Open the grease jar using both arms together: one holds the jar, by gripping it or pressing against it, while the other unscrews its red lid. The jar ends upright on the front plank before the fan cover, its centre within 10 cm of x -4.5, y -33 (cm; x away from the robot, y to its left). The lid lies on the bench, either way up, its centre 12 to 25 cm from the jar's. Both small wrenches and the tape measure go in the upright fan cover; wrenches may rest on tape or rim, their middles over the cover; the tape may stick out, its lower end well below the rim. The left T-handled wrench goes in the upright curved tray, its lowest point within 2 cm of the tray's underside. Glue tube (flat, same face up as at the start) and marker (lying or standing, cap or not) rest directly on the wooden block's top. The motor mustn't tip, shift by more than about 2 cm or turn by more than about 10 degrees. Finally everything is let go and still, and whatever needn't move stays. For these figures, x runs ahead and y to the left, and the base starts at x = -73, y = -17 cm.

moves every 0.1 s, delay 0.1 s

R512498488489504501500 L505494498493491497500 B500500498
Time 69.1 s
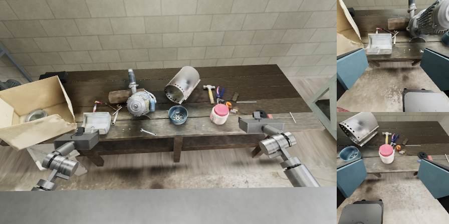C552 R600670370502567575600497500082e606632255 L395680357498565576600500503083e396635240 E500552

R522496475478507503500 L509491493484481493500
R533488468470510505500e533479543 L519481494480473489500
R540487459462513507500e539468555 L522478492477467486500
R546483459461513507500 L525476494477466483500e535474569
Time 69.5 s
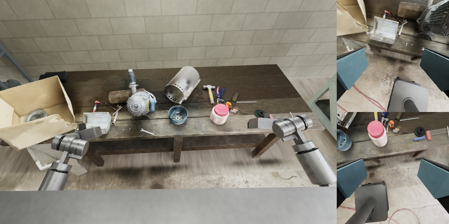C552 R612670357505590543599501487082e613626267 L400675353485583554594494535083e410632254 E500552

R544484459462513509500 L525476494477466481500e518468568
R536486466468511509500 L518478496482472484500
R528488473475509508500e523461531 L517482497487477486500
R514493486487505504500e516477514 L509492497493487493500
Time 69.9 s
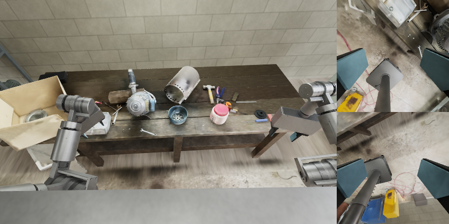C552 R628665341496600491595501469082e623611286 L408665351491597521566490575083e421621278 E500552

R506497497497502500500 L503499499498497498500e492499505
L500502498e490503500
L497503497
L500503498
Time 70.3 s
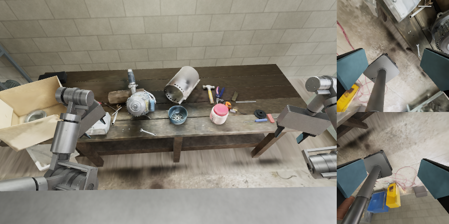C552 R632663339494599485594500466082e627606290 L411663351494598517561490579083e421618282 E500552

L500503498
L500502498
hold
hold
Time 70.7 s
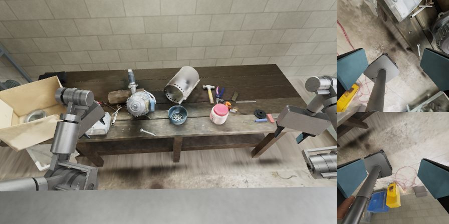C552 R632663339494599485594500466082e627606290 L410663351494598517560490579083e421618282 E500552

hold
B505501501
B510502501
B515503501
B518503501
B518504501
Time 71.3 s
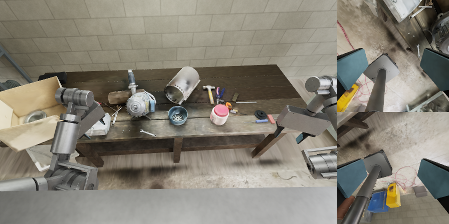C552 R631663340494599485594500466082e626606290 L410664351494598517560490579083e421618283 E500552

B518504501
B518504501
B519504501
B519504501
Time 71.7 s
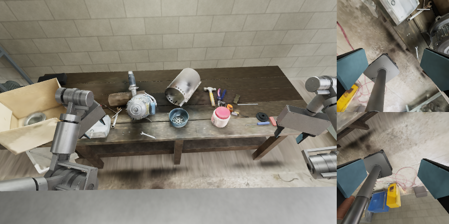C552 R637663340494599485595500468082e632605290 L415663348494598517559490580083e427617279 E500552

B519504501
B519504501
B518504501
B518504501
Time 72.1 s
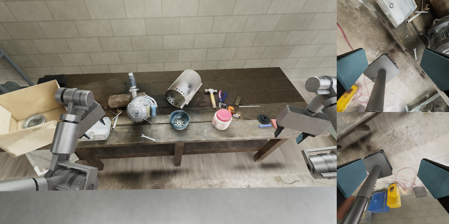C552 R635664338494599485594500466082e630606289 L414664350494598517560490579083e425619281 E500552

B518504502
B519504502
B519504501
B519504501
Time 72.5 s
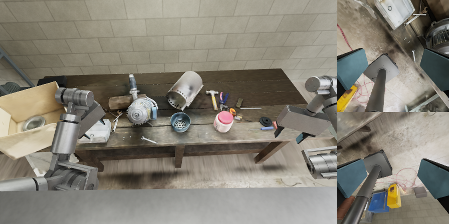C552 R633665339494599485594500466082e628608290 L412665350494598517560490579083e423620282 E500552

B519504501
B518504501
B518504501
B518504501
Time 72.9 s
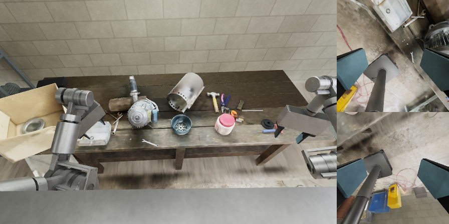C553 R637663342494599485594500467082e632606292 L415663351494598517559490580083e426618283 E500552

B519504501
B519504502
B519504502
B519504501
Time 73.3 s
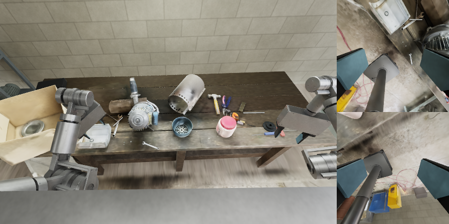C553 R637666339494599485594500466082e632609290 L415666352494598517560490579083e426621283 E500552

B518504501
B518504501
B518504501
B518504501
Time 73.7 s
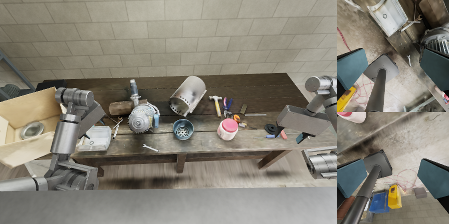C553 R632665339494599485594500466082e627608290 L411665351494598517560490579083e421620282 E500552

B519503501
B519503501
B519504502
B519504501
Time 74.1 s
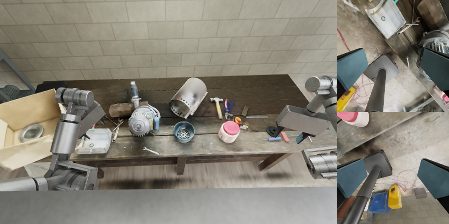C553 R634664338494599485594500466082e628607289 L412664351494598517560490579083e422619282 E500552

B519504501
B518504501
B518504502
B518504502
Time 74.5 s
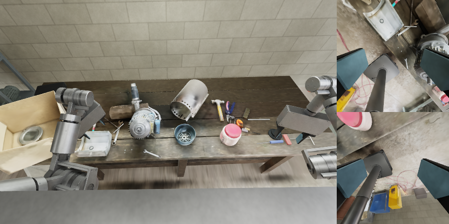C552 R633662339494599485595500468082e629604290 L411662347494598517559490580083e423617279 E500552

B519504501
B519504501
B519504501
B519504501
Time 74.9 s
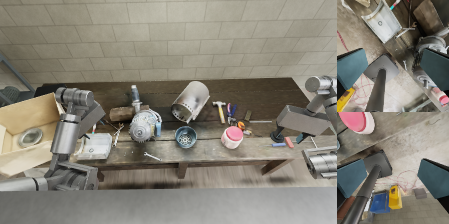C553 R632664335494599485594500466082e627607286 L411664348494598517561490579083e421619279 E500552

B518504501
B518504501
B518504501
B519504502
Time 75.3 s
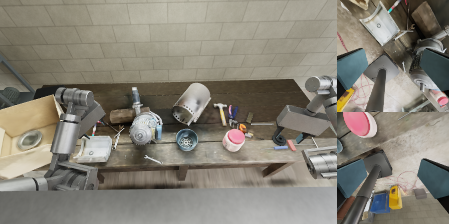C552 R634664339494599485594500466082e629606290 L413664352494598517560490579083e423619283 E500552

B519504502
B519504501
B519504501
B518504501
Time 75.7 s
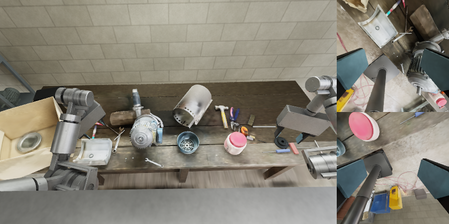C553 R635665336494599485594500466082e630608287 L413665349494598517560490579083e424620280 E500552

B518504501
B518504501
B519504501
B519504502
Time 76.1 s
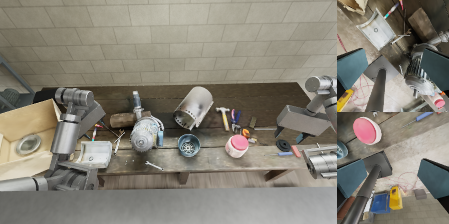C552 R634661339494599485594500467082e630604290 L413661350494598517560490580083e424616281 E500552

B519504502
B519504501
B518504501
B518504501
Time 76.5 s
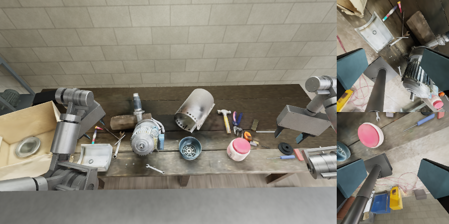C553 R634663340494599485594500465082e629606290 L413663353494598517561490579083e423618284 E500552

B518504501
B519504501
B519504501
B519504502
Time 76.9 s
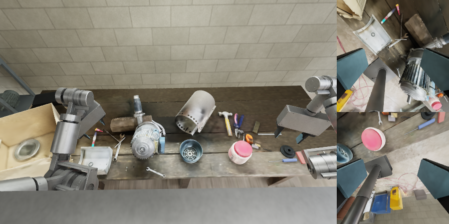C554 R634669337494599485595500467082e630612288 L413669346494598517559490580083e424624277 E500552

B519504502
B518504501
B518504501
B518503501
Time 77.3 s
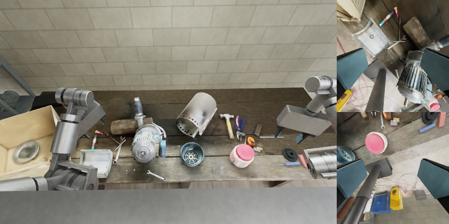C553 R634667336494599485594500466082e629609286 L413667349494598517561490579083e423622280 E500552

B519503501
B519504501
B519504501
B519504501
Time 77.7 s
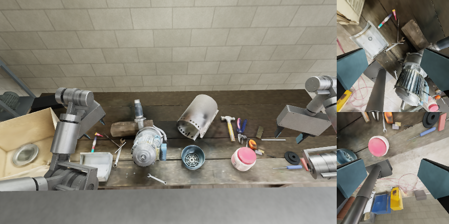C552 R634664341494599485594500466082e629606291 L413664352494598517560490579083e424619283 E500552

B519504502
B518504502
B518504501
B518504501
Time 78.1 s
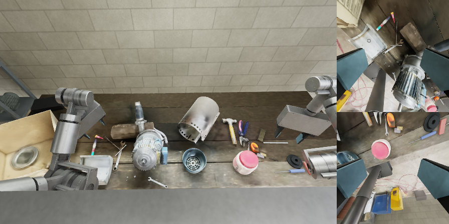C553 R632664338494599485594500467082e627606288 L410664349494598517560490580083e421619280 E500552

B519504501
B519504501
B519504501
B519504501
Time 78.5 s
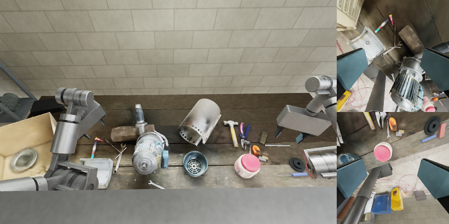C552 R634667338494599485594500467082e629610288 L413667348494598517560490580083e423622280 E500552

B518504502
B518504501
B518504501
B519504501
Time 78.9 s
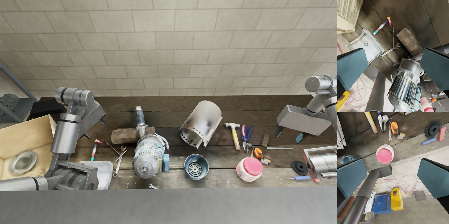C552 R634662340494599485594500466082e629605290 L413663351494598517560490579083e423617283 E500552

B519504501
B519504501
B519504501
B518504502
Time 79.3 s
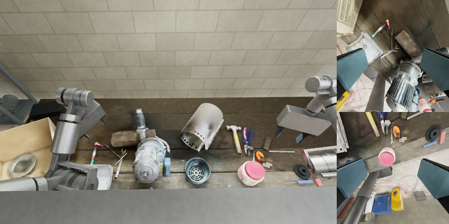C552 R635662340494599485594500466082e630605290 L413662351494598517560490579083e424617282 E500552

B514503501
B509502501
hold
hold
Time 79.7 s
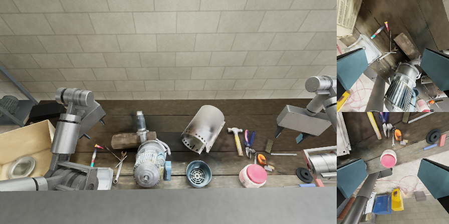C552 R640665341494599485594500467082e635607291 L419665351494598517560490580083e430620282 E500552

hold
hold
R500507500e500507500 L500507500e500507501
R500514500e500514500 L500514500e500514501
R500518500e500518500 L500518500e500518501
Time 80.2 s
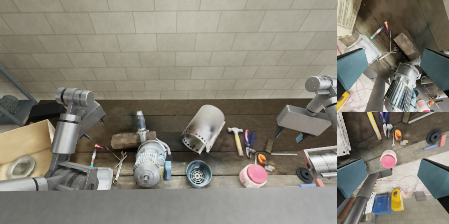C552 R640665341494599485594501467082e635608291 L419666351494598517560490580083e430620282 E500552

R500518500e500518500 L500518500e500518501
R500518500e500518500 L500518500e500517501
R500518500e500518500 L500518500e500517501
R500518500e500518500 L500518500e500518501
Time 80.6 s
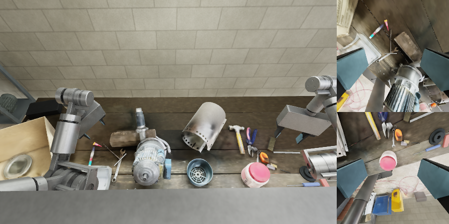C552 R634664339494599485594500466082e629607290 L413664351494598517560490579083e423619282 E500552

R500518500e500518500 L500518500e499518501
R500518500e500518500 L500518500e500518501
R500518500e500518500 L500518500e500517501
R501518500e500518500 L500518500e500517500
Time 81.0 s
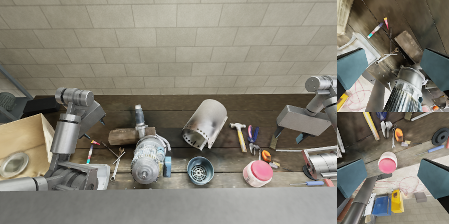C552 R633662336494599485594500467082e629604287 L412662346494598516560490580083e423617278 E500552

R500518500e500518500 L500518500e500517501
R500518500e500518500 L500518500e500518501
R500518500e500518500 L500518500e500518501
R500518500e500518500 L500518500e500518500
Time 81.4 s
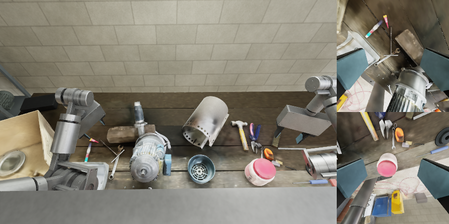C552 R633665337494599485594500466082e628608287 L412666348494598516560490579083e422620279 E500552

R500518500e500518500 L500518500e500518501
R500518500e500518500 L500518500e500518501
R500518500e500518500 L500519500e500518500
R500518500e500518500 L500519500e500518500
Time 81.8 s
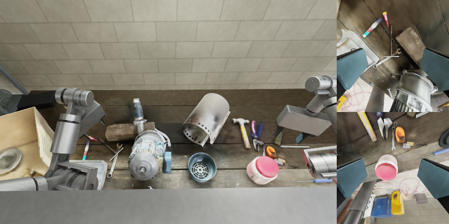C553 R632667335494599485594500466082e627610286 L411668348494598516560490579083e421622279 E500552

R500519500e500518500 L500518500e500518501
R500519500e500518500 L500518500e500518501
R500518500e500518500 L500518500e500518500
R500518500e500518500 L500518500e500518501
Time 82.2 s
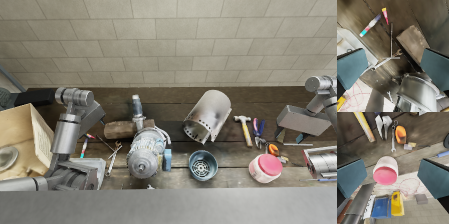C553 R631666336494599484594500466082e626608287 L410666350494598517561490579083e420621281 E500552

R500518500e500518500 L500518500e500518500
R500518500e500518500 L500518500e500518500
R500518500e500518500 L500518500e500518500
R500518500e500518500 L500518500e500518500
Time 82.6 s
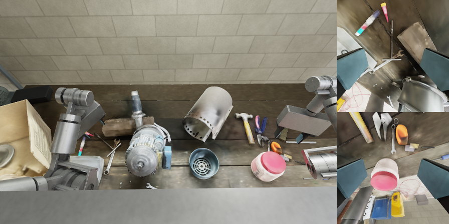C552 R628663335494599484594500466082e623606286 L407664346494598517560490580083e417618277 E500552

R500518500e500518500 L500518500e500518500
R500518500e500518501 L500518500e500518501
R500518500e500518501 L500518500e500518500
R500512500e500512501 L500512500e500512500
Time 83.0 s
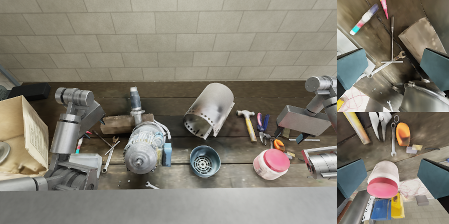C552 R633664336494599484594500466082e628606287 L412664349494598517560490579083e422619280 E500552

R500506500e500506500 L500506500e500506500
R500503500e500503501 L500503500e500503501
R500503500e500504501 L500503500e500504501
R500503500e501504501 L500503500e500504501
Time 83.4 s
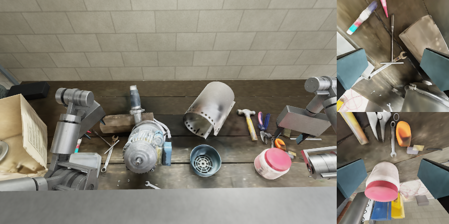C553 R633665338494599484594500466082e628608289 L412665350494598517560490579083e422620281 E500552

R499503500e501505501 L500503500e500505501
R500503500e501506501 L500503500e501506502
R500503500e502506501 L500503500e501507502
R500504500e501505500 L500504500e500505501
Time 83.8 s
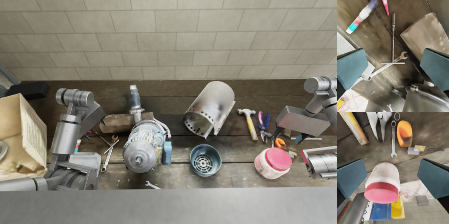C553 R633666338494599484594500467082e628608289 L412666349494599516560491580083e422620281 E500552

R500503500e500503500 L500503500e500503500
R500503500e500504500 L500503500e501504501
R500503500e501504500 L500503500e501504501
R500503500e501505500 L500503500e501505501
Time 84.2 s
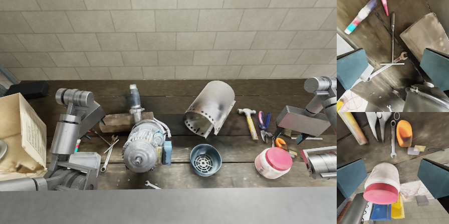C553 R633665338494599484594500466082e628608289 L412666350494598517560490579083e422620281 E500552

R500503500e501506501 L500503500e501506502
Re502505501 L500502500e501506502
Re501503500 L500502500e500503501
Re500500500 Le500500500
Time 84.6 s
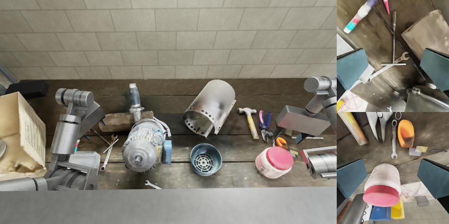C552 R632665339494599484594501467082e628608289 L411666349494599516560491580083e422620281 E500552

Re500500500 Le500500500
Re500500500 Le500500501
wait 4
L504515499496501503474
L508530497493502505474
L506533499495502504487e486504501
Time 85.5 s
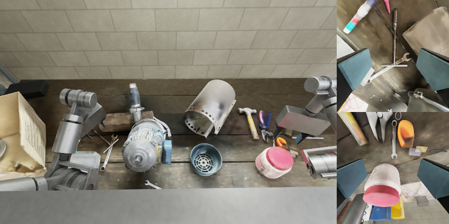C552 R632665339494599484594501467082e628608289 L412670349491599513561495579066e421620281 E500552

L503533501497501502500e480505500
L497526500
L499519500
L500510500
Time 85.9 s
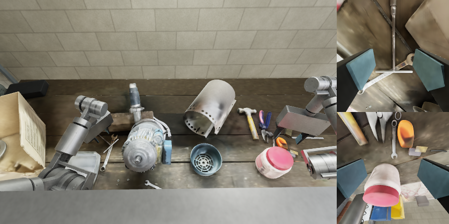C552 R632665339494599484594501467082e628608289 L414681350489599509562499578059e417621282 E500552

L500503499e493503499
Le493502500
hold
hold
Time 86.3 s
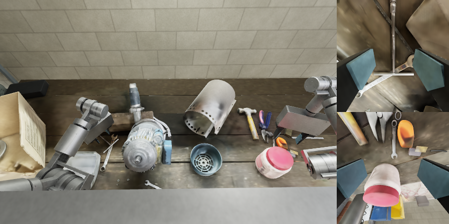C552 R632665339494599484594501467082e628608289 L414683350489599509562500578059e415621282 E500552

hold
L497509500498499497466
L494518500496499494466
L495520501498499496480
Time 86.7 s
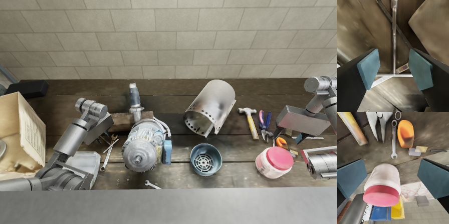C552 R632665339494599484594501467082e628608289 L414686349492599507562499579037e414621282 E500552

L498517502500500499495e487500503
L499511500e487501502
L497506500
L499503500500500500474
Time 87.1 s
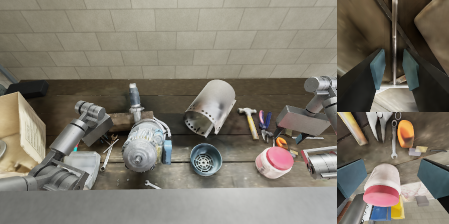C552 R632665339494599484594501467082e628608289 L413691351495600506562498579027e410621283 E500552

L500501500500500500474
L500501500500500500489
hold
hold
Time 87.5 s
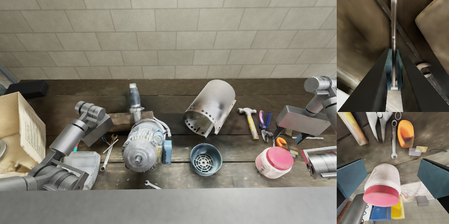C552 R632665339494599484594501467082e628608289 L413691351495600506562498579006e410621283 E500552

hold
L501489500
L503477500
L505468501
L506462501e496495508
L505466501e493495509
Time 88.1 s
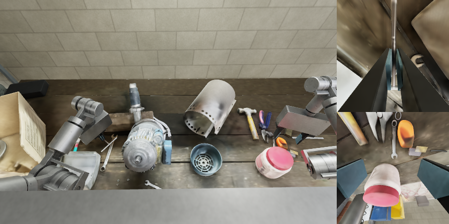C552 R632665339494599484594501467082e628608289 L414682349495600505561499579006e410620284 E500552

L502472501
L501485501
L501496501
hold
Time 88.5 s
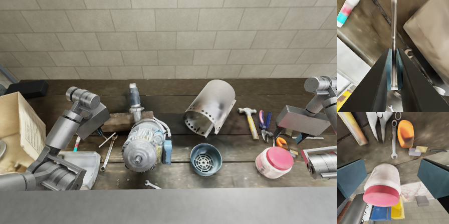C552 R632665339494599484594501467082e628608289 L414672349494600506561499579006e409619286 E500552

hold
L499490487498491497496
L498479475496483493496
L497471464495477489496
L495466456495473488496
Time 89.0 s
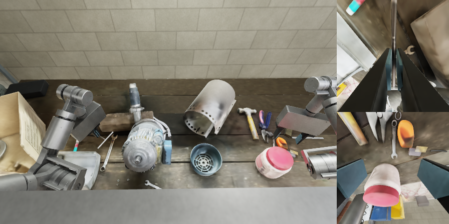C552 R632665339494599484594501467082e628608289 L414665342501600501546498589006e410620284 E500552

L490478451496474488496e499514480
L484490448497477489496e494518474
L476506448498482492496
L475517451499485493496
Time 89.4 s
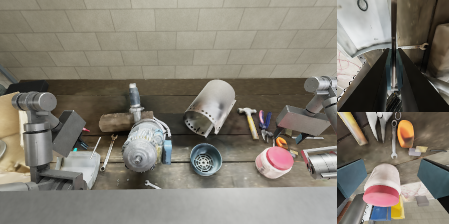C552 R632665339494599484594501467082e628608290 L409658321518598499512498599006e411625275 E500552

L482531466499491496496
L490541481499495498496
L495540489
L498535495
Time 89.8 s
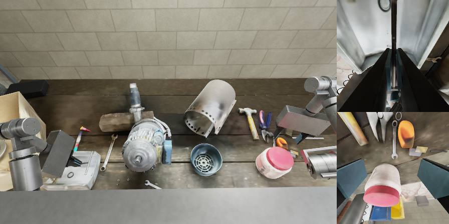C552 R632665339494599484594501467082e628608290 L403671309524597501499499600006e410632261 E500552

L500525498
L500518498
L500511499e492503493
L500506499e492502495
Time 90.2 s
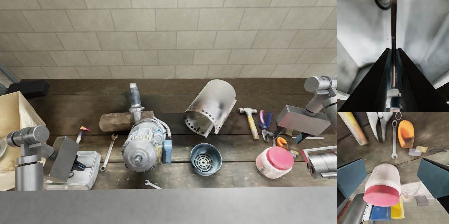C552 R632665339494599484594501467082e628608290 L403680309524597501499499600006e409634255 E500552

L499503499500500500522
L500501500500500500522
L500500500500500500513
hold
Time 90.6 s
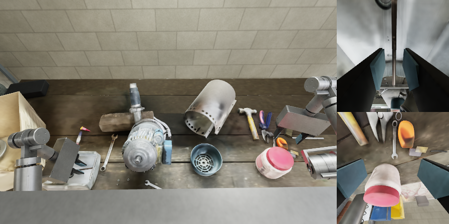C552 R632665339494599484594501467082e628607290 L403681308524597501499499600027e407634254 E500552

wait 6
R500500505 L500501505 B495501500
R500500510 L500501510 B490501500
R500500512 L500500512 B485501500
R500500512 L500500512 B482501500
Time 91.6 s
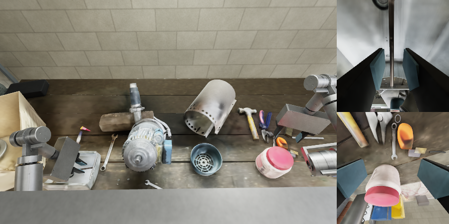C552 R633665340494598484594500466082e627605291 L402682310524597500499500600027e407634255 E500552

R500500512 L500500512 B481500500
R499500512 L500500512 B481500500
R499500512 L500500512 B481500500
R500500512 L500500512 B481500500
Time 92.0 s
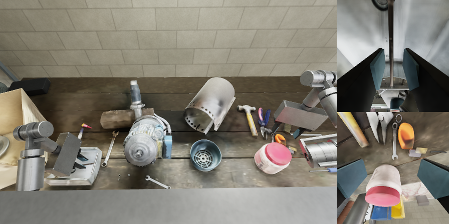C553 R627664347494598484594500466082e620600298 L397680317524597500499500600027e400631262 E500552

R500500512 L500501512 B481500500
R500500512 L500501512 B481499500
R499499507 L500500507 B486499500
R499499502 L500500502 B491499500
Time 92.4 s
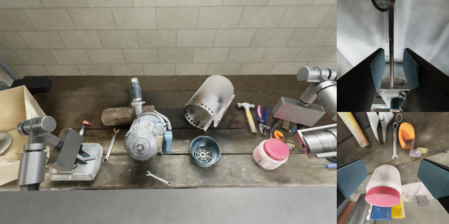C553 R636668344494598484594500466082e627599294 L406685314524597500500500600027e408634258 E500552

hold
hold
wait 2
L500484500
L500467500
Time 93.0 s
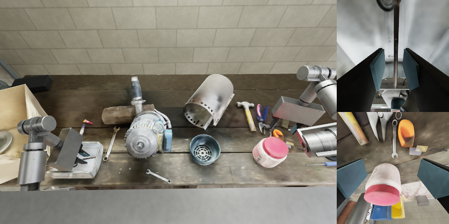C552 R630665352494598484594501467082e621596303 L401681321524597500499500600027e403631266 E500552

L498457508501510503520
L496454514502520506520
L493465521503530509507
L492476524504538510500
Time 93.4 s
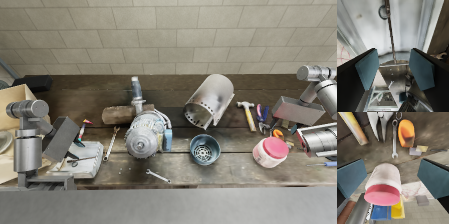C552 R630665352494598484594500467082e621596303 L400664324518598497520500598047e400626275 E500552

L489482525504539511500
L488485527504539512500
L485495532504539511500
L482503537505539510500
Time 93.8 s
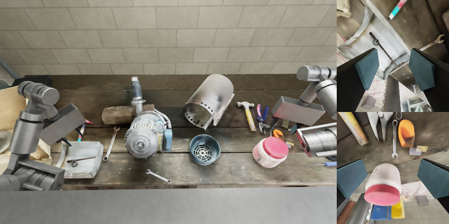C552 R630665352494598484594500467082e621596303 L395657335500600497572502570047e390619285 E500552

L478516540506534509500
L475528543506530507500
L474533541506527505500
L475533541506526505500
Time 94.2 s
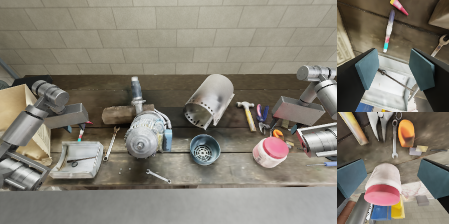C552 R630665352494598484594500467082e621596303 L386665353490599510596507526047e379613288 E500552

L481533525503516503500
L488533510501506501500
L495527503
L498520499
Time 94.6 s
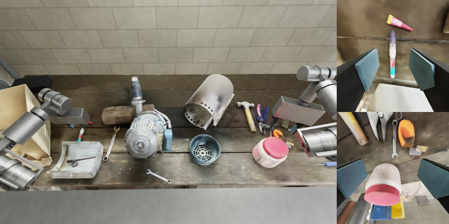C552 R630665352494598484594500467082e621596303 L379678363489598517599510507047e376611289 E500552

L500510499
L500503499
hold
hold
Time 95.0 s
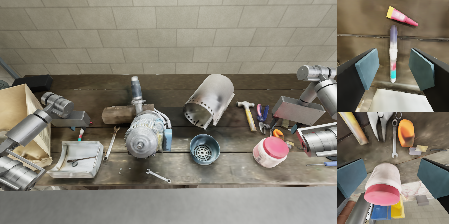C552 R630665352494598484594500467082e621596303 L379682363489598517599510507047e376611288 E500552

L499509501500501501488
L497518502500501501488
L497520501500501500494
L498518500
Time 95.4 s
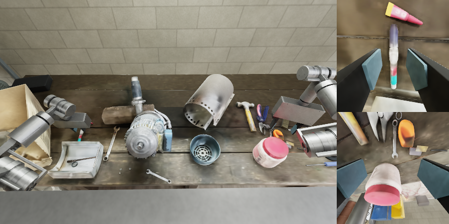C552 R630665352494598484594500467082e621596303 L378686364488598518599511506037e377612289 E500552

L499512499
L500506499
L500502500500500500475
L500501500500500500475
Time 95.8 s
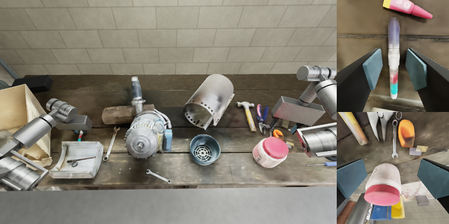C552 R630665352494598484594500467082e621596303 L378691364489598518599511505030e378612289 E500552

L500501500500500500488
L500500500500500500495
L500500500500500500495
hold
L503486503500500500506
L506472505
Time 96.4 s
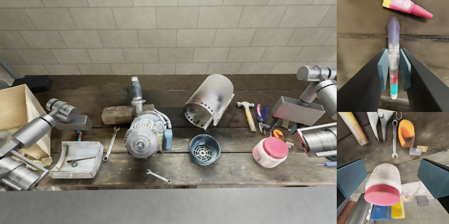C552 R630665353494598484594500467082e621596303 L378690363488598517599511505016e378612289 E500552

L506466507
L506466507
L504481505
L501495502
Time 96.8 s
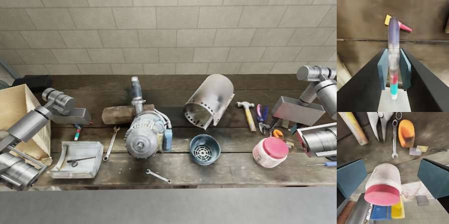C552 R630665352494598484594500467082e621596303 L381677366488598517599511504016e378610291 E500552

hold
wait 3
R500500495 B504499500
R501501490 B509499500
R501502488 B514499500
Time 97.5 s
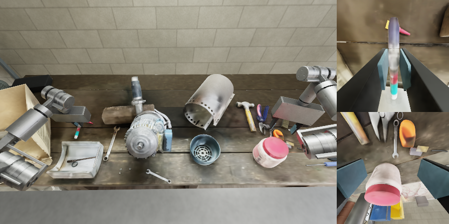C552 R630665352494599484595501468082e621598302 L381676366488598518599511505016e378609292 E500552

R500501488 B517499499
R500501488 B518499500
R501501489 B518500500
R501501489 B518500500
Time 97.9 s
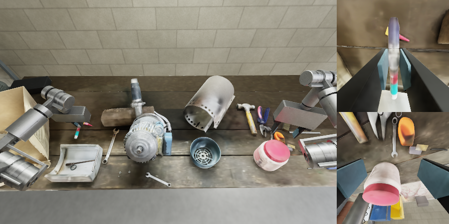C553 R636668340494599484594500467082e629605290 L387679361488598518599511504016e383612287 E500552

R500501488 B519500500
R500501488 B519500500
R500501488 B519500500
R500501488 B518501500
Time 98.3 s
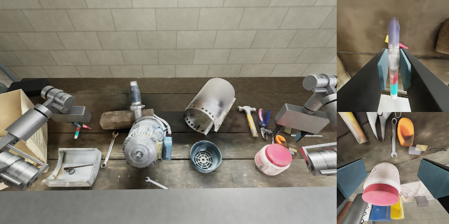C553 R627663343494599484594500467082e622605294 L377675369488598518599511504016e374608294 E500552

R500501488 B518501500
R501501494 B513501500
B509501500
hold
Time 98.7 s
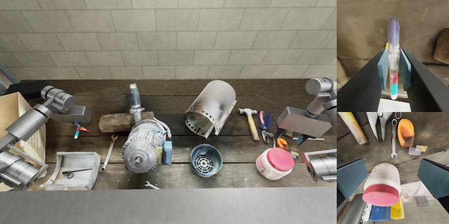C552 R632665337494599484594500467082e628609288 L382676366488598518599511504016e379609291 E500552

hold
hold
hold
L515492504500503500500
L531484508500505500500
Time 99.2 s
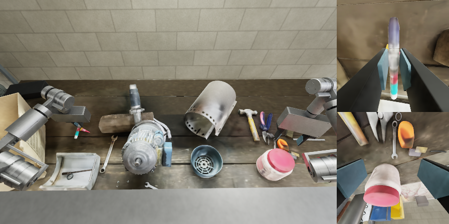C552 R632662334494599484594500466082e628606286 L383673365488598517599511503016e380606291 E500552

L545477512500508499500
L552473514500510499500
L554473516501510500500
L554474516501509500500
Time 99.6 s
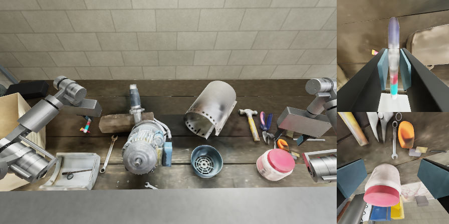C552 R633662334494599484594500466082e628606285 L402664370491598518599511491016e388603297 E500552

L533499509500506500500
L513523504
L502527499
L501519499
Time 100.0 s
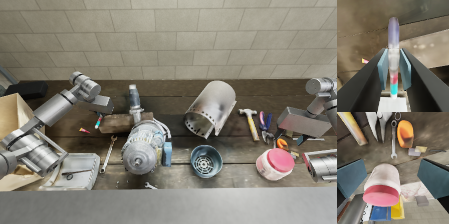C552 R633662334494599484594500466082e628606285 L413665374492598520598511485016e396600301 E500552

L500511499
L500506500
L500503500500500500514
L500501500500500500512
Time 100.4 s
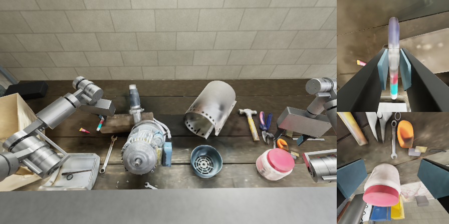C552 R633662334494599484594500466082e628606285 L413669373492598519598511485020e397601300 E500552

hold
hold
hold
hold
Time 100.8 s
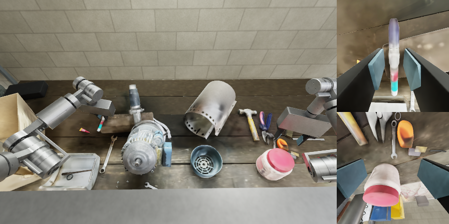C552 R633662334494599484594500466082e628606285 L413669373492598519598511485029e397601300 E500552

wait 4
L502486500
L503472499
L495477499501490498518
L487487498502480497518
L479499495503470495507
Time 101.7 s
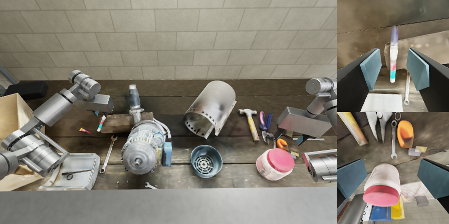C552 R633662334494599484594500466082e628606286 L413661373492598519599509495043e396600300 E500552

L475506494503463494500
L473509492503461494500
L473509492504461493500
L466512490504460494500
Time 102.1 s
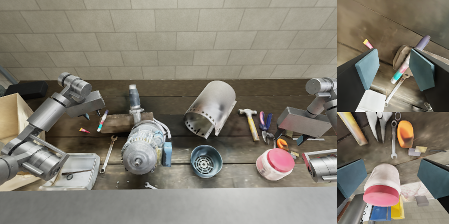C552 R633662334494599484594500466082e628606286 L402663370491598520587499548047e395605296 E500552

L459514489504460495500
L454517488504465496500
L452520488505468497500
L471528494503481499500
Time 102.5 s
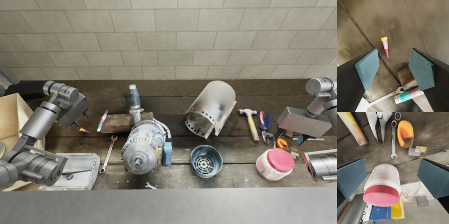C552 R633662334494599484594500466082e628606286 L385669366487597520547489587047e392610290 E500552

L491534500500494499500
L499527501
L500519500
L500510500
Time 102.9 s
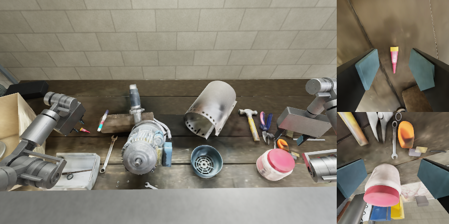C552 R633662334494599484594500466082e628606285 L379680365485597519537487592047e391612288 E500552

L500503499
hold
hold
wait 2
L501507501500500501486
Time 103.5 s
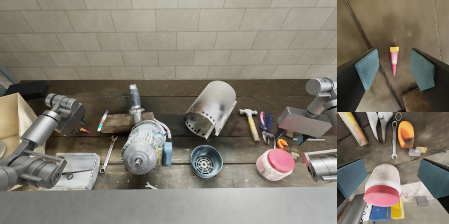C552 R633662334494599484594500466082e628606286 L379682365485597519537487592047e391612288 E500552

L503514502500500501486
L503516502500500500493
L502514501
L501509500
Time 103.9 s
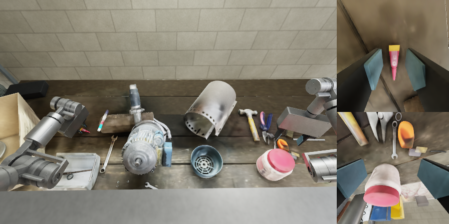C552 R633662334494599484594500466082e628606286 L380687366485597519537487592035e392612289 E500552

L500505500
L500502500500500500477
L500501500500500500477
L500501500500500500489
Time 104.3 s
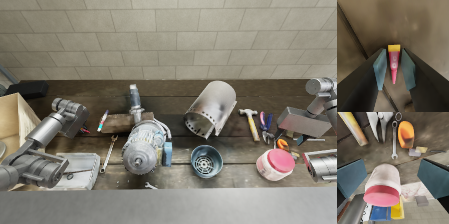C552 R633662334494599484594500466082e628606285 L380689366485597520537487592019e392612289 E500552

hold
hold
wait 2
L502486500
L505471500
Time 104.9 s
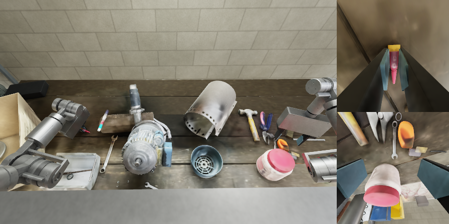C552 R633662334494599484594500466082e628606285 L380688366485597519537488592013e392612289 E500552

L506466501
L506467501
L504482501
L501495501
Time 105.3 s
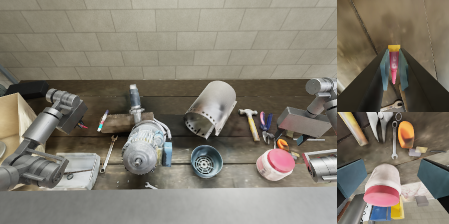C552 R633662334494599484594500466082e628606286 L382675366485597519537487592013e393612289 E500552

hold
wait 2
L510491502
L521481504
L532471506500501500500
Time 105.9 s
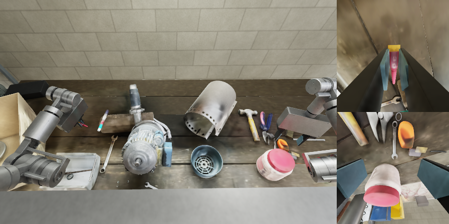C552 R633662334494599484594500466082e628606285 L385672366485597519537488592013e395611290 E500552

L537464508500502500500
L543466509
L546471509500502500500
L551485509
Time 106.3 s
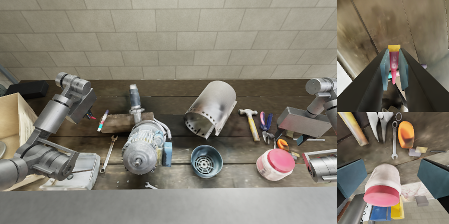C552 R633662334494599484594500466082e628606285 L401659369485597519538488592013e404606295 E500552

L553497510
L548511508500502500500
L541519507e515491506
L522523503e503496503
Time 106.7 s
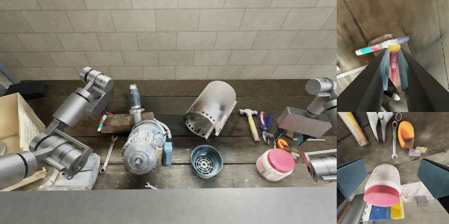C552 R633662334494599484594500466082e628606285 L422659373485597519540488591013e415601299 E500552

L504524501
L499521499
L499516499
L500510500
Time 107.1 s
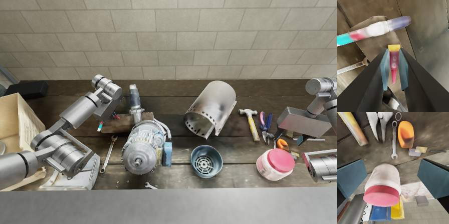C552 R633662334494599484594500466082e628606285 L426667374486597520541487590013e416600300 E500552

L500505499e491501502
L500502500500500500513e491501502
L497501501500500500513
L499500500500500500506
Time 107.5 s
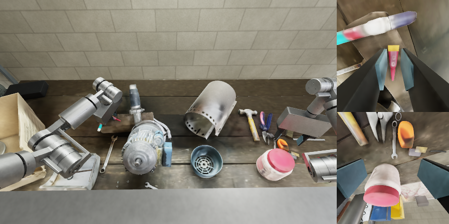C552 R633662334494599484594500466082e628606285 L426670374486597520541488591023e414600300 E500552

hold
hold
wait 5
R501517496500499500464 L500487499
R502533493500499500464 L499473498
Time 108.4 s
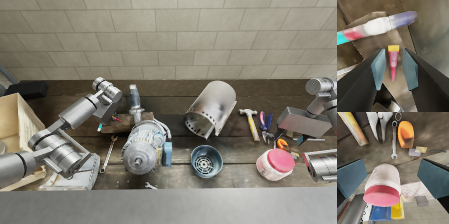C552 R633664334494599484594500466076e628607285 L426669373486597519541488591025e413600300 E500552

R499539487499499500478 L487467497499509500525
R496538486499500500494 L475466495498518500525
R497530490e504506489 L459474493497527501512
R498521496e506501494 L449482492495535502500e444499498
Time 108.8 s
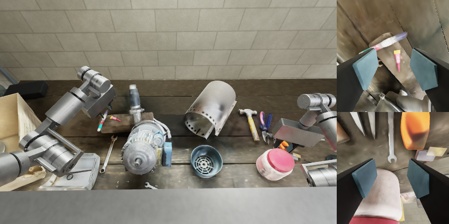C552 R632678330493598484594501467048e628611280 L418655371489597520559490581050e405600300 E500552

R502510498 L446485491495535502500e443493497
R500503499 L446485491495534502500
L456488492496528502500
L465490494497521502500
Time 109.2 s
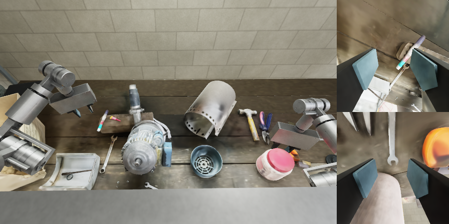C552 R632682329494598483594500467047e629611279 L397650366495599515591498541050e384598299 E500552

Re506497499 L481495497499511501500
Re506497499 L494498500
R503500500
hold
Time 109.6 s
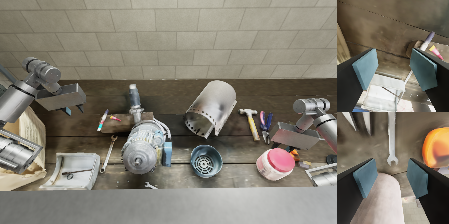C552 R632682329494598483594500467047e630611279 L390647365496599514596500528050e377596298 E500552

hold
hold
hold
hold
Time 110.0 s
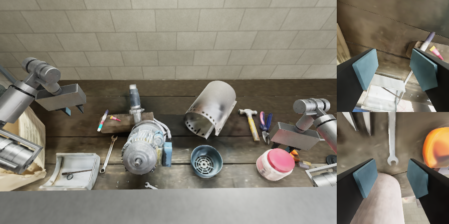C552 R632682329494598483594500467047e630611279 L390647365496599514596500528050e377596298 E500552

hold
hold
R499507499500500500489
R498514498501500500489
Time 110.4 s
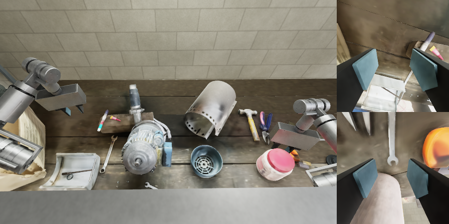C552 R632683329494598484594500467045e630611278 L390647365496599514596500528050e377596298 E500552

R498515496500500500494
R498514495
R498509497
R499505499e506498498
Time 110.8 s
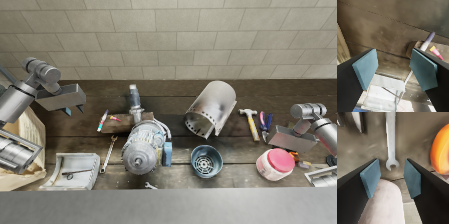C552 R632688328494599484594500466037e629612277 L390647365496599514596500528050e377596298 E500552

R500503500500500500479e506497499
R502501499500500499479
R500500500500500500490
hold
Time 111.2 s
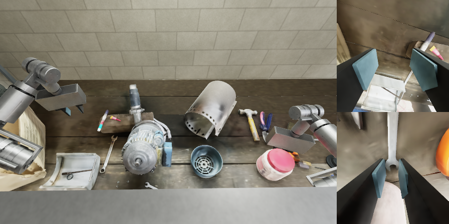C552 R631689328494598484594500467019e630611277 L390647365496599514596500528050e377596298 E500552

hold
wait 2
R499485503
R498470505
R496466512
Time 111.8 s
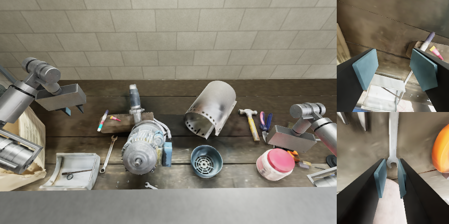C552 R631685328494598484594500467017e631610278 L390647365496599514596500528050e377596298 E500552

R493468517
R495482512
R499495504
hold
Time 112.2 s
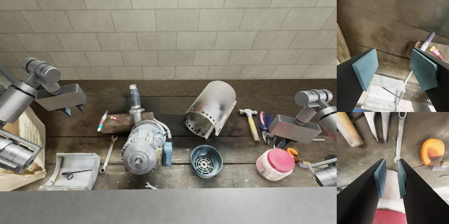C552 R629674334494599485594500467017e631607282 L390647365496599514596500528050e377596298 E500552

hold
hold
R503510492502501499523
R507520484504503498523
R506523486502502499511
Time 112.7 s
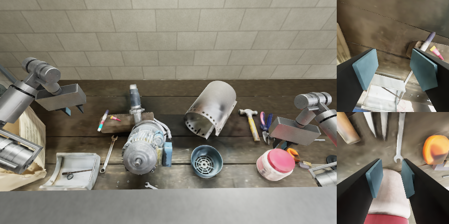C552 R630677331495599486594500466034e632609279 L390647365496599514596500528050e377596298 E500552

R502521492
R500518497
R500517499
R500509500
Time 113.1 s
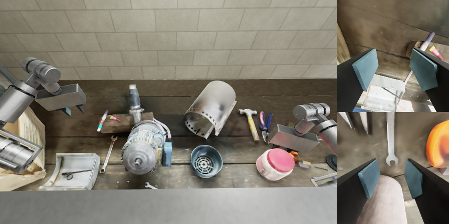C552 R631685328495599488593500464040e632612274 L390647365496599514596500528050e377596298 E500552

R499502500
hold
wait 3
R500507500500500500494
R500513500500500500494
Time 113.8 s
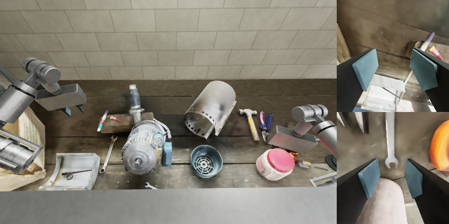C552 R631687328495599487593500464038e632612275 L390647365496599514596500528050e377596298 E500552

R500509499
R500504499
R500502500500500500479
R500501500500500500479
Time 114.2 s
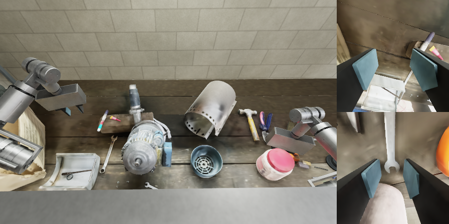C552 R631690328495599488594500465030e631613275 L390647365496599514596500528050e377596298 E500552

R501500500500500499490
R500501499500500500493
R500501499500500500493
R500501500500500500493
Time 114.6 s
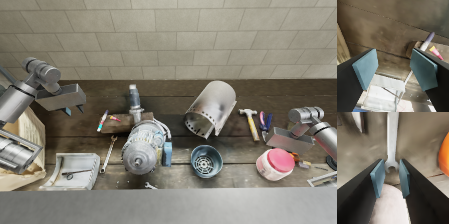C552 R630690329495599488594500465022e631613275 L390647365496599514596500528050e377596298 E500552

R499485502
R498470504
R496466512
R493468517e503485517
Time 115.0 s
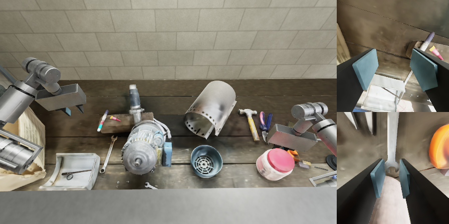C552 R630683330496599487594500465022e632611276 L390647365496599514596500528050e377596298 E500552

R495481512e503489512
R501495504
hold
hold
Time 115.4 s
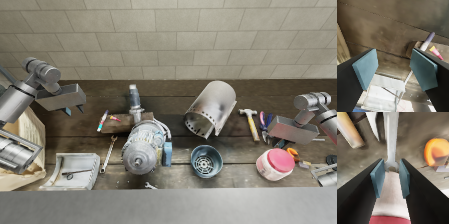C552 R628676334495599488594501465022e632607281 L390647365496599514596500528050e377596298 E500552

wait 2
R499483500493503502490
R497465500487505504490
R485451503485506506490
R473447501482507507490
R456461499486506506490
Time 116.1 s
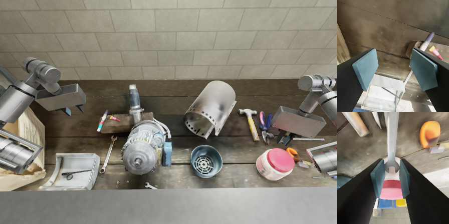C552 R625661332487594468591498458022e628599291 L390647365496599514596500528050e377596298 E500552

R444476497492504504490
R439490493496502503490
R438498492498501502490
R437501490498501502490
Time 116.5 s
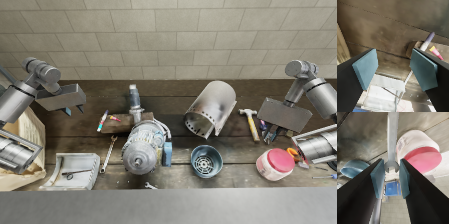C552 R602652330480589459588497452022e618596298 L390647365496599514596500528050e377596298 E500552

R437501491498501502490
R438501490499501503490
R437502488499501503490
R438505484497501503490e461515493
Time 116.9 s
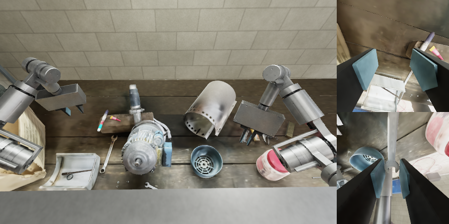C552 R575652326476587457586499449022e605603297 L390647365496599514596500528050e377596298 E500552

R440507481497501503490e462514491
R441510476496502503490
R444513472495502503490
R453513474496501503490
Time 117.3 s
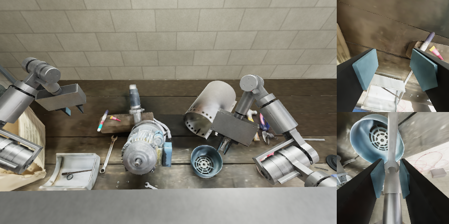C552 R550655317471583453585499447022e591608293 L390647365496599514596500528050e377596298 E500552

R462512477497501502490
R480507487
R494502496e502501500
Re505499502
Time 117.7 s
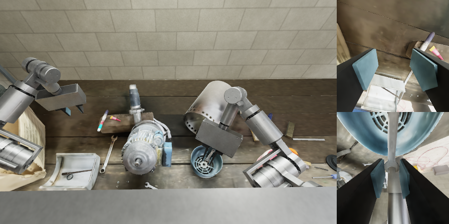C552 R537659309469581450584499446022e583612288 L390647365496599514596500528050e377596298 E500552

hold
hold
hold
hold
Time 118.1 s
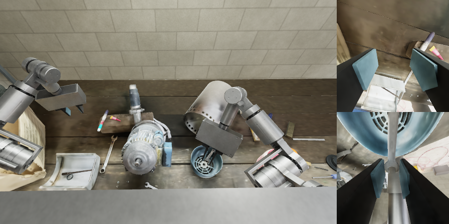C552 R538659309469581450584499446022e584612289 L390647365496599514596500528050e377596298 E500552

hold
R498515498
R497530495499500501490
R498533495
R500530498
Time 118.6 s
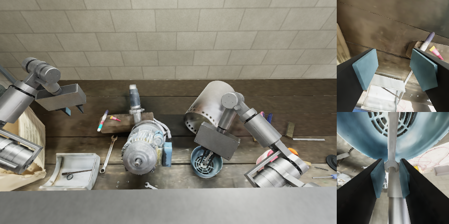C552 R536666309468581450584500446022e584613287 L390647365496599514596500528050e377596298 E500552

R500522499
R500516499e505499502
R500510500e506498503
R503506500
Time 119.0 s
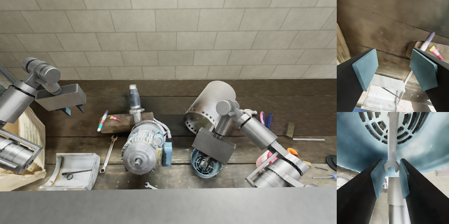C552 R536675308468580450584500446022e585613287 L390647365496599514596500528050e377596298 E500552

R501503500500500500514
R500501500500500500511
R500500501500500500505
hold
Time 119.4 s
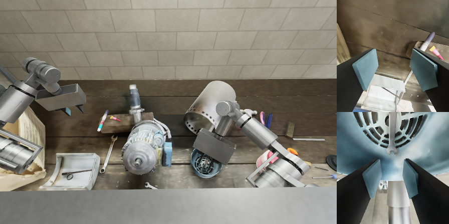C552 R537676308468580450584500446033e585613287 L390647365496599514596500528050e377596298 E500552

hold
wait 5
R500484500
R500467499
R515465507501510499535
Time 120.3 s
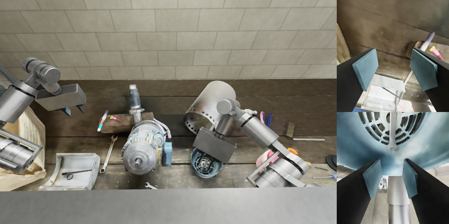C552 R536671308468580450584500446033e587613287 L390647365496599514596500528050e377596298 E500552

R530469515502519499535
R545482520501527499521
R553491523501532499500
R557494523501534498500
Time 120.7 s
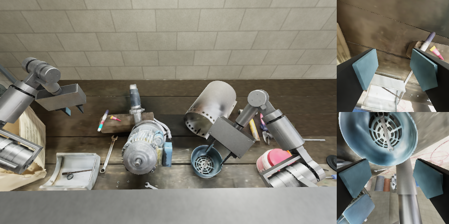C552 R550660315455582464563500422068e599617284 L390647365496599514596500528050e377596298 E500552

R557493522501534498500
R557492520501535498500
R557491519501536498500
R557490517500536498500
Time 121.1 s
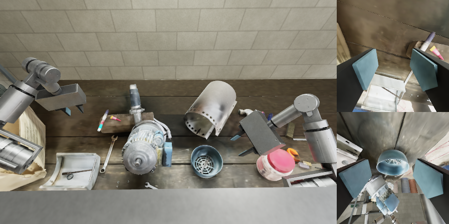C552 R574656324446584491515499401068e615621274 L390647365496599514596500528050e377596298 E500552

R558489515499536498500
R558487513499537498500
R559487512500537498500
R559488511500537498500
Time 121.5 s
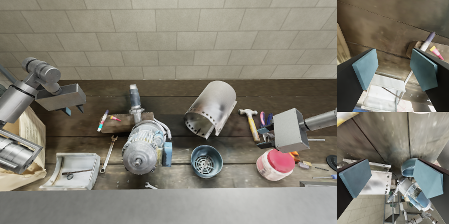C552 R599651331452585519461499408068e623623265 L390647365496599514596500528050e377596298 E500552

R559489510499538498500
R559498506499537498500
R559507503499535498500
R553522496498531499500
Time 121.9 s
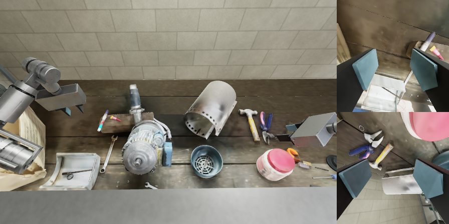C552 R624649335472587541417500444068e626624259 L390647365496599514596500528050e377596298 E500552

R548533491499527499500
R542540487498524500500
R539544485498521500500
R527542489499515500500
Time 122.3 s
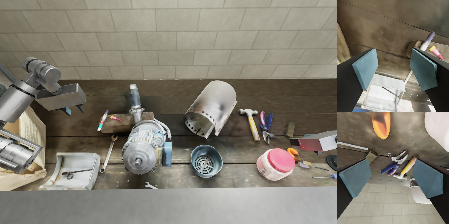C552 R645662332492588547402501480068e624627250 L390647365496599514596500528050e377596298 E500552

R516538492499509501500
R507528496499504501500
R502520498
R499510500
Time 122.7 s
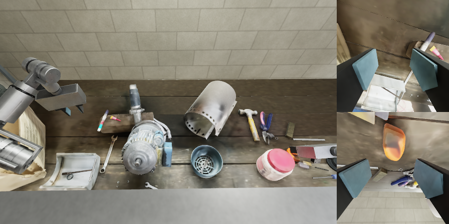C552 R652676329497588547400500493068e621630245 L390647365496599514596500528050e377596298 E500552

R499504499
hold
hold
R501511499500502500492
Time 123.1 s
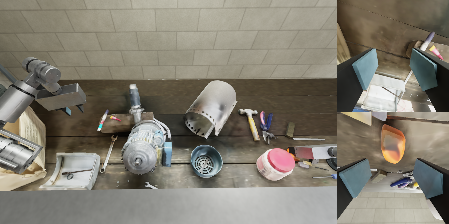C552 R652678329497588546400500493068e620630245 L390647365496599514596500528050e377596298 E500552

R501522498500504500492
R499524498
R499521499
R499514499
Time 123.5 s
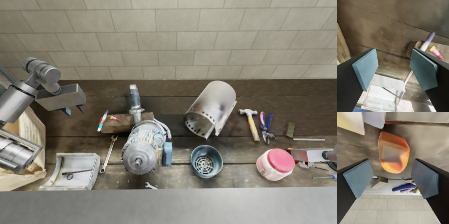C552 R652685329498588547400500496061e618631244 L390647365496599514596500528050e377596298 E500552

R500507499
R500503500500500500473
R500501500500500500473
R500500500500500500486
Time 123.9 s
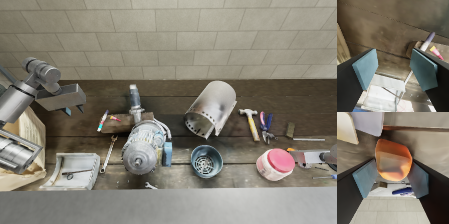C552 R652688329498588547400500496044e617631243 L390647365496599514596500528050e377596298 E500552

R500500500500500500494
R500501500500500500494
R500501500500500500494
R502485500500500500504
R505471500
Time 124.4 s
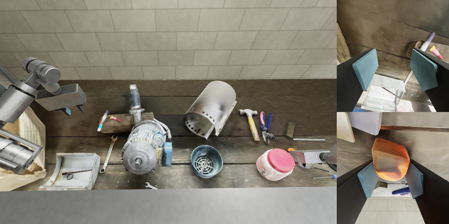C552 R652687329498588547400500496041e617631244 L390647365496599514596500528050e377596298 E500552

R507466501
R507466501
R504480501
R502494501
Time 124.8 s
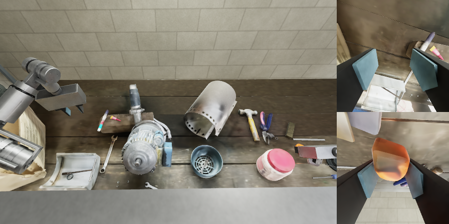C552 R654674329499588547400500496041e621630245 L390647365496599514596500528050e377596298 E500552

hold
hold
R489493504499487497500
R479485507498475495500
R473477510498466493500
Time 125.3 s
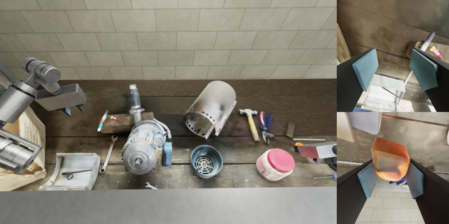C552 R651672330494589545402502483041e623628247 L390647365496599514596500528050e377596298 E500552

R468473512497460492500
R467471513497458491500
R466471513498458491500
R464473511499459490500
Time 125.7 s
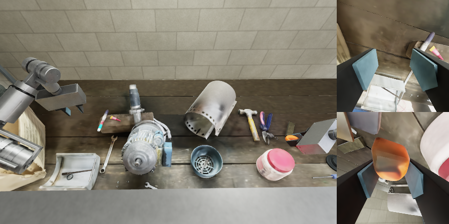C552 R636660335481592534430511430041e631622257 L390647365496599514596500528050e377596298 E500552

R462475510500459490500
R458480507501458489500
R455483505502459488500
R452488500504460487500
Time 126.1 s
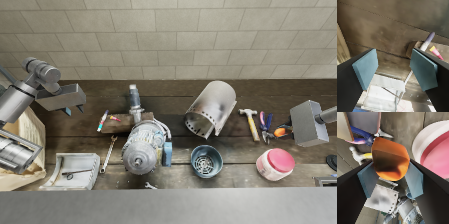C552 R619651337479596520487518402041e632616269 L390647365496599514596500528050e377596298 E500552

R448492497506461487500
R454497495506468489500e480505508
R462500494506475492500
R454504491507474492500
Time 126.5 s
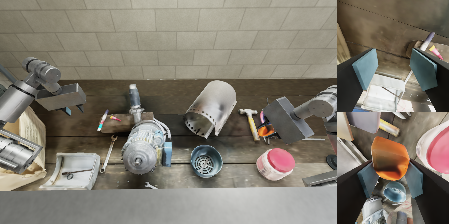C552 R599648336486597519541523412041e625615275 L390647365496599514596500528050e377596298 E500552

R445506488507471490500
R441510485506474491500
R440512484506478493500
R440515482504484496500
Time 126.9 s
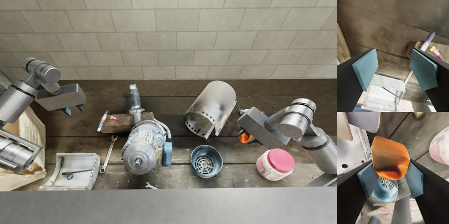C552 R577651331492597524574522436041e616618275 L390647365496599514596500528050e377596298 E500552

R441517481503489497500e460513492
R442519480502494498500e457513489
R441520479500497500500
R450518482500497500500
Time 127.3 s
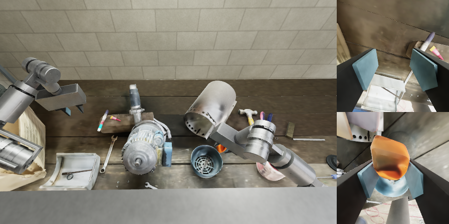C552 R552658323492596527583522448041e601623272 L390647365496599514596500528050e377596298 E500552

R458515485
R477508491
R493502497
hold
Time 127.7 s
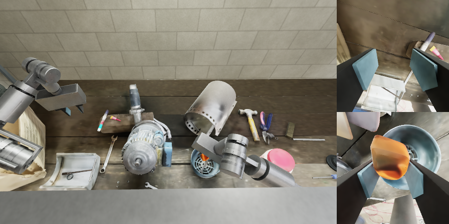C552 R538664318491596527584521451041e592625270 L390647365496599514596500528050e377596298 E500552

hold
R501516500
R502532500500499501500
R504536499
R503533499
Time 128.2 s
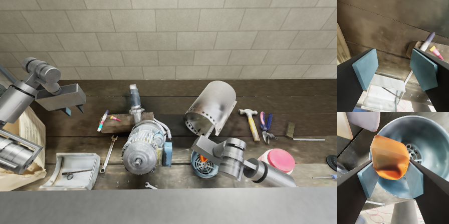C552 R538671318490596527584523451041e594626267 L390647365496599514596500528050e377596298 E500552

R501525499
R501518499
R500510499
R501506499
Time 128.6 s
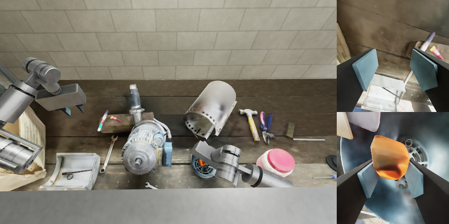C552 R538681318490596527584523451041e596627264 L390647365496599514596500528050e377596298 E500552

R500503500500500500514
R500501500500500500510
hold
hold
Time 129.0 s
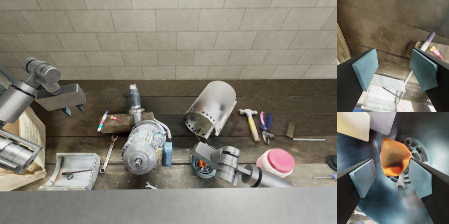C552 R539682318490596527584523451052e596627264 L390647365496599514596500528050e377596298 E500552

hold
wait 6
R503500504 B496503500
R505500508 B492505500
R506500510 B488508500
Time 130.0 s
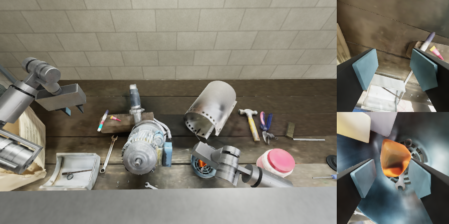C552 R539682319490596527584523451051e596627264 L390647365496599514596500528050e377596297 E500552

R506501510 B485509500
R506501510 B484510500
R507500510 B484510500
R507500510 B485510500
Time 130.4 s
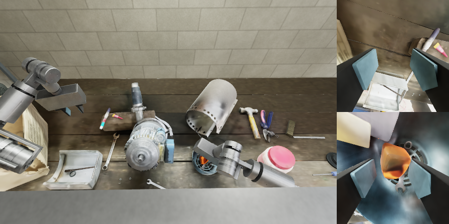C552 R538687323490596527584523450051e594631266 L387652366496599514596500527050e374601299 E500552

R506500510 B485510500
R506500510 B485510500
R506500510 B485510500
R506500510 B484510500
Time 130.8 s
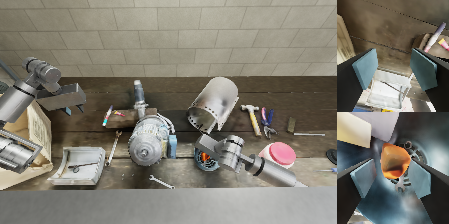C552 R546681326490596527584523451051e601624268 L392647364496599514596500528050e379595297 E500552

R507500510 B484510500
R507500510 B484510500
R506501509 B484510500
R506501510 B485510500
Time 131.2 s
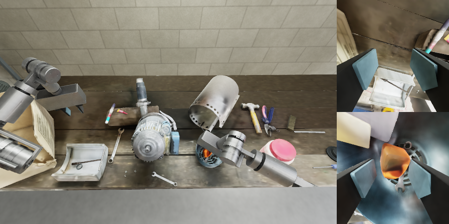C552 R547683332490596527585523452051e601625272 L390649365496599514596500528050e377598298 E500552

R506500510 B485510500
R504500506 B489508500
B493505500
hold
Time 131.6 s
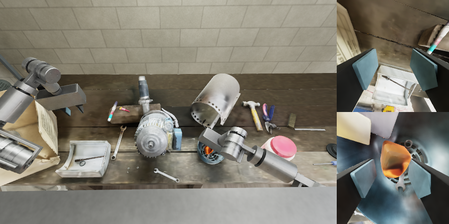C552 R549683337490596527585523452051e603624276 L391648366496599514596500529050e379597299 E500552

hold
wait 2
R502485499
R504469497
R498463490497509503495
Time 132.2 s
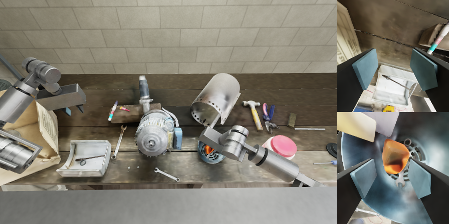C552 R550679336490596527585523452051e602624276 L391648367496599514596500528050e378597300 E500552

R491462482493518507495
R483474472490526511500
R480487465488532513500
R479492461486533514500
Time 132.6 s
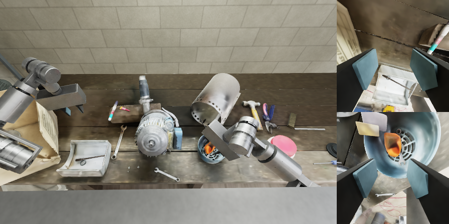C552 R547666327486597519562524425047e597625274 L391648367496599514596500528050e378597300 E500552

R479492461486534514500
R479493462486534514500
R478493462487534514500
R469498466488534514500
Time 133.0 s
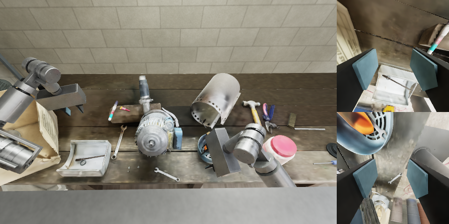C552 R539663311474596510511513401047e586629261 L391648367496599514596500528050e378597300 E500552

R460504469489533515500e483506459
R453513483495525512500e492503468
R451522496500517507500
R455528501501512505500
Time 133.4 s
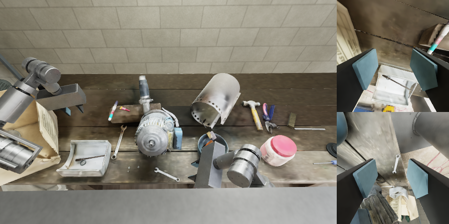C552 R522666302461591514467500406047e579631246 L391648367496599514596500528050e378597300 E500552

R460530502502508504500
R479533501501504502500e511503501
R494534498e522505508
R504528501
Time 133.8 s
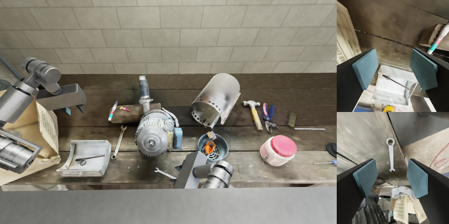C552 R508678303457588520457500410047e577631241 L391648367496599514596500528050e378597300 E500552

R502519500
R500509500e509502506
R500503500e507501506
hold
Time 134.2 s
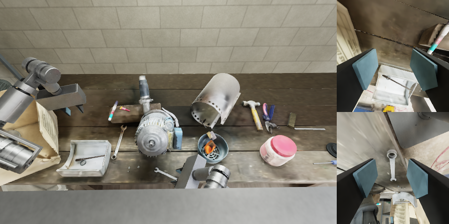C552 R508685303458589519457499410047e581632243 L391648367496599514596500528050e378597300 E500552

hold
hold
R499510500500499500487
R498519500500498500487
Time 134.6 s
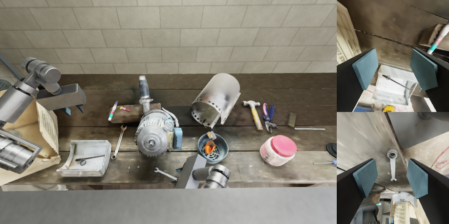C552 R508686303458589520457500410044e582632244 L391648367496599514596500528050e378597300 E500552

R500515499500499500494
R501507500e511501509
R501503500500500500474e510501509
R502502500501499499474
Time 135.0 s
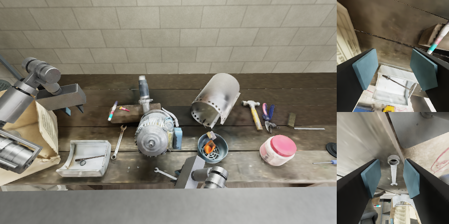C552 R508690304457588520457500410029e584632246 L391648368496599514596500528050e378597300 E500552

R500503496500498499488
R500500498500500500494
R500500499500500500494
R500500499500500500495
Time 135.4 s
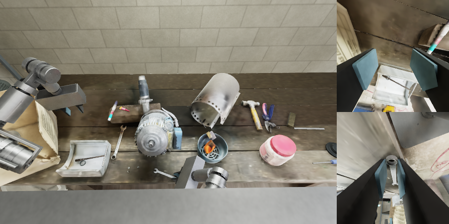C552 R508690304457588520458501409016e585632246 L391648367496599514596500528050e378597300 E500552

R503486500500500500504
R505472500
R505466501
R505466500e505499513
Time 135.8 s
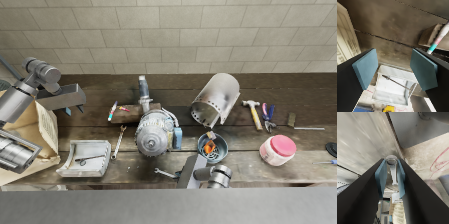C552 R509683303458588520459501409016e585632246 L391648367496599514596500528050e378597300 E500552

R503481500e506500511
R502496502
hold
hold
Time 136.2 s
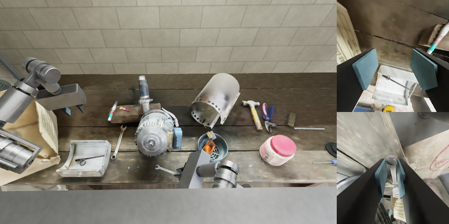C552 R510675303457588520458500409016e586632249 L391648367496599514596500528050e378597300 E500552

hold
R514490503498510497500
R528481506496519495500
R537471511493529494500
R544466516491536492500
R540464521490538494500e476489532
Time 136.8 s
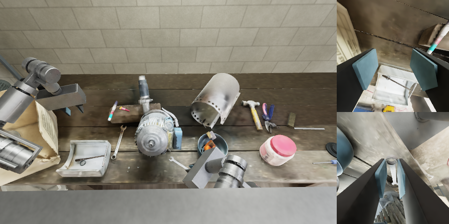C552 R525667306474594524430499429016e581631250 L391648367496599514596500528050e378597300 E500552

R537466523489540495500e478485543
R531473523488540496500
R522479519487539499500
R514487515487539502500
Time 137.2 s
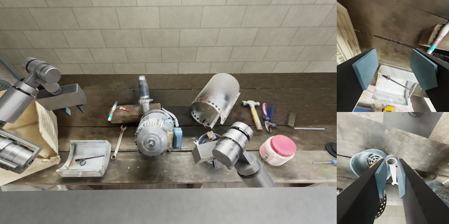C552 R540655315494599515402497482016e571625264 L391648367496599514596500528050e378597300 E500552

R510492514488540503500
R507497512487540505500
R503500511487539506500
R501502509487539506500
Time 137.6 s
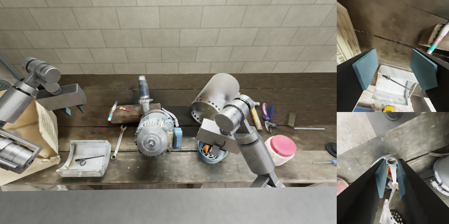C552 R544652320492600499410494543016e570619276 L391648367496599514596500528050e378597300 E500552

R500502509487539507500
R500514508489534506500
R501526507491529505500
R501532502495516503500e517511494
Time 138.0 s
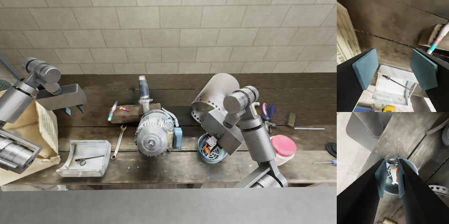C552 R544656324480597489446499584016e571618280 L391648367496599514596500528050e378597300 E500552

R500534499498503500500e522511494
R504528499
R502519499
R500511499
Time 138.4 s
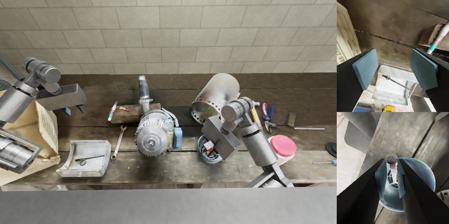C552 R544668324477597487453501589016e577621277 L391648367496599514596500528050e378597300 E500552

R501506499e516503502
R501502500500500500514e516502503
R503502501501500500511
hold
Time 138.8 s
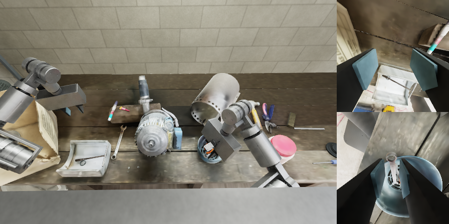C552 R544671324478597487453501589025e581622278 L391648367496599514596500528050e378597300 E500552

hold
hold
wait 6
R500483500
R500466500
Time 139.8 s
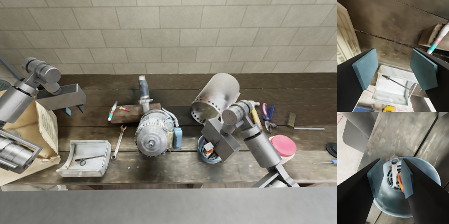C552 R544669324477597487453501588027e581622278 L391648367496599514596500528050e378597300 E500552

R516463509501505497540
R532466515503509493540e517490521
R545476520504512491540e527492519
R555485523504513490522
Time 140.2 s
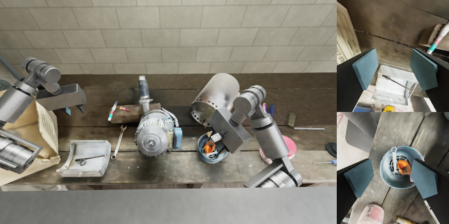C552 R552655328482598492461501592068e584618284 L391648367496599514596500528050e378597300 E500552

R557487523503512491506
R556487523503511492500
R556487523502509493500
R556488523501507494500
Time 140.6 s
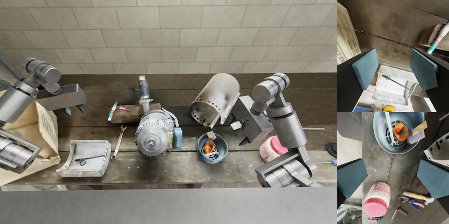C552 R576649338494600498477500597081e595615291 L391648367496599514596500528050e378597300 E500552

R548489520501506496500
R540490516501505497500
R522495508501503498500
R506499502
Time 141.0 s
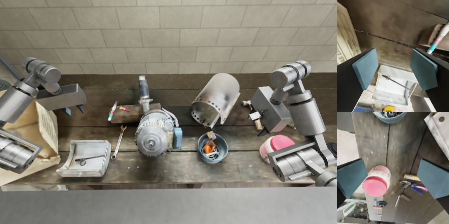C552 R595645345500600499486501599081e604610295 L391648367496599514596500528050e378597300 E500552

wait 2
B498496500
B497491500
B496487500
B495483500
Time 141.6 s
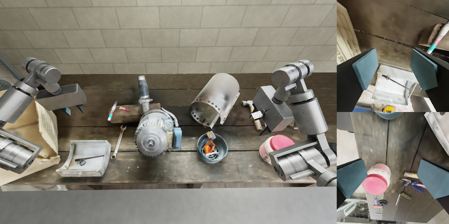C552 R596645345501600499486501599081e606609295 L392648367496599514596500528050e379597300 E500552

B494482500
B494482500
B494482500
B495482500
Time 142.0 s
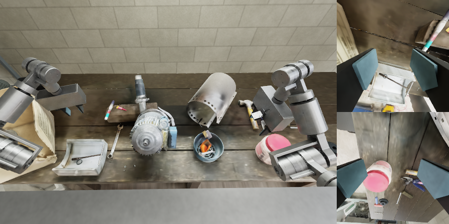C553 R596646340501600499486501599081e606610291 L392649363496599514596500528050e379598295 E500552

B495482500
B495481500
B494481500
B494481500
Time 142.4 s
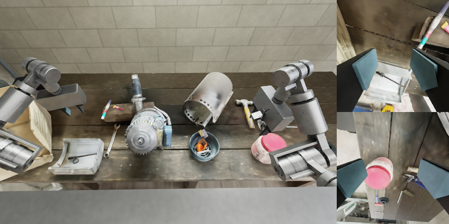C553 R595648340501600499486501599081e604612291 L390651363496599514596500528050e377600295 E500552

B494482500
B494482500
B495482500
B495482500
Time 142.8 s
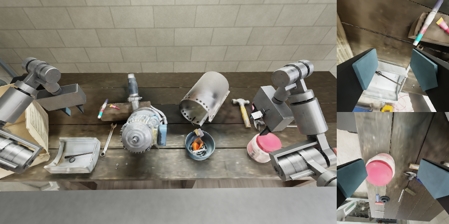C552 R591646340501600499487501599081e600611291 L386650364496599514596500527050e373598297 E500552

B495482500
B494482500
B494482500
B494481500
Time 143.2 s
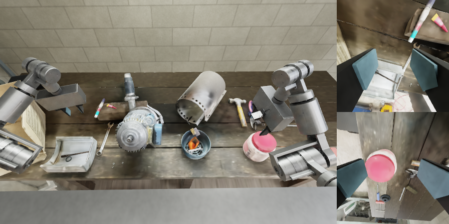C553 R590645342501600499487501599081e600609293 L386648365496599514596500528050e373597298 E500552

B494481500
B495481500
B495482500
B495482500
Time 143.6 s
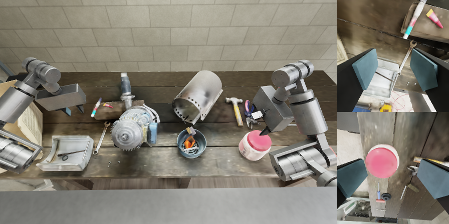C552 R592648343501600499486501599081e601613294 L387652366496599514596500528050e374600298 E500552

B494482500
B494482500
B494482500
B495482500
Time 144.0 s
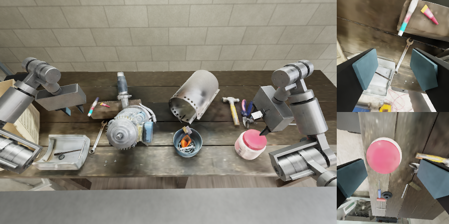C552 R597645343501600499487501599081e605609294 L392648368496599514596500527050e379596301 E500552

B495482500
B495481500
B494481500
B494481500
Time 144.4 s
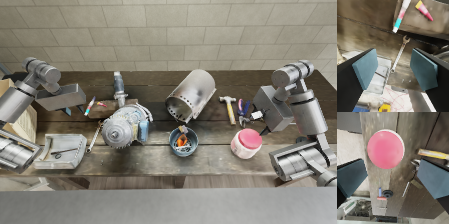C552 R595645342501600499486501599081e605610293 L391649365496599514596500528050e378597298 E500552

B494482500
B494482500
B495482500
B495482500
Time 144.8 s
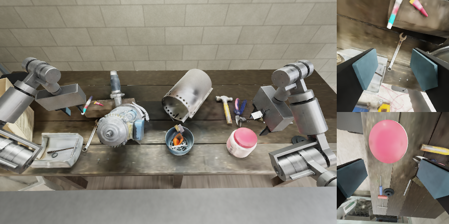C552 R595650344501600499487501599081e604614295 L390653369496599514596500527050e377602301 E500552

B495482500
B494482500
B494482500
B496486500
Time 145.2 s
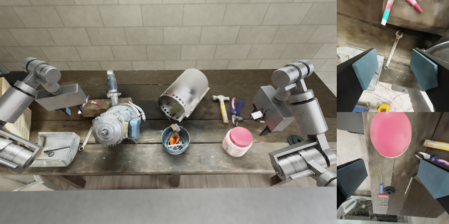C552 R595647344501600499486501599081e605612294 L390650365496599514596500528050e378599297 E500552

B497491500
hold
hold
hold
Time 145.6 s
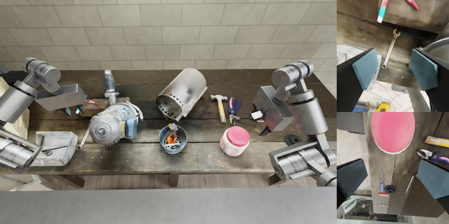C552 R595646343501600499487501599081e604610293 L391649366496599514596500527050e377599298 E500552

hold
R499513500 L502505484504506497494
R497526500 L504511468508511494494
R496534499 L503518451511515493500
R496536499 L505520443514519492500
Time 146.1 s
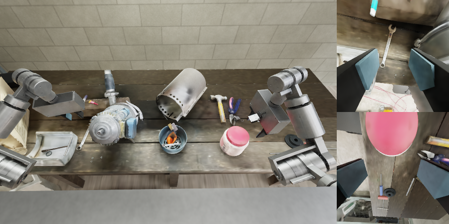C552 R594653344500600500487500599081e604613291 L393651358504597524598492515046e371607286 E500552

R496532498 L504522439514520491500
R497527498 L505522439514519491500
R494516498 L507523440513519490500
R495506498 L504514463507510495500
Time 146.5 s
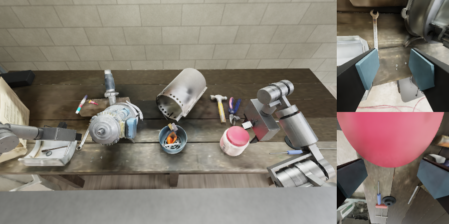C552 R592665343500600500487500599081e604616286 L396659335528587540596478481046e360619251 E500552

R493500498e491485493 L505510462508509495500e546506438
R489499496e488493495 L521512453515517490500e545506425
R484500494 L530518444517518486500e519492421
R479500493 L538517453516516487500
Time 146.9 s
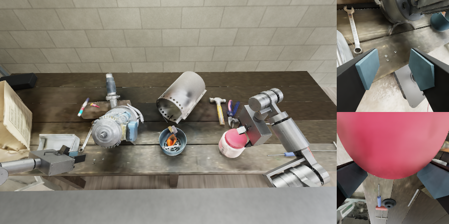C553 R587675347501600500485500599081e600622289 L403673320547573549586473457046e371629224 E500552

R475500491 L546514462515515487500
R472500490 L554509476514513487500
R471499489 L557506487513510488500
R471499489 L561502497511508488500
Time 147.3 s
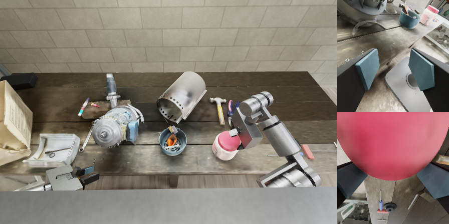C553 R577675344501600500485500599082e594623286 L424678306570551550569472433046e374626209 E500552

R471500489 L561500503510506489500
R471500490 L561498507510505490500
R471500489 L562498508508505491500
R472499489 L562498509507505494500
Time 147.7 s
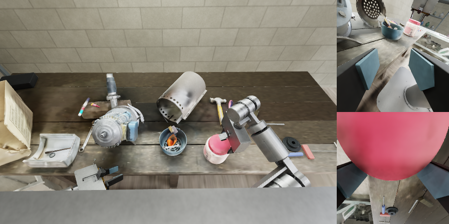C552 R567672335501600500486500599082e587621279 L451676305581532549557474422046e387629210 E500552

R471499489e492499498 L561499509507504496500
R471500489e494498499 L561500508507504499500
R473500490 L562501508506504502500
R473500490 L562502508506504504500
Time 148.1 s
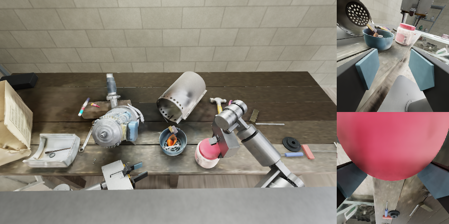C552 R555672330501600500486501599082e583621278 L477676308585524546551481416046e402634218 E500552

R473499490 L562502509505503506500
R484499494500499501494e500497503 L562503509504503509500
R494500498500499501494e510497506 L562503508503503511500e541496516
R502501500500500499487 L553501507503502511500e538494513
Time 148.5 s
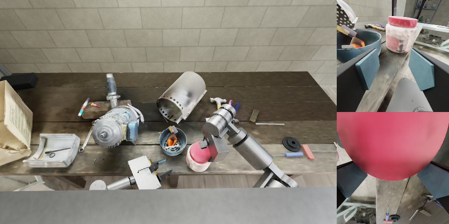C552 R545672326499600499485501599082e579621277 L502679312584532544549493413046e420634224 E500552

R500499500500500499494 L544502505503502511500
R500499500500500500494 L525500504501501505500
R500500500500500500494e506498504 L508497502
R500500500500500500504e506498504
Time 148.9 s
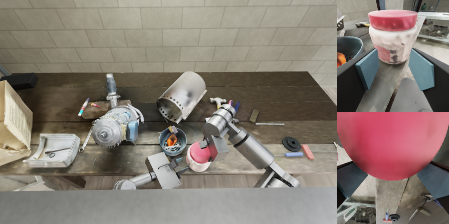C552 R545672326500600499485501599082e580621278 L517679314581540543547500412046e433631227 E500552

hold
hold
hold
hold
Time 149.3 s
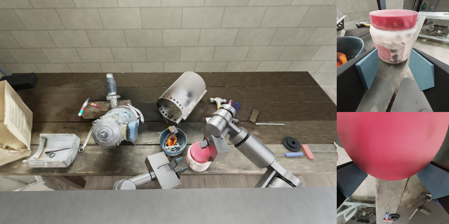C552 R546672326500600500485500599082e581620279 L517679315581540544547500412046e433632228 E500552

L510502505
L521505511500499501500
L518503510
Re510496507 L512499506
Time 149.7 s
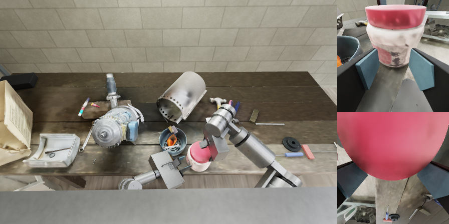C552 R546672326500600500485500599082e582620279 L522681317580541544548500412046e433632232 E500552

R500499502500494500500e513494511 L506499503
R501499505500488500500 L502499500
R498500506500480500500 Le489504506
R497500508500474500500 Le486504508
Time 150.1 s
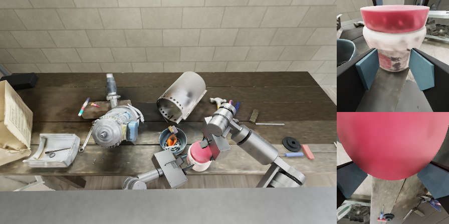C552 R546672328500600500472500596082e585618283 L524681318580541544548500412046e433632235 E500552

R495500509500469500500
R494499510500466500500
R492499508500465500500
R491499508500464500500
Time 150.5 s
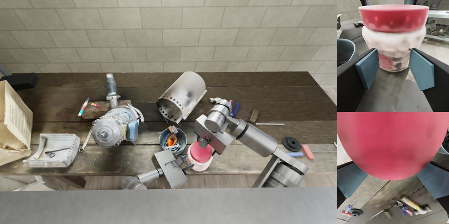C552 R543672332500600500430500571081e586614288 L524681318580541544548501412046e430633237 E500552

R491498506500466500500 Le489503507
R492498504500469499500 Le489503508
R491497502499469499500
R490496502499469500500
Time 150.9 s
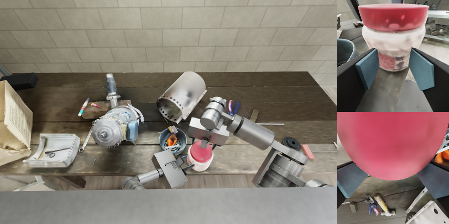C552 R540672334501600500404501527081e586609293 L524681318580541544548501412046e428634238 E500552

R490495501500470500500
R490495499500469500500
R490495497500469500500
R490495496500469500500 Le493501506
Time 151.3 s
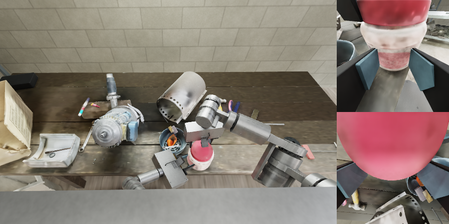C552 R535670335501600500402501479081e584605296 L524681318580541544548500412046e428634238 E500552

R491495495499469500500 Le492501506
R491495494499470500500
R492494493500471500500
R494493492500471500500
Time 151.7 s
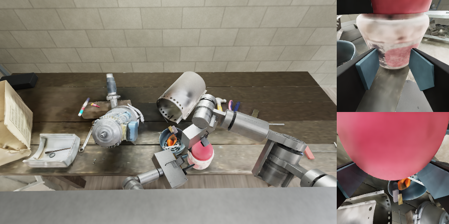C552 R531667333501600500423501436081e583602298 L524681318580541544548501412046e426634239 E500552

R496493491499474500500
R496492492499477499500
R498492493500482499500
R499492494500487500500 Le494501506
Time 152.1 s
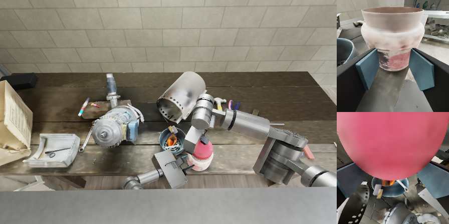C552 R527664330499600501453500412081e583600300 L524681318580541544548500412046e426634240 E500552

R501496496499493500500 Le494501505
R502500498
R502501498
R501501498
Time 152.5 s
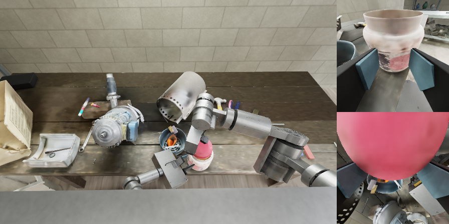C552 R526662329499600501462500407081e583599301 L524680318580540544548501412046e425634241 E500552

R501501498
R502501498
R501501499
R501500499
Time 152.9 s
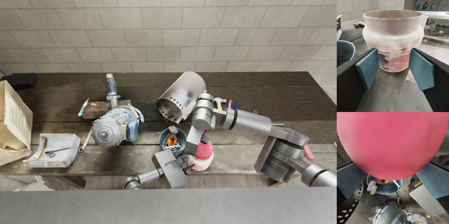C552 R527662329499600500463500407081e583599301 L524680318580540544548500412046e424634241 E500552

hold
hold
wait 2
R515500501500497500500 L492498496
R530500503500494500500 L483497491
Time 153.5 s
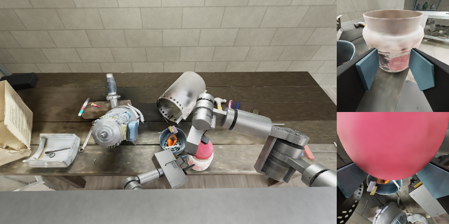C552 R528662329499600500463500407081e585599301 L524680318580540544548501412046e423635240 E500552

R544500505500492500500 L478494487
R551499505500491500500 L476492486
R555500505500490500500e543510490 L477490487
R555501505500490500500e541510487 L477490487
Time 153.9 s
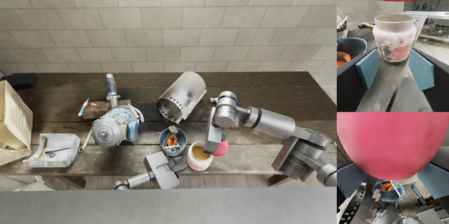C552 R546662331499600501476500403081e600601300 L515677314580540544548501412046e416636235 E500552

R550512503500490500500 L487494492
R548522503500489499500 L497499497
R534537500499491499500 Le496500504
R521547499499493500500 Le496500504
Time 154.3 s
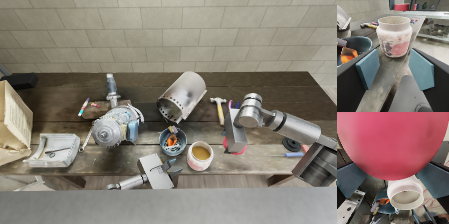C552 R567669333500600501492501400081e615605295 L510675311580540544548501412046e411637231 E500552

R513549497500494500500
R510547497500495499500e496517484
R505538497499497500500e491515488
R500530497
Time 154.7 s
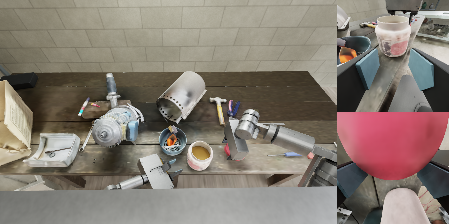C552 R573689332501600500500500400081e617610289 L510675311580541544548501412046e410637231 E500552

R500521499
R500515499
R500507499
hold
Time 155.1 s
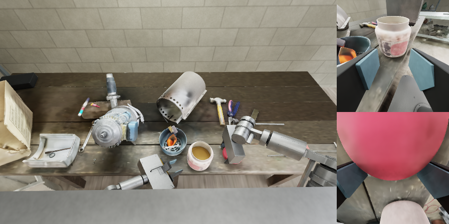C552 R573697332500600500500500400081e615613287 L510675311580541544548500412046e410637231 E500552

hold
hold
R499500500500500500514
hold
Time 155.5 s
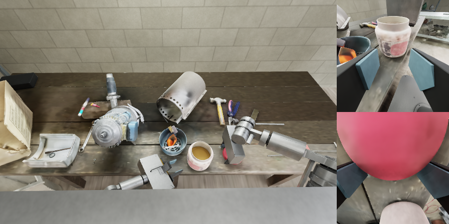C552 R573697332500600500500500400082e614613287 L510675311580540544548500412046e410637231 E500552

hold
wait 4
R495494500
R489489500
R493473500
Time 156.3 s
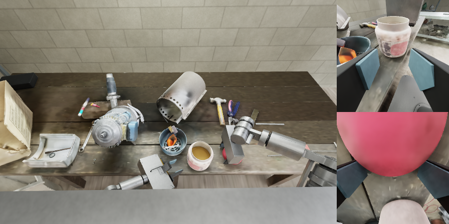C552 R571696332500600500501500400082e614613287 L510675311580540544548500412046e410637231 E500552

R500458500
R507452502
R510450502
R511457502
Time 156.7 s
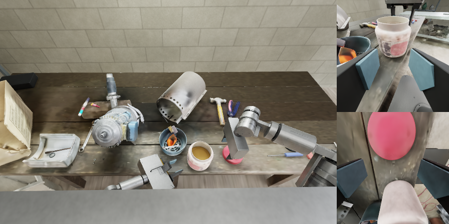C552 R571679332500600500501500400082e617609290 L510675311580540544548500412046e410637231 E500552

R509465502e506494503
R505481502e500499501
R500495501
hold
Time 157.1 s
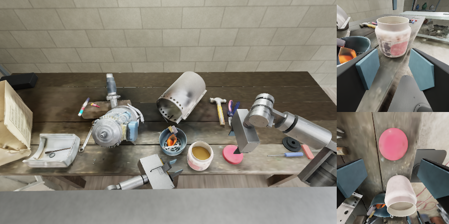C552 R575667333500600500500500400082e620606291 L510675311580540544548500412046e410637231 E500552

hold
hold
hold
hold
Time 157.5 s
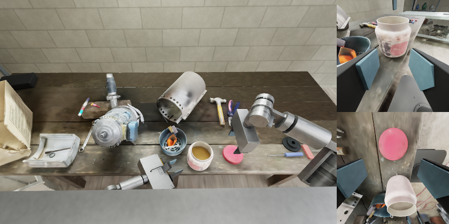C552 R575667333500600500500500400082e620606291 L510675311580540544548500412046e410637231 E500552

hold
hold
hold
hold
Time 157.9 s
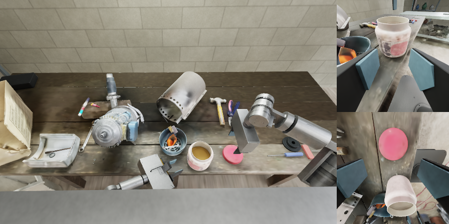C552 R575667333500600500500500400082e620606291 L510675311580540544548500412046e410637231 E500552

hold
hold
hold
hold
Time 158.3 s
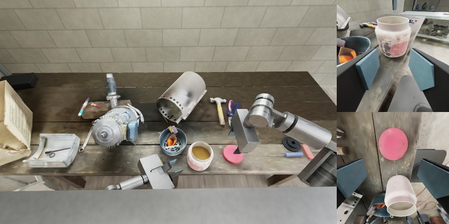C552 R575667333500600500500500400082e620606291 L510675311580540544548500412046e410637231 E500552

done
